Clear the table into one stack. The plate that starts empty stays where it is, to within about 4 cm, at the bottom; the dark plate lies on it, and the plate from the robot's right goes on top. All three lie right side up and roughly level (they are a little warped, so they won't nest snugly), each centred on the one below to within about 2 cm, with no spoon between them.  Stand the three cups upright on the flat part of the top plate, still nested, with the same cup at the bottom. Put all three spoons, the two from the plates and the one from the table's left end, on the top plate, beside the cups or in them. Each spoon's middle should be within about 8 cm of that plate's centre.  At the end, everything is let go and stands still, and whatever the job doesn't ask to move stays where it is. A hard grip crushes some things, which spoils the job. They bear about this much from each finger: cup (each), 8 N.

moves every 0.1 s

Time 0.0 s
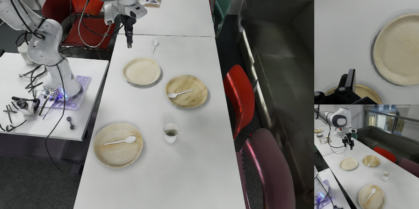C553 R465672476492600496486503599087e354575467

R508507498500499500460
R517514496500498500460
R535529491501496499460
R549541486501494499460
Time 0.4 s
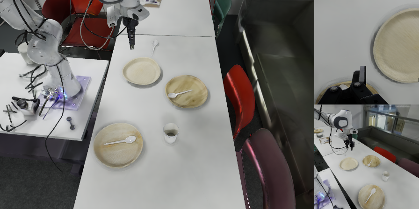C553 R470676476494600497485502599060e360575467

R562552481501493499469
R571558478500492500479
R576560478500491500489
R579561479500491500500
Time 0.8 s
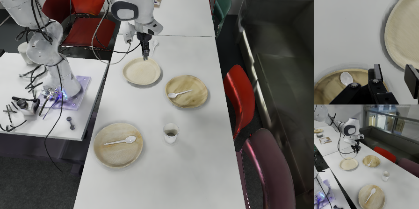C553 R484690472496600497479502598033e378574466

R580561479501490500500
R581561479501490500500
R581561479501490499500
R582561479500491499500
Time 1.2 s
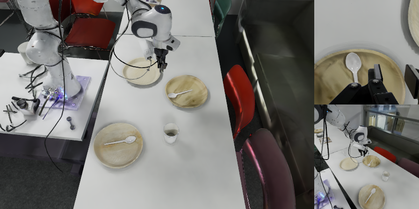C553 R507709466498600499471500596033e407582464

R579559480500491499500
R577558481500491499500
R565548483500492499500
R554539485500493499500
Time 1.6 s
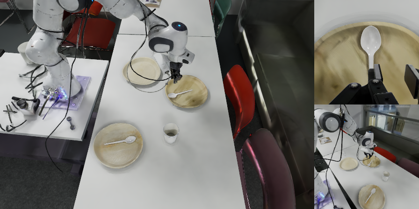C553 R526725462498600500465499593033e426594461

R537523490500495499500
R524511493500496499500
R515502496499497499500
R509498497
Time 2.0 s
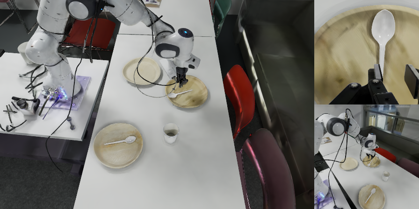C553 R532730460499600501463499593033e432600460

R506498497
R504499497
R502500498
R501501498
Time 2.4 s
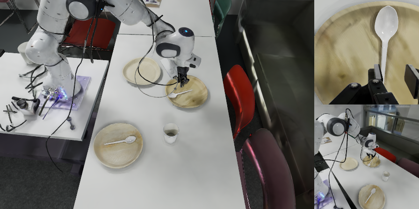C553 R534729460500600500461500592033e432600460

hold
hold
hold
hold
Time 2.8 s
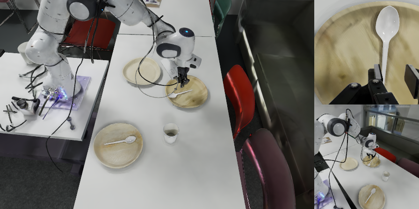C553 R534730460500600499461500592033e433601460

hold
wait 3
R500507501
R502514502500501500500
R504527504
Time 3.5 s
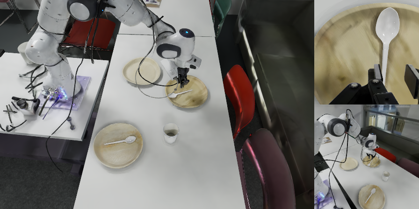C553 R533731459499600500461500592033e434602460

R507536505500503500500
R509535505500503499500
R510533505500503498500
R510528505500503497500
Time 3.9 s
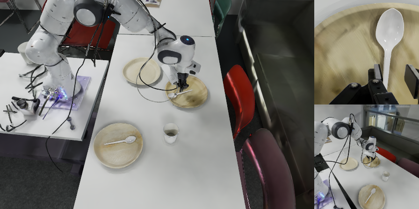C553 R533740460497600500461499592033e437606460

R509523504499503497500
R508519504499503497500
R507514504499503498500
R507512503499503498500
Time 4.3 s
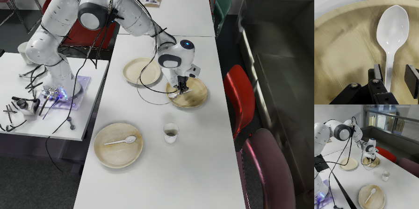C553 R534746461497600501461498592033e440610460

R507511502499503498500
R506511502499503497500
R506512502499503497500
R505511502499503497500
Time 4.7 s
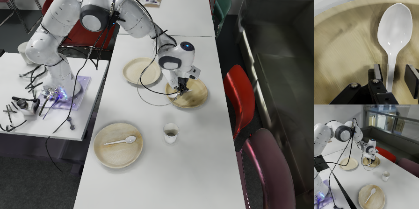C553 R534749461497600501461498592033e441612459

R505508501499503498500
R505505501499503498500
R505503501499503498500
R505502501499503498500
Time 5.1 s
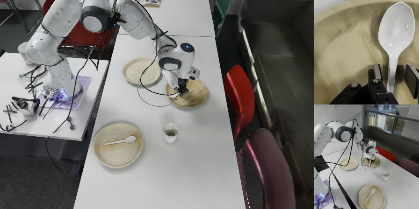C553 R534750461497600501461498592033e442613459

R504501501499503498500
R504502501499503498500
R503502501499503498500
R502502501
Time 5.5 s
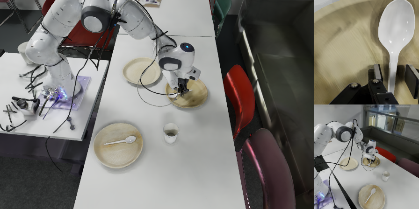C553 R535751461498600501463499593033e442613460

hold
hold
hold
hold
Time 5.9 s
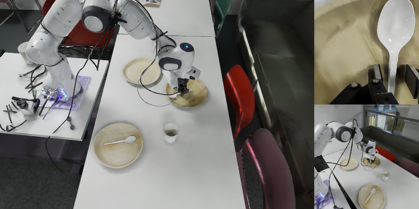C553 R536751461499600500464500593033e442614460

hold
hold
hold
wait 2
R499499500500499500466
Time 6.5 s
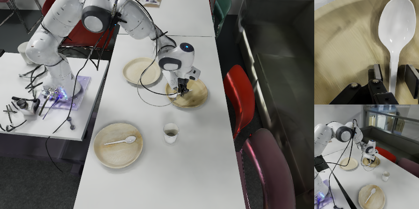C553 R536751461499600500464500593032e442614460

R499499500500499500466
R499499500500499500469
R499499501500500500479
R499499501500500500489
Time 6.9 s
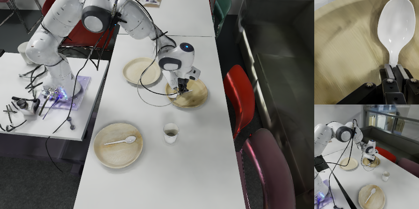C553 R536751461499600500464500593008e442614460

R499499501500500500492
R499499501500500500492
R499499501500500500492
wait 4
R498490499
R498481499
R497461498
R494444497
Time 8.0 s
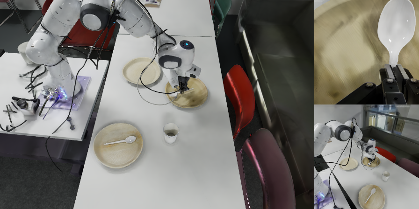C553 R537746461501600500464501593008e440610460

R475444482500501502492
R456450468500503502492
R437469453501504502492
R426484445501504503492
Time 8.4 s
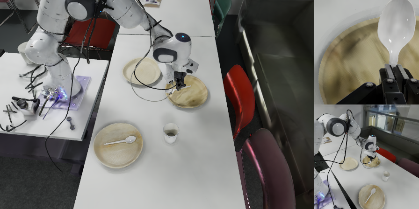C553 R528733452500600498467502594008e431599458

R424494444502503502492
R426497446502503500492
R428497450503503499492
R430495451503503499492
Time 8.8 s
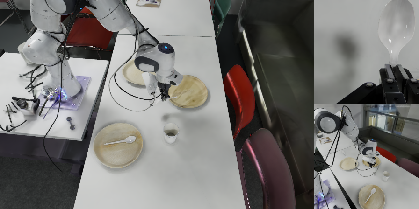C553 R506733433498600498471501596008e421591453

R431494451502503499492
R433493450502503499492
R435493450502503498492
R436493450502503498492
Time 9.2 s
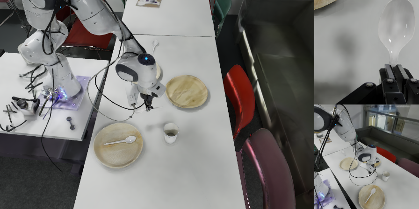C553 R486733417497600499476501597008e412585449

R437493449502503498492
R438493449501503498492
R439493448501503498492
R440494448501503498492
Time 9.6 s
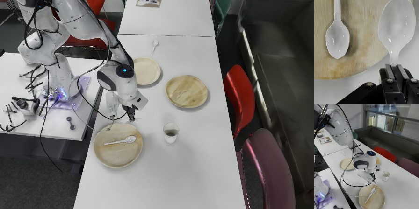C553 R466733400497600499480500598008e404582446

R446501452501503497492
R453508457501503497492
R470521471
R486531483
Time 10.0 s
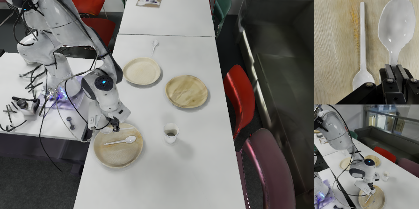C553 R450735388498600499484500599008e400582442

R499536491
R506538495
R509533495
R510526494
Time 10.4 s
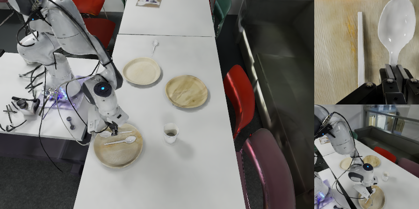C553 R448745389498600499484500599008e406585438

R511517491
R512509490
R512505490
R512503491
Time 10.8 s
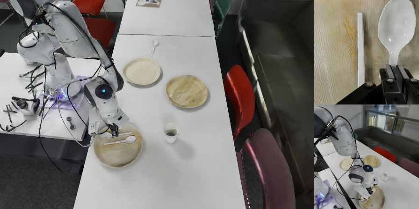C553 R448747389498600499484500599008e408587436

R511503492
R511503492
R509503493
R506503495
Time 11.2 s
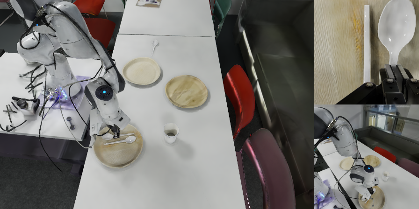C553 R451747387500600499483501599008e409588435

R502503498
hold
hold
R499499502
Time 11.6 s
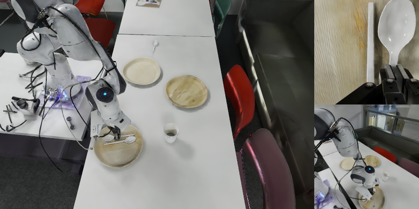C553 R451748386500600500483500599008e409589434

R499498501
R499498501
R499498501
R499498501
R499498501
R499498501
R499498501
R500498501500500500514
R500498501500500500511
R500498500500500500511
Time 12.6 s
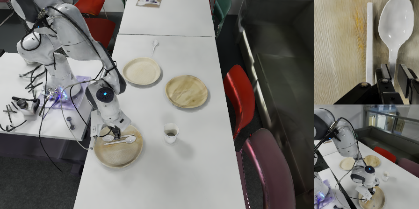C553 R451748387499600500483500599019e409589434

R500498500
hold
hold
hold
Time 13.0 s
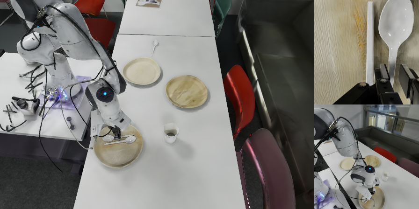C553 R451748387500600500483500599020e409588434

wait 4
R499490501
R499479501
R504459507498500500500
R509442514496500500500
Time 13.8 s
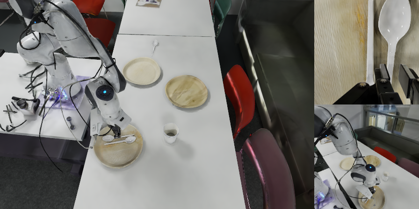C553 R452743387499600500483500598020e406586437

R524447536491500499510
R536458556487501497510
R544475571485502496508
R548487577484502495500
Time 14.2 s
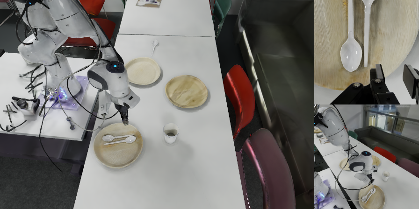C553 R463730401500599488482512598030e399579449

R550494574483502494500
R552497571483502493500
R556498570483503493500
R560498569482503493500
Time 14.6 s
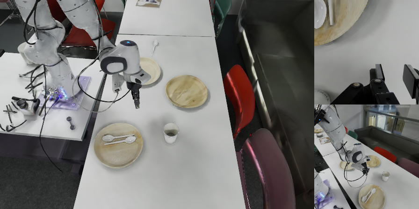C553 R475728421504597474483526595030e400579455

R563499567482503494500
R565502565482502495500
R565505565482502495500
R566508566482502496500
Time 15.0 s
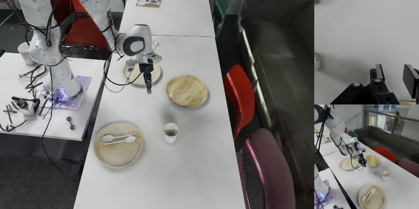C553 R490725442508590458486543589030e406581464

R566509567481502495500
R567511568481501495500
R568512569482501495500
R569513570482501495500
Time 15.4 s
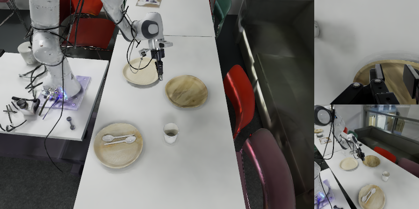C553 R508722465511580441490560579030e418589477

R569513570482501495500
R568515572482502496500
R565516571483502496500
R562518570484503496500
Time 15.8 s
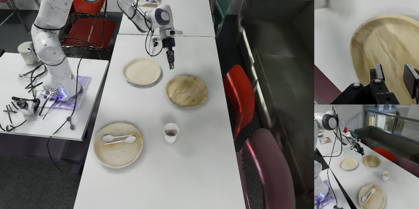C553 R524720485514567427492574567030e428603491

R552520559487503496500
R544521548490503497500
R531521530494502499500
R521519516497501500500
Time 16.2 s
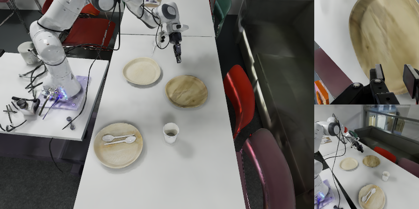C553 R534721498515559421497580559030e435619501

R513516508
R508513504
R506512504
R504512504
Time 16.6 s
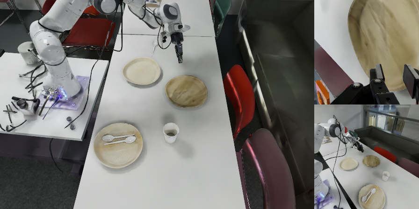C553 R536722498515559420497581559030e436622502

R503512503
R502510502
R502505501
R501501501
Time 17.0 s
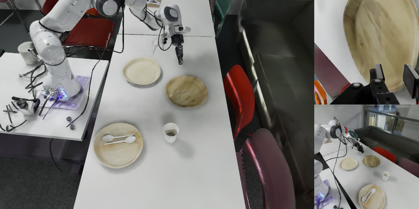C553 R537726499514559420496581559030e437625502

R500498501
R499497501
R499497501
R498498500
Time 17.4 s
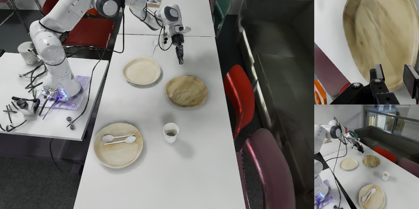C553 R537725499514559420496581559030e437626502

R498498500
R498498499
R498498499
R498499499
R498499499
R498509499
R498519498
R498534496
R499546496
R501552496
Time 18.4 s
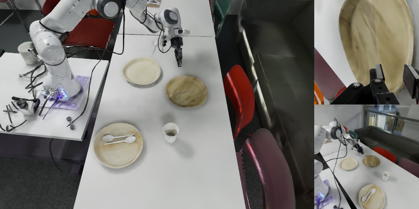C553 R535732498513558420494581558030e438628503

R503544498
R507535494501501497500
R511526491502501496500
R512522489502500496500
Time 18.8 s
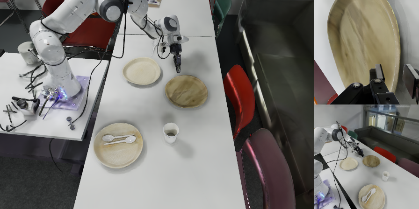C553 R534740496512557419493582557030e439633504

R512520489502500496500
R510518491502500496500
R509515492502500496500
R509513493502500496500
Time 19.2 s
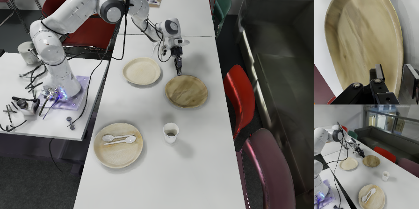C553 R536743492512558419494582557030e440634502

R509511493502500497500
R508511492502499497500
R508511491502499497500
R507511493502499497500
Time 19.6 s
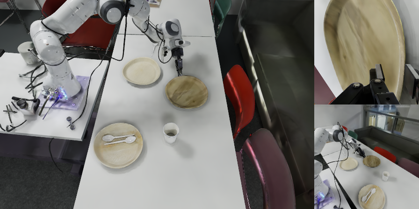C553 R537743490512558420495581558030e441635502

R506511495501499497500
R505510497501499497500
R504510499501498497500
R504509499501498497500
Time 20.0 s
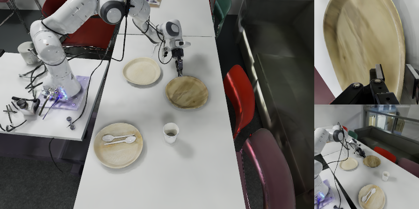C553 R537744489512558420495581558030e441635501

R504509499501498497500
R504507498
R503505498
R502503499
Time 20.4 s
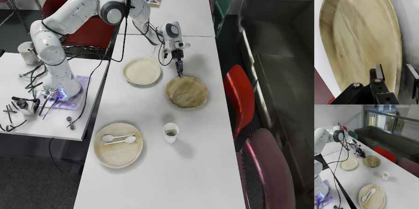C553 R538746489514558420496581559030e442635501

hold
R500499502
R499499502
R499499502
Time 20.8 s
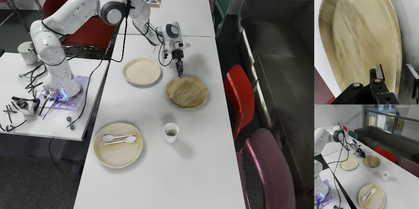C553 R538746488515558420496581559030e442635501

R499499502
hold
hold
hold
R500498499
R500498499
R500498500
R500498500
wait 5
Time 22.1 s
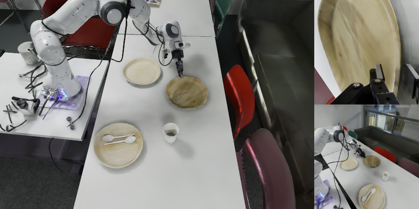C553 R538746489515559421496581559030e442635501

R499500500500501501470
R499500500500501501470
R499500500500500500473
R500500500500500500483
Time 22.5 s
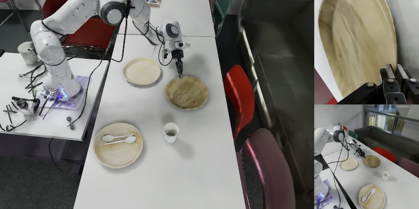C553 R538746489514559420496581559007e442635501

R500500500500500500493
R500500500500500500494
R500500500500500500494
R500500500500500500494
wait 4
R500493500
R500486500
R500473500
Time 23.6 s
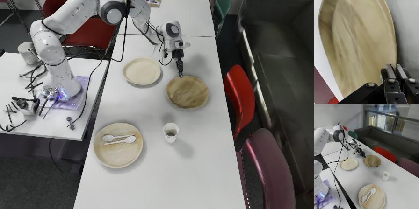C553 R538745489515559420497581559006e441634500

R499462500
R497461499
R494464499
R491477499
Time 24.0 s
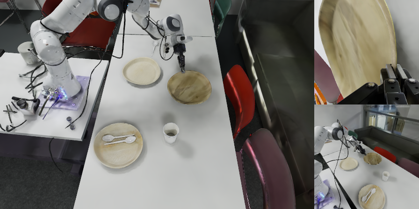C553 R540735489515559420499581559006e440629500

R490489499
R490497499499499503494
R491501499499499503494
R493501499
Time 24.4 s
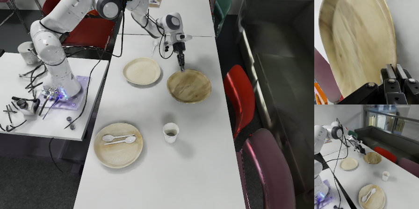C553 R539732489515559420498581559006e439626499

R494500499
R495499500
R497498500
R498498500
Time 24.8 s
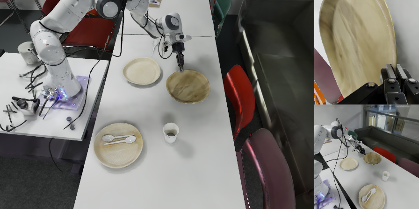C553 R538732489515558420496581559005e439626500

R499498499
hold
hold
hold
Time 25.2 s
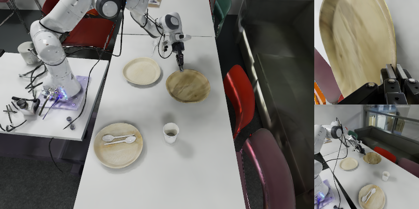C553 R538732489515558420496581558005e439625500

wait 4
R501501501
R501501501
R494500506
R486499510
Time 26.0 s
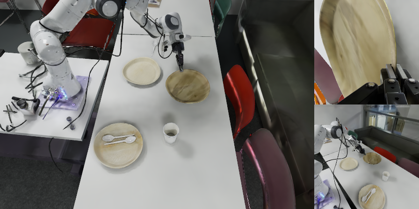C553 R537732489514558420496581558005e438625500

R471497518500499500494
R457494524500498499495
R442492532
R432491537500498498495
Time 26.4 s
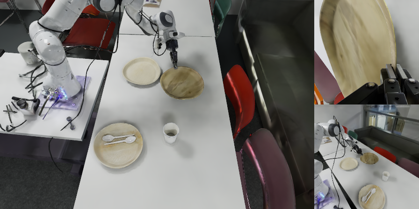C553 R527732497516558420493581558005e434620503

R425492540500498498494
R422492539500498498495
R422493538500498497495
R424493536501498497495
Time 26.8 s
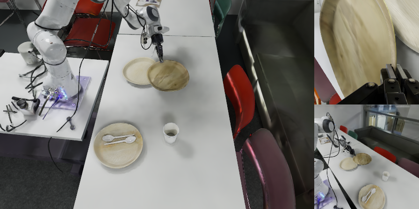C553 R505731510519557420491582557005e425611508

R426493536501498497495
R427493536500498497495
R428493536500498497495
R429494537500498497495
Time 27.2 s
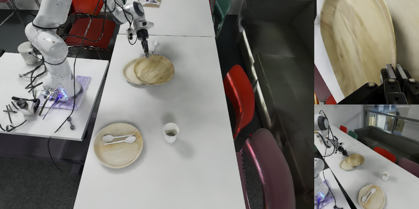C553 R482731522522557421489582556005e416606511

R436496535500498497495
R443498532501498497495
R461505522501499497495
R476511514501500497495
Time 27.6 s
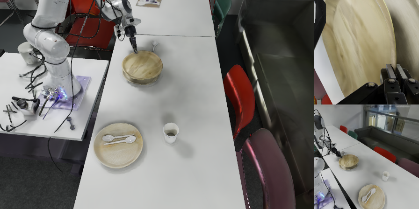C553 R465732531525557422487582555005e411604514

R490514506501501497495
R498518503501502497495
R501519503501502497494
R503520505502502497495
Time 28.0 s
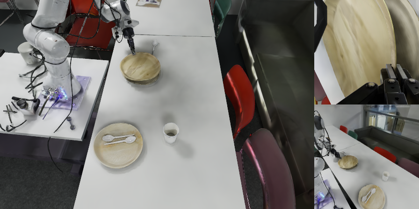C553 R462735530525556421487583554005e410605516

R504519507502501497495
R506518508502501497495
R507515509502501497494
R509511510503501497494
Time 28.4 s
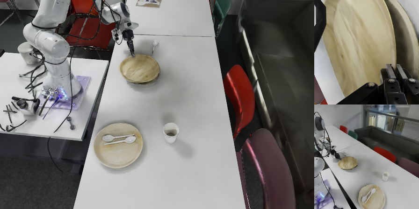C553 R461738529524555420487583554006e411607517

R509509511503501497494
R509507510503501497494
R509507510503501497494
R509507509503501497494
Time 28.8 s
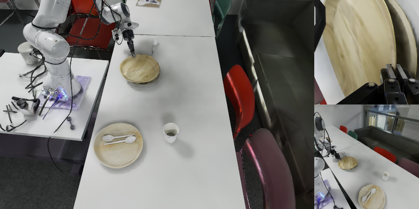C553 R462739530524556421488583555006e411608517

R508507508502500498494
R506505505
R503503504
R501501502
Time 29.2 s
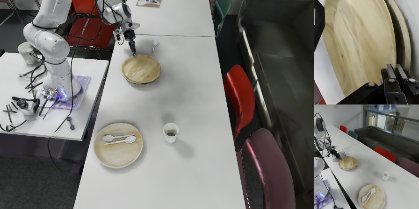C553 R464740532525557422490582556006e413609517

hold
hold
R499498499
R499498499
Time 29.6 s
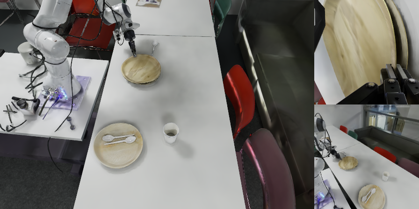C553 R464741532525557422489582556006e413610517

R499498498
R499498498
R499498498
R499498499
R499498499
R499498499500500500514
R499498499500500500512
R499498499500500500512
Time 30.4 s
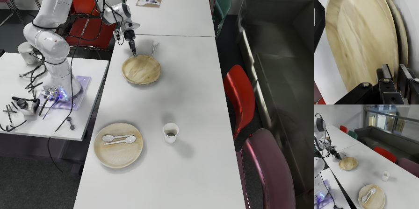C553 R464741532525557422489582556016e413610517

R499498499
R499498499
R499498498
R499498498
R499499498
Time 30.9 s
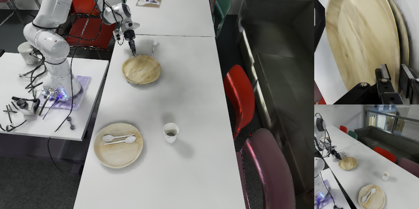C553 R464740532525557422489582556018e413609517

hold
hold
hold
R498496507
R497492513
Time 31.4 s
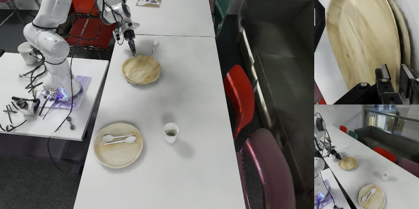C553 R463740532525557422489582556018e412609517

R494488520
R493484526
R492472528
R490461528501502501500
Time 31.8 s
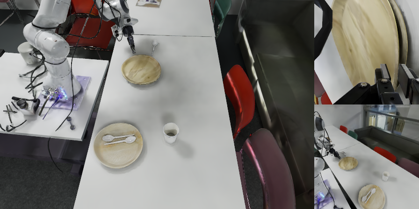C553 R462734537527557422490582556018e411606516

R491462496507506504512
R494467464513509506512
R497475433517511508509
R498483414521512509500
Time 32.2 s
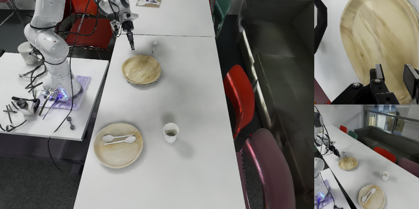C553 R462725530520565426493576565030e408596506

R494486407523512508500
R490488408525512507500
R485489412525511505500
R482489416526511504500
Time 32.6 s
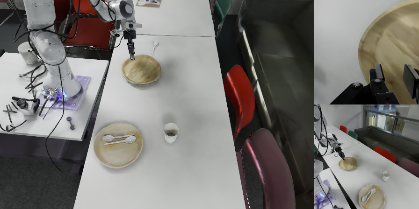C553 R462723501507579439499561579030e401582485

R480491419526511503500
R481491422527511502500
R482492423527511500500
R483493424527511499500
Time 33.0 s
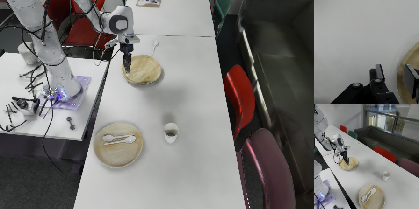C553 R457722474497591459509541591030e387575469

R484493425526511497500
R485494426526512496500
R488494426526512494500
R490494425525512493500
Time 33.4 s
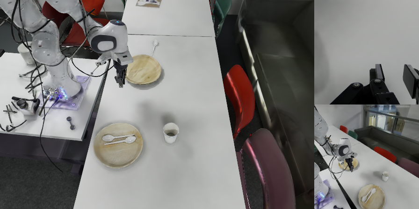C553 R451723449494598482522519596030e375574457

R493493423524512492500
R495494421523512491500
R496494418522512490500
R497494414521512490500
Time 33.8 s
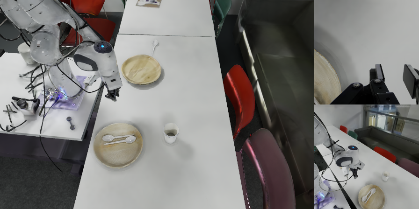C553 R445723427500600508536493593030e369575449

R499494409520512490500
R499495406519512490500
R501496418513509493500
R503496427507506495500
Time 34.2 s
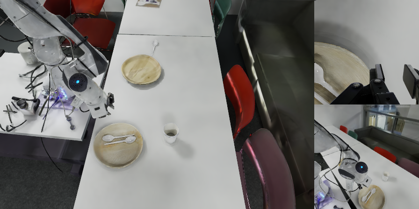C553 R441723409513594532546465582030e372576443

R505494438501504498500e527505486
R504493429500504498500e494514459
R502496434500503499500e470517445
R494498418507508495500e434531409
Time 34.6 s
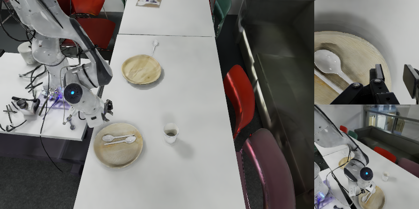C553 R441723400514593533548465580030e387576447

R487500401514512490500e404546382
R480501384519516485500e380562362
R476505371524519481500e361578347
R473509364527520478500e347593340
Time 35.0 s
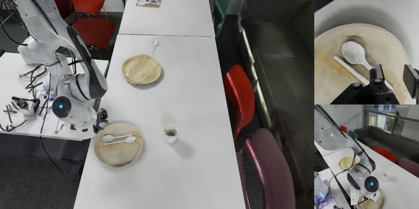C553 R436722386517592536553461575030e391579442

R472513359529522476500e334609336
R475515367528521475500e328613342
R478515374527520474500e322617352
R483511390522517475500e322609370
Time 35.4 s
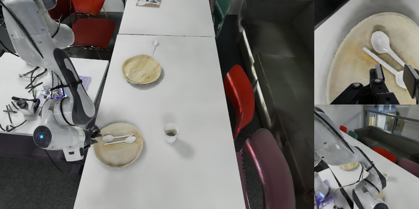C553 R431726372523586546558450564030e389586425

R488504403518515476500e326601391
R494495414514514478500e335591413
R500485421509514479500e349579435
R505476425504513480500e369568455
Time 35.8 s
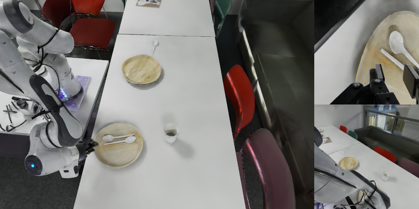C553 R427733365529577557557439555030e371597407

R506470429500513482500e393555471
R505472439499512485500e423543483
R504483457500509489500
R508496476501505494500
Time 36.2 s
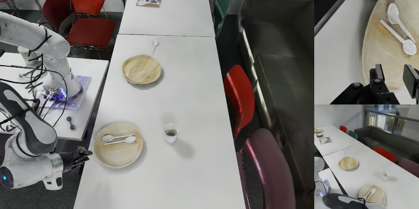C553 R426725352544573552553432550030e349606402

R513503487501502497500
R512503490
R508502488
R503503488
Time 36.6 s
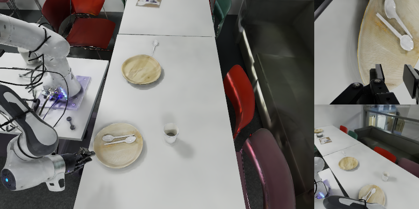C553 R429725351545572553553431550030e348608401

R500503491
R498503495
R497503498
R497502500
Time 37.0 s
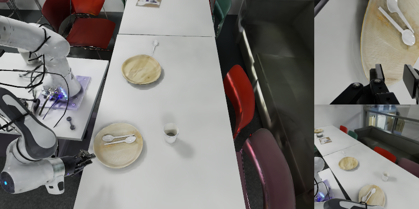C553 R430726349546572552553430549030e347610400

R497501501
R498500502
R499499502
R499499502
R499499502
R499499501
R498499501
R498499500
R498499500
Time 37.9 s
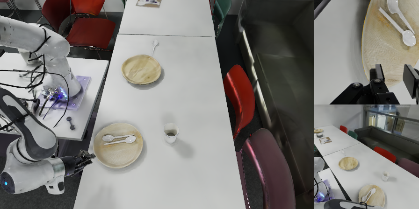C553 R429726349546572552553430549030e348610400

hold
hold
hold
hold
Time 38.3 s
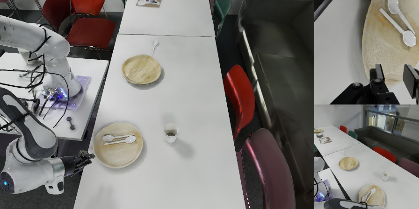C553 R429726349546572552553431549030e348610400

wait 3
R501510503
R501521505
R503534507
R506545508
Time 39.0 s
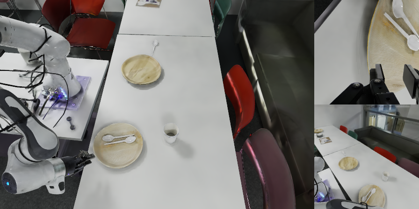C553 R428730350544572553554431549030e349611399

R508548508
R509540506
R513532508
R515524508
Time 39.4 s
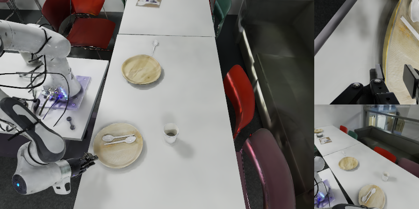C553 R429741353544572554554431548030e349616395

R516519509
R515517509
R512514507
R511512507
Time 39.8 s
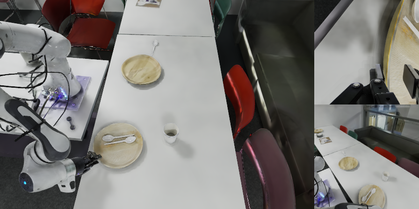C553 R432744356544572554553431549030e350617394

R511510506e502504497
R511510507e502504497
R512510507
R513508508
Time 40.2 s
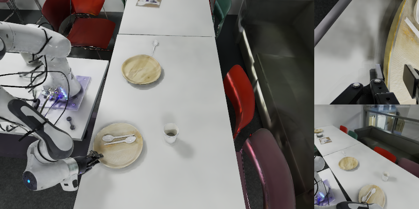C553 R433746357544572554553431549030e351617394

R512507506
R510505504
R508504502
R507504501500502498500
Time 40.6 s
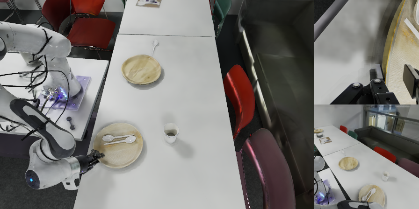C553 R434746358543572554553431550030e351617394

R507504501500502498500
R507503501500502498500
R507503501500502498500
R507502501
R505501501
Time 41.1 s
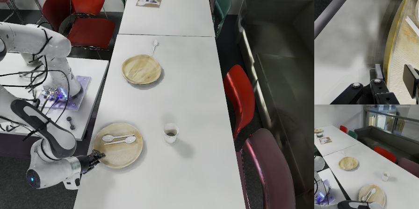C553 R435748359545572553553431549030e351618394

R504499500
R502498499
R501498499
R501498499
R501498499
R500498499
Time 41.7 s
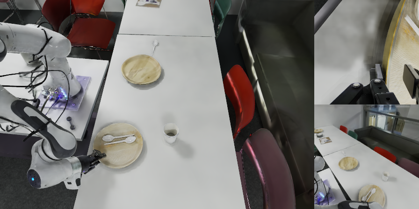C553 R436748359545572553553431549030e351618393

R500498499
hold
hold
hold
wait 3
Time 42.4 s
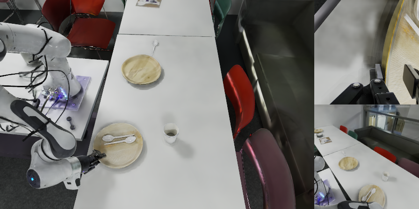C553 R436747359546572553553431549030e351618393

hold
hold
R500500500500500500470
R500500500500500500470
R500500500500500500473
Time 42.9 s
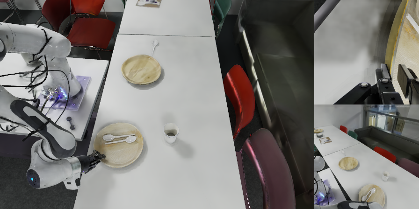C553 R436747359546572553553430549012e351618393

R500500500500500500483
R500500500500500500493
R500500500500500500495
R500500500500500500495
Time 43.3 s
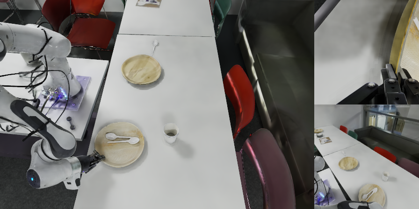C553 R436747359546572553553430549005e350618393

R500500500500500500495
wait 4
R500493500
R500486500
R499473501502500498495
R498461502504500498495
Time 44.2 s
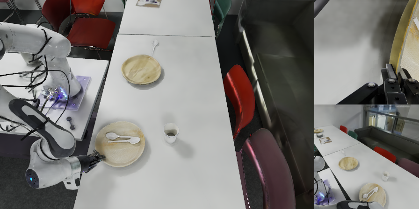C553 R437744358548570553552429548005e350617394

R496460503504500498495
R494463503504499499495
R495476504
R496486505
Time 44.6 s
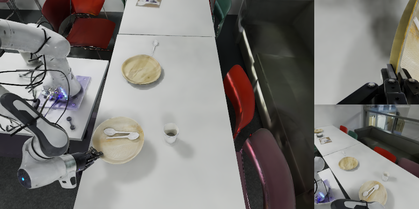C553 R436734358549568555550427546005e348614397

R497494504
R497496504
R497497504
R497497504
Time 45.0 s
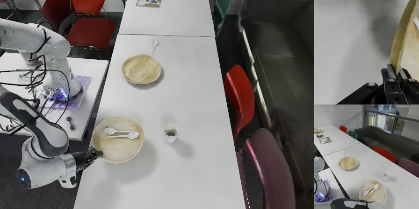C553 R436734358549567555549426546005e348613397

R497497503
R497498502
R498499501
hold
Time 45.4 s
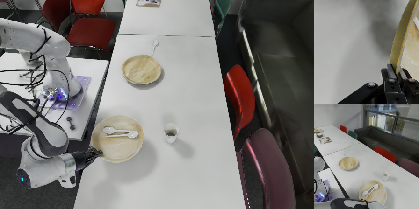C553 R436733359549567556550426546005e348613397

hold
R499501501
R499502501
R499502501
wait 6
R504500507499498500495
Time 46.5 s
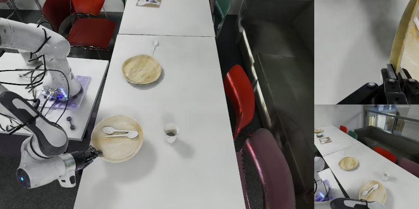C553 R436733359548567556550426545005e348612398

R508499515499495500495
R515498530499490500495
R521497542499486499495
R526496556498480499495
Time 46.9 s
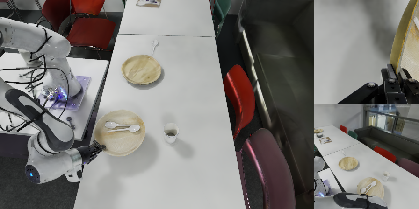C553 R440733368544566561547426547005e351611398

R528496564497476499495
R527496569496474499495
R527497570496473498495e531484504
R526497570496473498495e533485504
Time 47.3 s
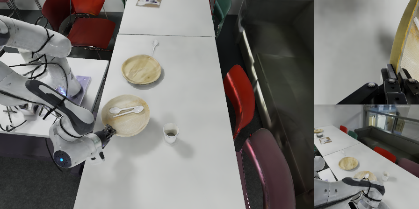C553 R449732389529565570535425556005e358608398

R526498568496472498495
R528498568496473497495
R528499567496472497495
R528499566496473496495
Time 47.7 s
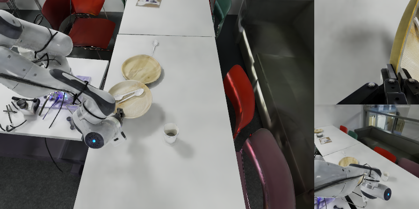C553 R457731412510565575520425563005e370605398

R529500565496473496495
R531500564497473495495e544501502
R533501564497473495495e547504502
R535501564497473495495
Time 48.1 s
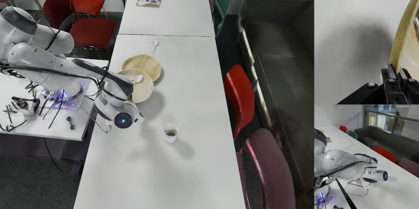C553 R465731434491566575503425566005e383605400

R536500563498473495495
R538500562498474495495
R540499561499474495495
R541499563501475496495
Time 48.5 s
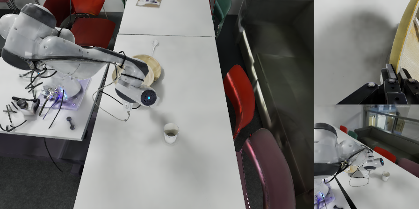C553 R473731455474568568483427566005e399607404

R542499564502475497495
R543500564503476497495e561533514
R544501563503476498495e563535519
R540505555502478498495
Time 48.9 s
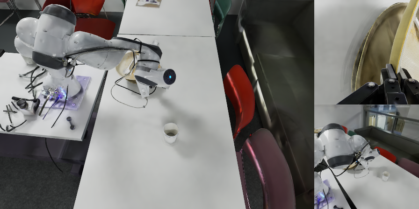C553 R482730477459568561466427559005e416612410

R536510547502480499495
R528517529502487499495
R522524514502492500495
R515527501502497500495
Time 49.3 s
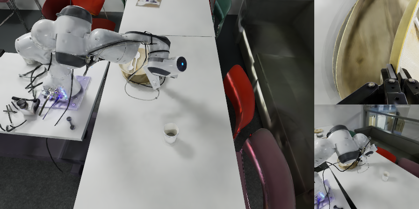C553 R487733488451569554457428554005e427617417

R511527495
R510523494
R510520496
R510519498
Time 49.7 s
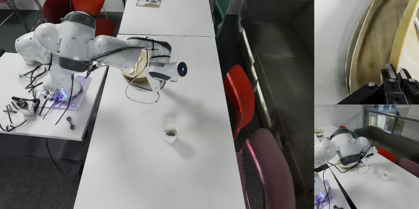C553 R488738487450567555459426554005e429621416

R510518499
R510516500
R511513500501498498495
R511511500501498498495
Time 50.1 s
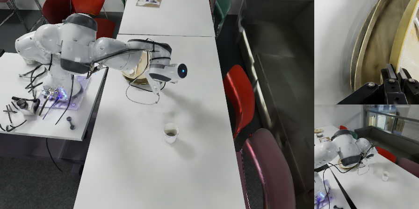C553 R488740487450567555459426554005e430623416

R510509499501498498495
R509509499501498498495
R509509499
R507508499
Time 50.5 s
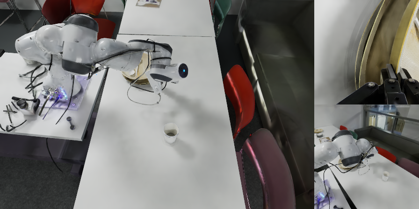C553 R489741487450568554458427554005e431624416

R505505500
R502502500
R500500500
R500498500
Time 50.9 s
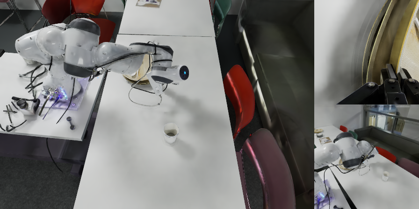C553 R490743487450567555458426552005e432627415

R499497500
R499497500
R499497500
R499497500
R499497500
R499497500
R499498499
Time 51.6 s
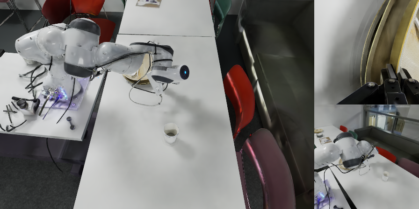C553 R490742487450567555457426552005e432627415

R499498499
R498499498
R498499499
R498500499
R498500500
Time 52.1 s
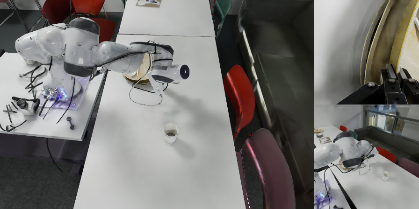C553 R491742487450568554457426552005e432627415

R498500500
R498500500
R498500500500501500514
R498500500500501500513
R499500500500501500512
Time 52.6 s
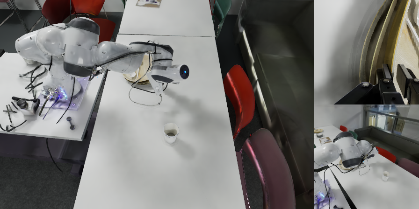C553 R490742487450568554457426552016e431627415

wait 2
R502501502
R502501502
R502501502
R502501502
R501500502
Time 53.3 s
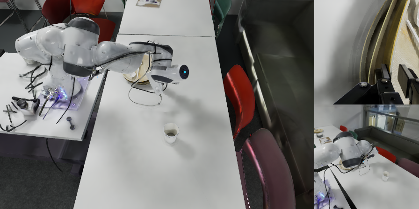C553 R490742487450568554457426552018e431626415

R501500501
R505496496
R510491491
R515486485
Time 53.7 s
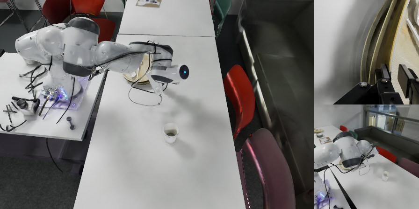C553 R491741486451568554457427553018e431626415

R519482481
R520466481500498500500
R521453483
R515450512496492496516
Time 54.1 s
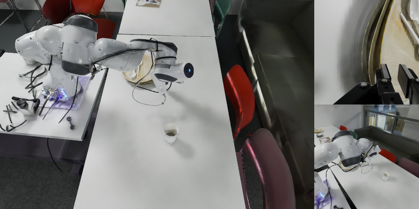C553 R497733482452569554456428553019e430623416

R508452540491487492516
R499463566487482489513
R493475579483480487500e511457560
R492489581481479483500e512461566
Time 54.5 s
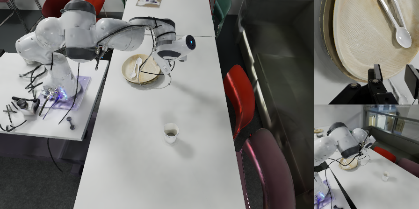C553 R498721503453578542441437550034e432615427

R494496578481480481500
R496500573483480480500
R498501571484481479500
R501505571486481479500
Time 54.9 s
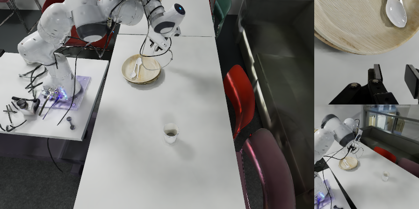C553 R495720530463590521421457544034e436607446

R503508572487482478500
R505514573489482478500e506498566
R508517574490482477500e506504569
R511521571491483478500
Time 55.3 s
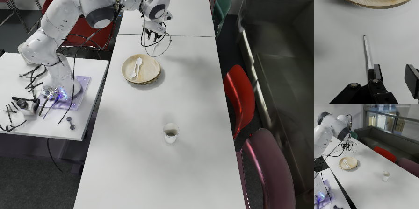C553 R491723555480598507407479529034e437606464

R513523569492485479500
R515522555494488483500
R516523544496491487500
R517519525498495492500
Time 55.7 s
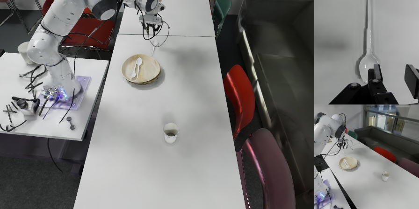C553 R490727572496600500401496517034e437608479

R517517511499498495500
R517514503
R515511500
R513510501
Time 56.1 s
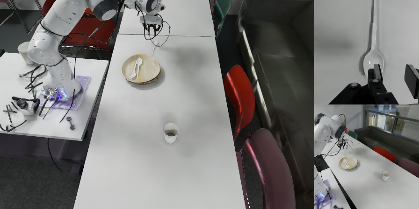C553 R492728573499600500401499515034e438610481

R511509502
R508509503
R505507503
R502504502
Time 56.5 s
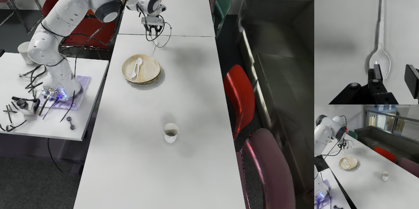C553 R495731574500600500401500516034e439612481

hold
R500498499
R499497498
R499498497
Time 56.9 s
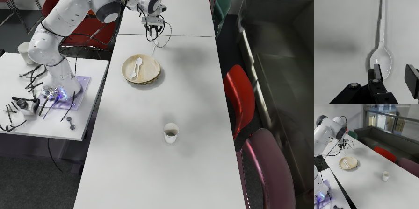C553 R495731575500600500401500516034e440613482

R498498497
R499498497
R499498497
R499498498
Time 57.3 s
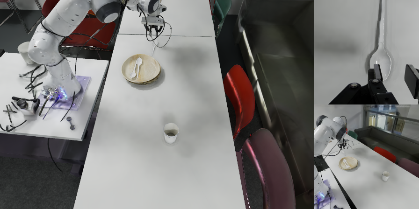C553 R495731574500600499401500516034e440613482

R499498498
R499498498
R499498498
R499499499
R498499499
R498500499
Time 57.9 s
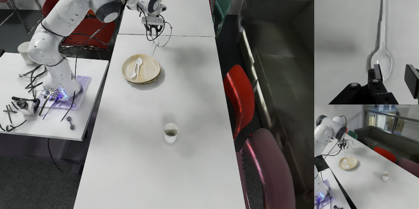C553 R495730574500600499401500516034e439613482

R498501499
R498501499
R498507496
R499514492500501500500
R500526486500502500500
R502534483
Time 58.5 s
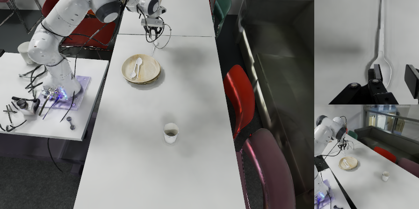C553 R494734571500600497401500517034e440613482

R503533487
R502533493503502500500
R502530499504501500500
R502528503504501500500
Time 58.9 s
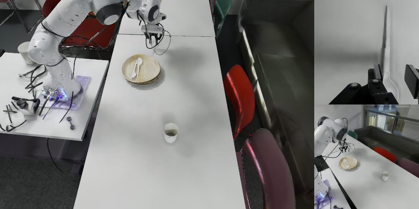C553 R495742566500600496402500518034e441615481

R502525504504501500500
R501521506503500500500
R501518507503500500500
R502517508503500500500
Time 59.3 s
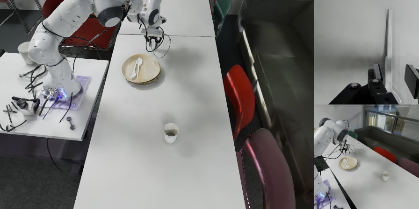C553 R494746565499600496402500518034e442618481

R503516509503500499500
R503517509503500499500
R503518510503500499500
R503515510503500500500
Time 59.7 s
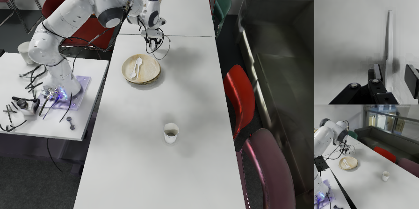C553 R494749564499600496402500518034e443619481

R504512510503500500500
R505509510503500500500
R506508510503500499500
R506508510503500499500
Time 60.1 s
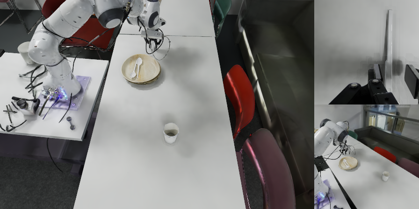C553 R494750565499600497402500518034e443620481

R505508509
R503506507
R502504504
R502501502
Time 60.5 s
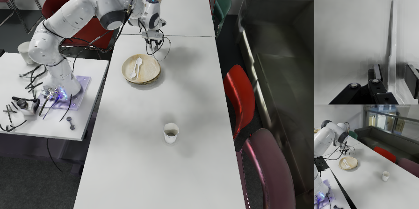C553 R495752567500600499402500518034e444622482

hold
R500498499
R499498499
R499498499
R499499499
R499499498
R499499498
R499499498
R499499498
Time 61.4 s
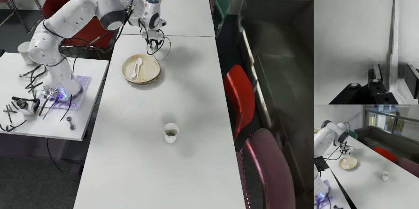C553 R495752567500600499402500518034e444622482

R499499498500500500466
R499499498500500500466
R499499498500500500470
R499499498500500500479
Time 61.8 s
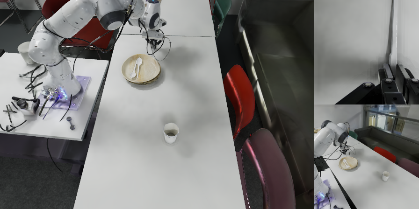C553 R495752567500600499402500518010e444622482

R499499498500500500489
R499499498500500500491
R499499498500500500491
R499499498500500500492
R499499498
hold
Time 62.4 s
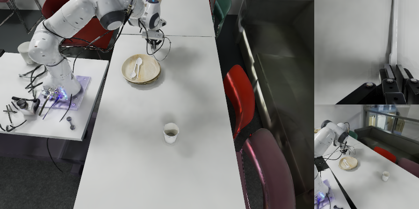C553 R495752567500600499402500518008e444622482

hold
hold
R499490501
R499481502
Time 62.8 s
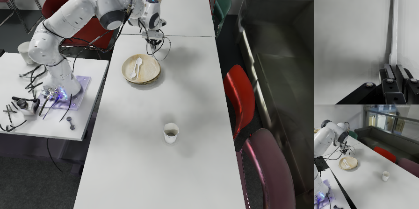C553 R495751567500600499402500518008e444621481

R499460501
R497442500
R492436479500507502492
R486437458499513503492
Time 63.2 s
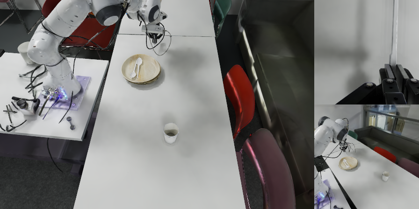C553 R497737566502600501402502522008e440613478

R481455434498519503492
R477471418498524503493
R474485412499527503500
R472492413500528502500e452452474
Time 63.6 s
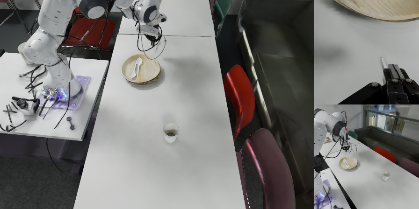C553 R494729542500600499410501544000e431599467

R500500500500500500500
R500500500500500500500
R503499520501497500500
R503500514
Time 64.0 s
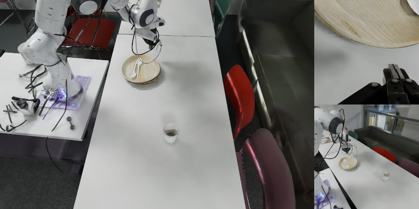C553 R491729537500600498412501548000e427595466

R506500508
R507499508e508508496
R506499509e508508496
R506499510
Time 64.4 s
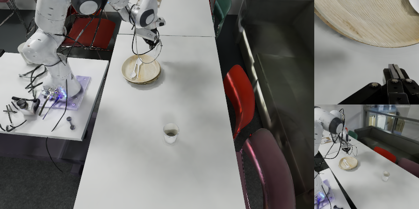C553 R492729537501600498413502548000e428595466

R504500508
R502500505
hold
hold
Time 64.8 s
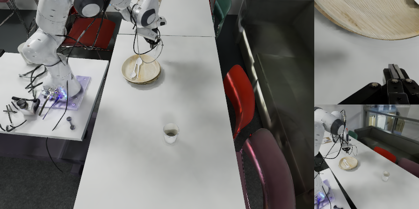C553 R493729539500600500412500548000e429597465

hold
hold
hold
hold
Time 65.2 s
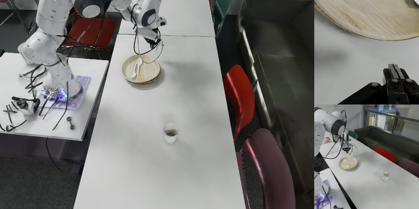C553 R493729539499600499412500548000e430597465

hold
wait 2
R501493506499497500534
R502486512500495500534
R505476531500488500531
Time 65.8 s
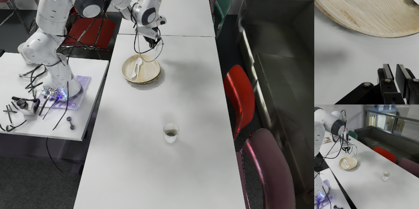C553 R493728541500600499411500546017e430597465

R508470546500482500521
R510477564501476501512
R512489577501472502500
R512511577502472503500
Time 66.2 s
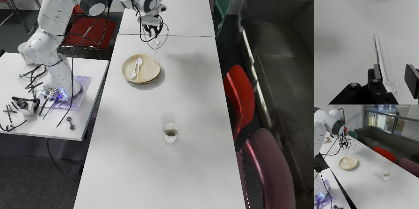C553 R495718558502600498404502527034e432600471

R513531573502473504500
R513541555502479504500
R513544540501484504500
R512534523501489503500
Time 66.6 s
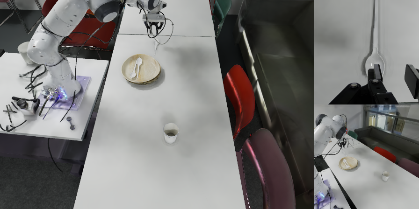C553 R496726574499600499400500508034e439612480

R510521513501493502500
R509510506500495501500e502509511
R507505503500496500500e499502509
R504503503499496500500
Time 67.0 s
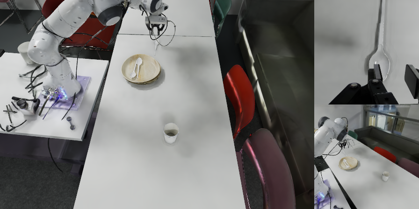C553 R498730576499600500400499506034e441616481

R501503503500496500500
R499502503
hold
hold
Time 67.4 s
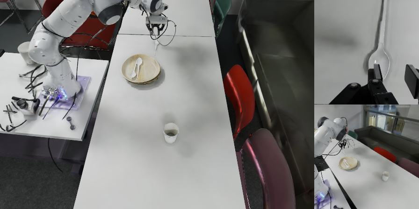C553 R498731577498600500400498502034e441617484

hold
R501499499
hold
hold
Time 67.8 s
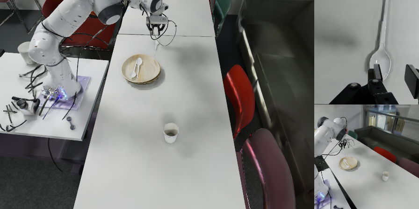C553 R499731577498600500400498502034e441616484

hold
R498500499
R498501499
R497501498
R497508495499502500500
R497514491499503500500
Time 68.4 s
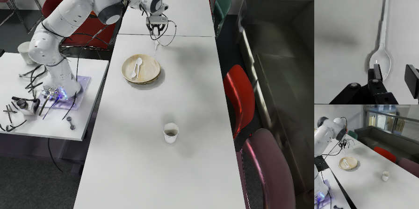C553 R498731576498600500400498502034e441616484

R498526485499506499500
R498533482499507499500
R498532483499507499500
R499531488499506499500
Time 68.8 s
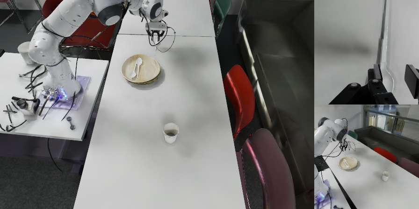C553 R498739571498600499400498507034e442617483

R500528495500505499500
R500527499500504498500
R500525502500503498500
R500522503
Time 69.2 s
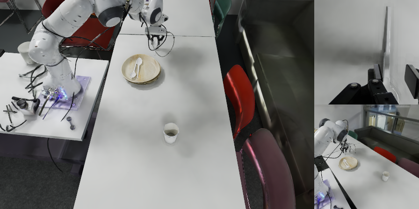C553 R498745568498600499400499509034e442619483

R500519504
R501517505
R501516505
R501517506
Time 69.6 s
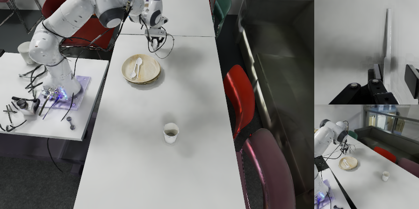C553 R498748568498600499400499510034e443620483

R502517506
R502515506
R502512506
R503510507
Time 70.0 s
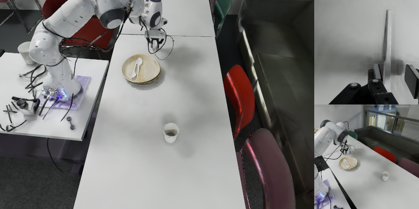C553 R497750568498600499400499510034e443621483

R503508507
R503507507
R503507507
R503507507
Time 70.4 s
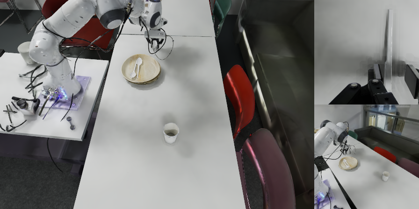C553 R497751568500600498401500510034e444622484

R502505506
R502503505
R501500503
hold
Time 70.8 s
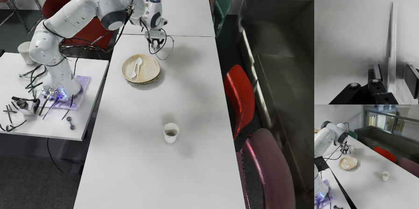C553 R498752569500600499401501511034e444624484

hold
R498500499
R498500498
R498500498
R498500498
R498500498
R498500498
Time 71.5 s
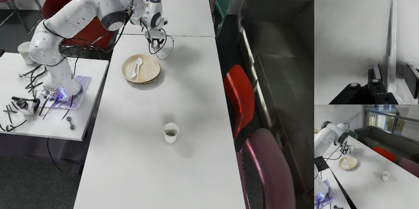C553 R498752570500600499401500511034e445624484

R498500498
R499500498
R499500498
hold
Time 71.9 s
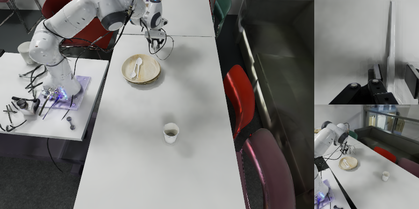C553 R498752570500600499401500511034e445624484

R499500499500500500466
R500500499500500500466
R500500498500500500469
R500501498500500500479
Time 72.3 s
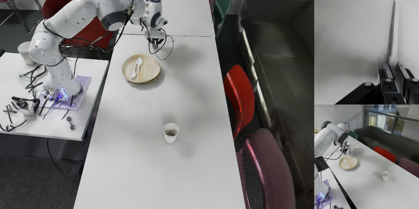C553 R498752570499600499401500511010e445624484

R501501498500500500489
R501501499500500500492
R501501499500500500492
R500501499500500500492
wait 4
R500491499
R500482499
R500460498
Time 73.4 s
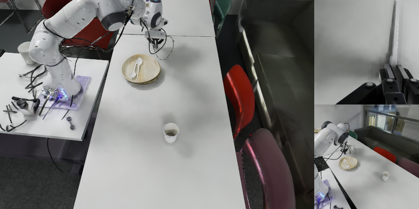C553 R498752569499600499401500512008e444623483

R499438498
R493427479500507500492
R486425459499513500492
R479443433498521500492
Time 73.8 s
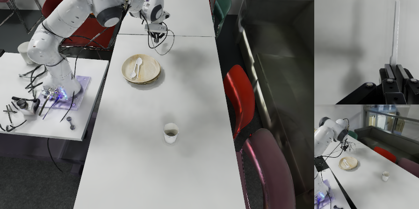C553 R500736565499600501402499520008e441614477

R473461416498526500492
R469477409498529500492
R467485409499531499492e446440473
R467487411500532499492e443444481
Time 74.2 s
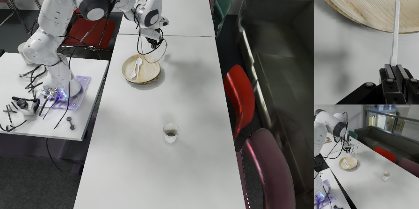C553 R494732538497600500411497546008e431599465

R469486413499532498492
R472485412498532497492
R475484413498532496492
R477491418498530496492
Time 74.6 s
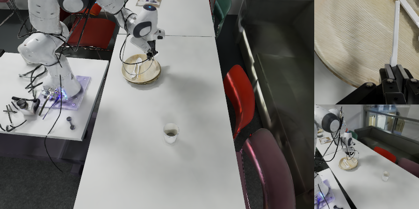C553 R488731512496600501430496572008e420589459

R479497424498528496492
R484511448498520496492
R490522472499513497492
R495526493499507497492
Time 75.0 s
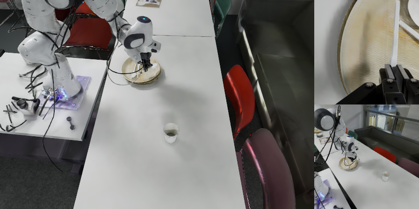C553 R482736493497600500446499584008e415586457

R500528505500503497492
R503523510
R505518510
R508509509
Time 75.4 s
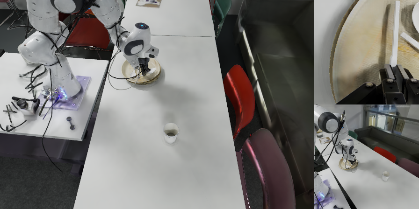C553 R480744493497600500448499585008e420589456

R511502508
R512497507
R512496507
R511495507
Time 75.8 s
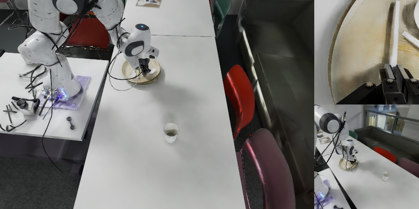C553 R481745494498600500448499585008e421590456

R509496506
R506498504
R503499501
hold
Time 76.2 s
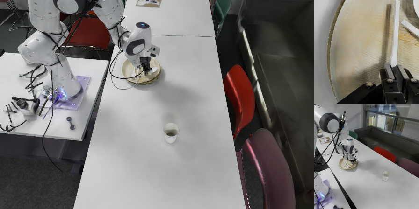C553 R483744495500600500448500585008e421590457

hold
hold
hold
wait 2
R499500500500500501514
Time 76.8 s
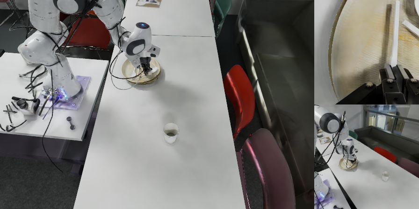C553 R483744495500600500448500585008e421590457

R499500500500500501511
R499500500500500501511
hold
hold
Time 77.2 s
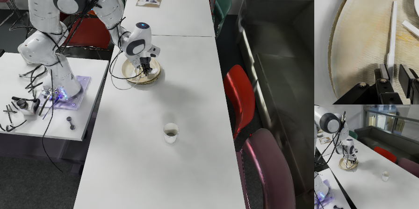C553 R483744495499600500448500585020e421590457

hold
hold
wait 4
R500490501
R500480501
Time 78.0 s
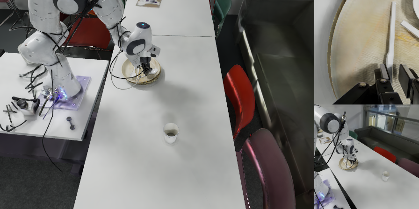C553 R483744495498600500448499586020e420590457

R500460494499503501500
R500442485497506501500
R499443465495517504540
R498451448492526507540
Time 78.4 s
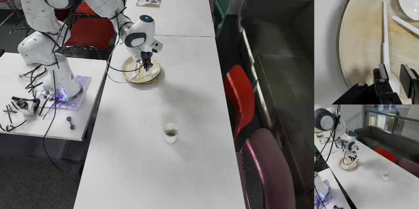C553 R484731492493600501459496591027e413585457

R496465437492533510540
R497476435494537512540
R499484437496540513540
R502489438498541514537
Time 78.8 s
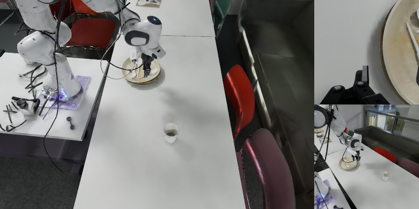C553 R482724473480598500493499600064e407581456

R503492439499542514528
R505495441501542514519
R506499443503542514509
R506501444505542514500
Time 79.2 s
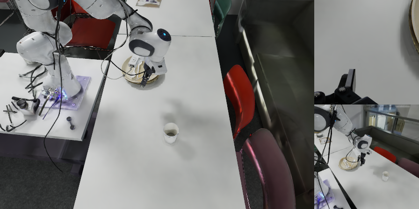C553 R481721455468594512534500594087e409584449

R507503444506543513500
R507503443507543513500
R507503442509543512500
R508503442510542512500
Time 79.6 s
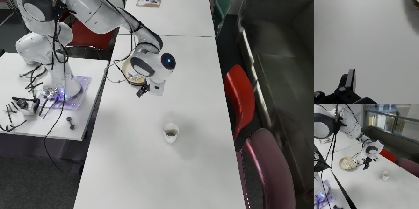C553 R482720439467588534569498572087e411588438

R508504442511542511500e510523464
R508504441511542510500e509523464
R508504441512542509500
R508504441512542508500
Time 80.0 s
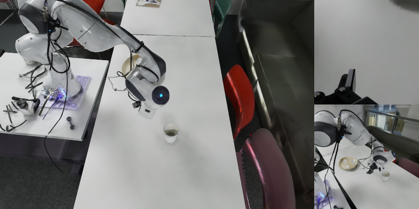C553 R483720423479579557593497538087e412594427

R508504440513542507500
R507504439514542506500
R507505438514541504500
R506506437514541503500
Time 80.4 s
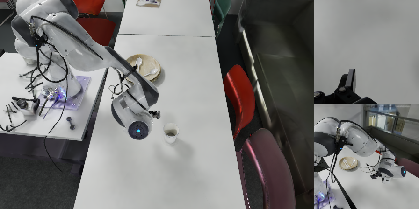C553 R486720406505569572600496497087e409599416

R505507437515541502500
R505507437515541501500
R508510436515541500500
R511513435514541499500
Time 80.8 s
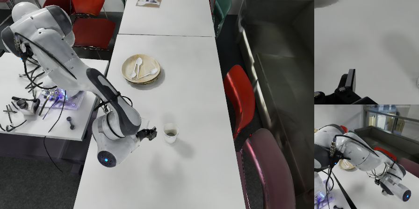C553 R489719388538556574590497457087e404605407

R524524440511534499500
R536535446508528500500
R539538462505518503500e519542480
R539538475503510504500e524541486
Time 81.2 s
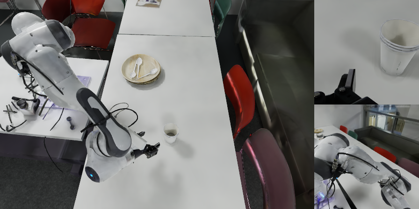C553 R498724375558547567576497435087e403613400

R527530485501505505500
R515522488500504506500
R504516488499504506500
R498513488499504506500
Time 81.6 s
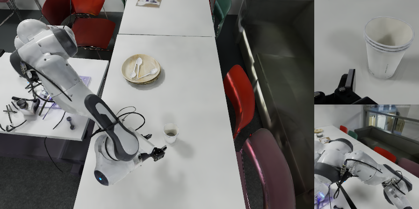C553 R504727374559545567575498434087e406619399

R495512489499503506500
R495513491499503506500
R497512495499502505500
R499509498499501504500
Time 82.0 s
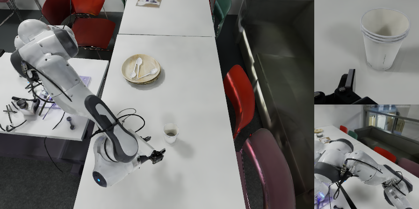C553 R503729371559548565574500433087e407619399

R500506500
R500502500
hold
hold
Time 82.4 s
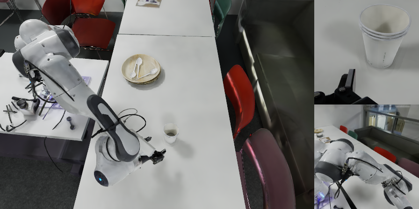C553 R503731372559549564574501432087e408619399

R498499500
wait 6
R502506506
R506513511
R512524520
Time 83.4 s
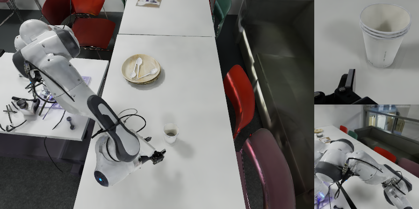C553 R503732372558549565574502432087e408620399

R518532527
R521535529
R523530529
R524523526
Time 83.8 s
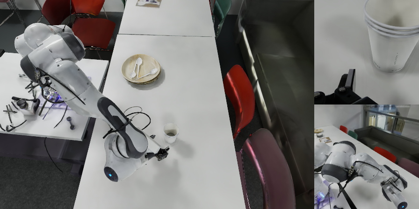C553 R508741380556550566574504433087e412624399

R522516522499502497500
R520511518499502497500
R516508515499502497500
R511506510499501497500
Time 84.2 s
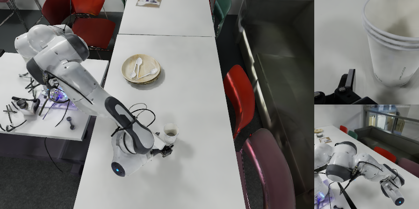C553 R513745386557550565574503433087e415627400

R510504509499501497500
R509503508499501497500
R510502508499502497500
R511502509499502497500
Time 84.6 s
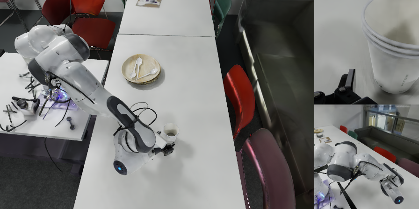C553 R515745387557550565574503433087e416627400

R511503510
R510503511
R507503509
R505502506
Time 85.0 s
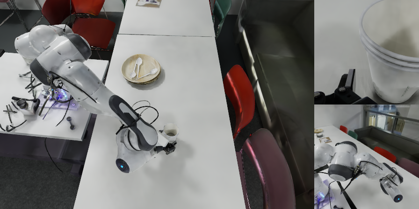C553 R517746389557550565574503433087e417627401

R503502504
R502501503
R502501503
R502501503
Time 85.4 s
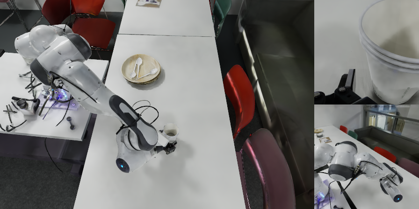C553 R518746390558550565574502433087e417627401

R502501504
R501501503
hold
hold
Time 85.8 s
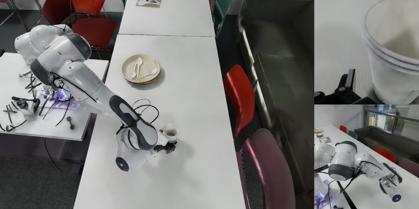C553 R518746391559549564573501432087e417627401

hold
hold
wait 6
R500498500500500500481
R500498500500500501481
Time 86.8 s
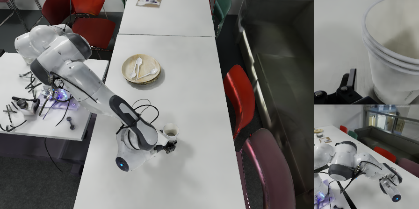C553 R518746390559549564573501432079e417627401

R500498500500500501484
R499499500500500501495
hold
hold
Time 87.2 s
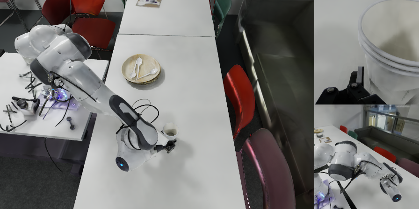C553 R518746390559549564573500432069e417627401

hold
hold
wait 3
R500493500
R500486500
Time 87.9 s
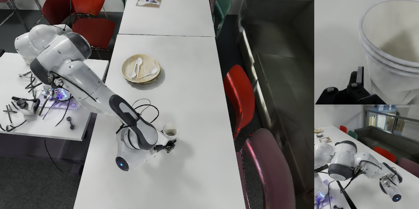C553 R518745390559549564573501432069e417626401

R500477500
R499470501
R498457504
R497446507501498499500
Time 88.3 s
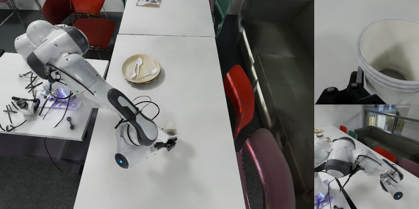C553 R519737390559550563573501431069e415620404

R490444527502494499500
R484446546502491499500
R477458564501489500500
R473469575501487500500
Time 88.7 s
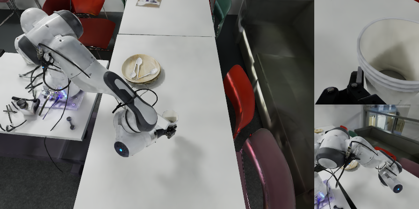C553 R516723401555549568577501436069e412609410

R470479580500485500500
R469485581500484499500
R469489580499484498500
R471490579499484498500
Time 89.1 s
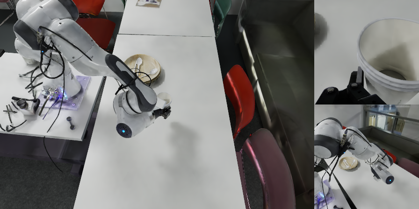C553 R508720425544549575585504448069e410599418

R472491577499484498500
R474492576499485497500
R476493575498485497500
R478494574498486496500e501481533
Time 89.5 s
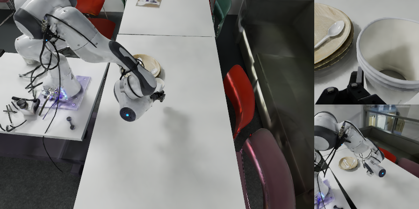C553 R499719449531549582592505462069e410594425

R480494574498486496500
R481494574498486496500
R482493574498486496500
R482493573499487495500
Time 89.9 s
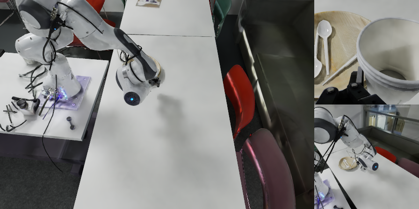C553 R491719472519549585597505476069e411590434

R483493573499487495500
R483494573499487495500
R484494573499487495500
R485494573499487495500
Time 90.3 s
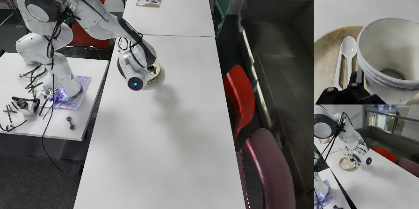C553 R484719491509549587599505487069e412588440

R488501567500488495500
R490507561500489495500
R497519541501492495500
R504529525502495496500
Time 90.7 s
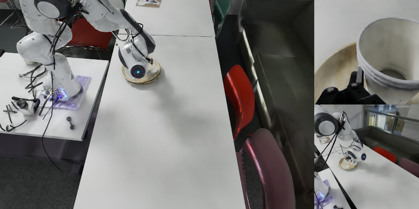C553 R476723510498552585600504500069e415588445

R511531513503498496500e533528487
R515531507505500496500e532530484
R518525505505500496500
R520520505504500496500
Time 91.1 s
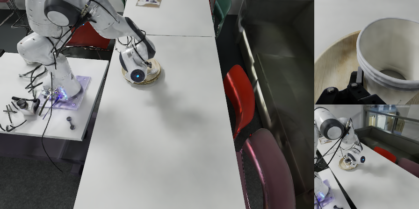C553 R474731511497552586600505501069e421593443

R521516506504500496500
R521515506503500495500
R519516506503500495500
R518517506503500496500
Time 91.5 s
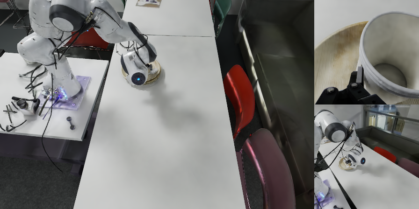C553 R474736511497551586600504501069e425597441

R517513506503500496500
R518508505503500496500
R518504505503500496500
R518502505502500496500
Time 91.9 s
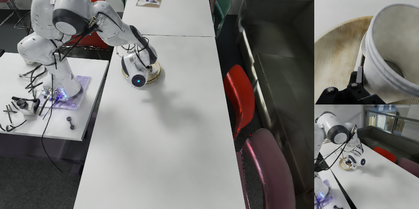C553 R475738511497551586600505501069e427599440

R518501505502500496500
R517501505502500496500
R515501504502500497500
R510502503
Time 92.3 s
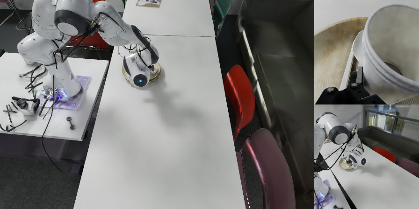C553 R478738512498550586600502501069e428600440

R505501502
hold
hold
R498498500
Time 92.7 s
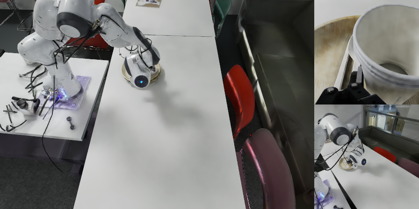C553 R479739513499550587600501501069e429602440

R498497500
R498497500
R498497500
R499497499
R499497499
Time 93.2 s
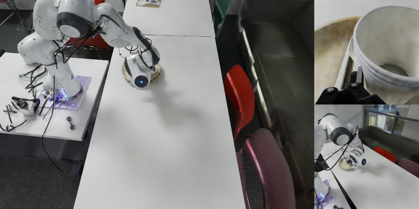C553 R479739513498549587600501501069e429602440

R499498499
R499498498
R499498498500500500518
R499498498500500500518
R499498499500500500515
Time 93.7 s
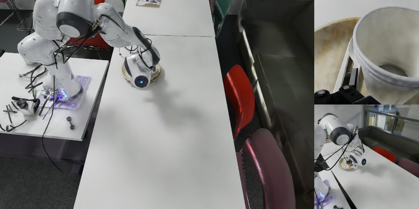C553 R479738513499549587600501501084e429601440

R498499499500500500506
R498500500
R498500500
R497500500
R498500500
hold
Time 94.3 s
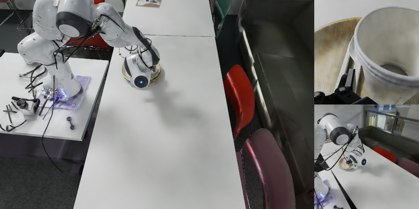C553 R479738512499549587600501501087e428601439

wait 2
R500497493
R500494485
R500488473
R499483462
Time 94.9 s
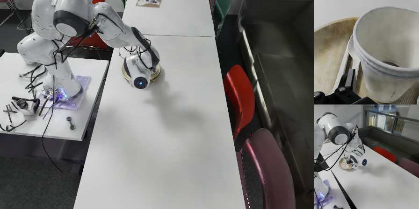C553 R480736509500548588600500500087e426599439

R498475453
R497468449
R496462450498499502500
R495459453497499502500
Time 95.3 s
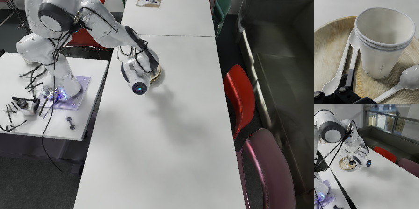C553 R481727494501547588600499500087e419594437

R495465463497498503500
R494472472497498503500
R494485484497498503500
R495495492497499503500
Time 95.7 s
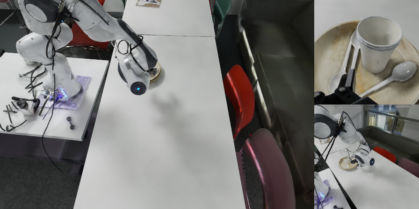C553 R481718486501548588600498500087e412588439

R495501497498499503500
R496504499498499503500
R497504498499499503500
R498504498498499503500
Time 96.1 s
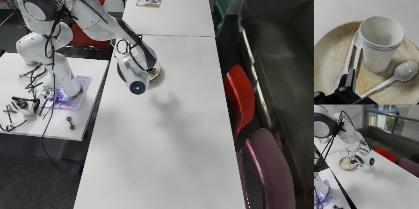C553 R479717486500548588600499500087e412588440

R499503498499499503500
R500503498
R502502499
R503501499
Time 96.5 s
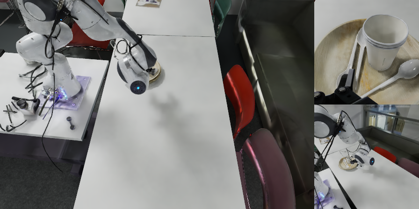C553 R478718485499549587600501501087e412588440

R504501500
R504501500
R503501500
R502501501
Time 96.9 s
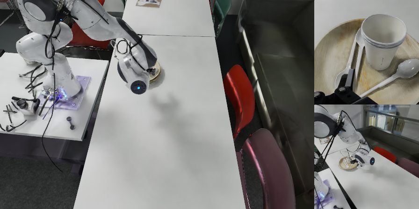C553 R479718485499549587600501501087e412588440

R501502501
hold
hold
hold
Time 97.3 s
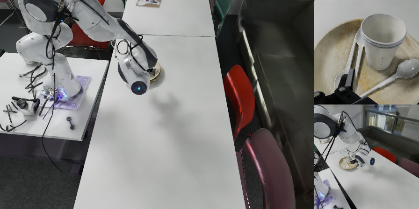C553 R479718485499549587600502501087e412588439

hold
hold
hold
hold
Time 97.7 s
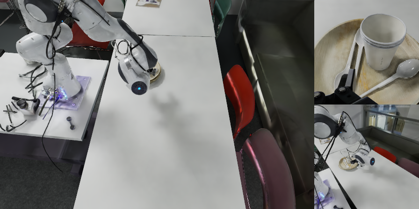C553 R479718485499549587600502501087e413588439

hold
hold
hold
hold
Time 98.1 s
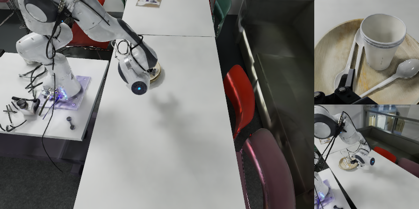C553 R479718485499549587600502501087e413588439

hold
hold
hold
hold
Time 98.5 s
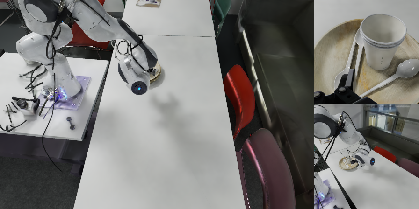C553 R479718485499549587600502501087e413588439

done
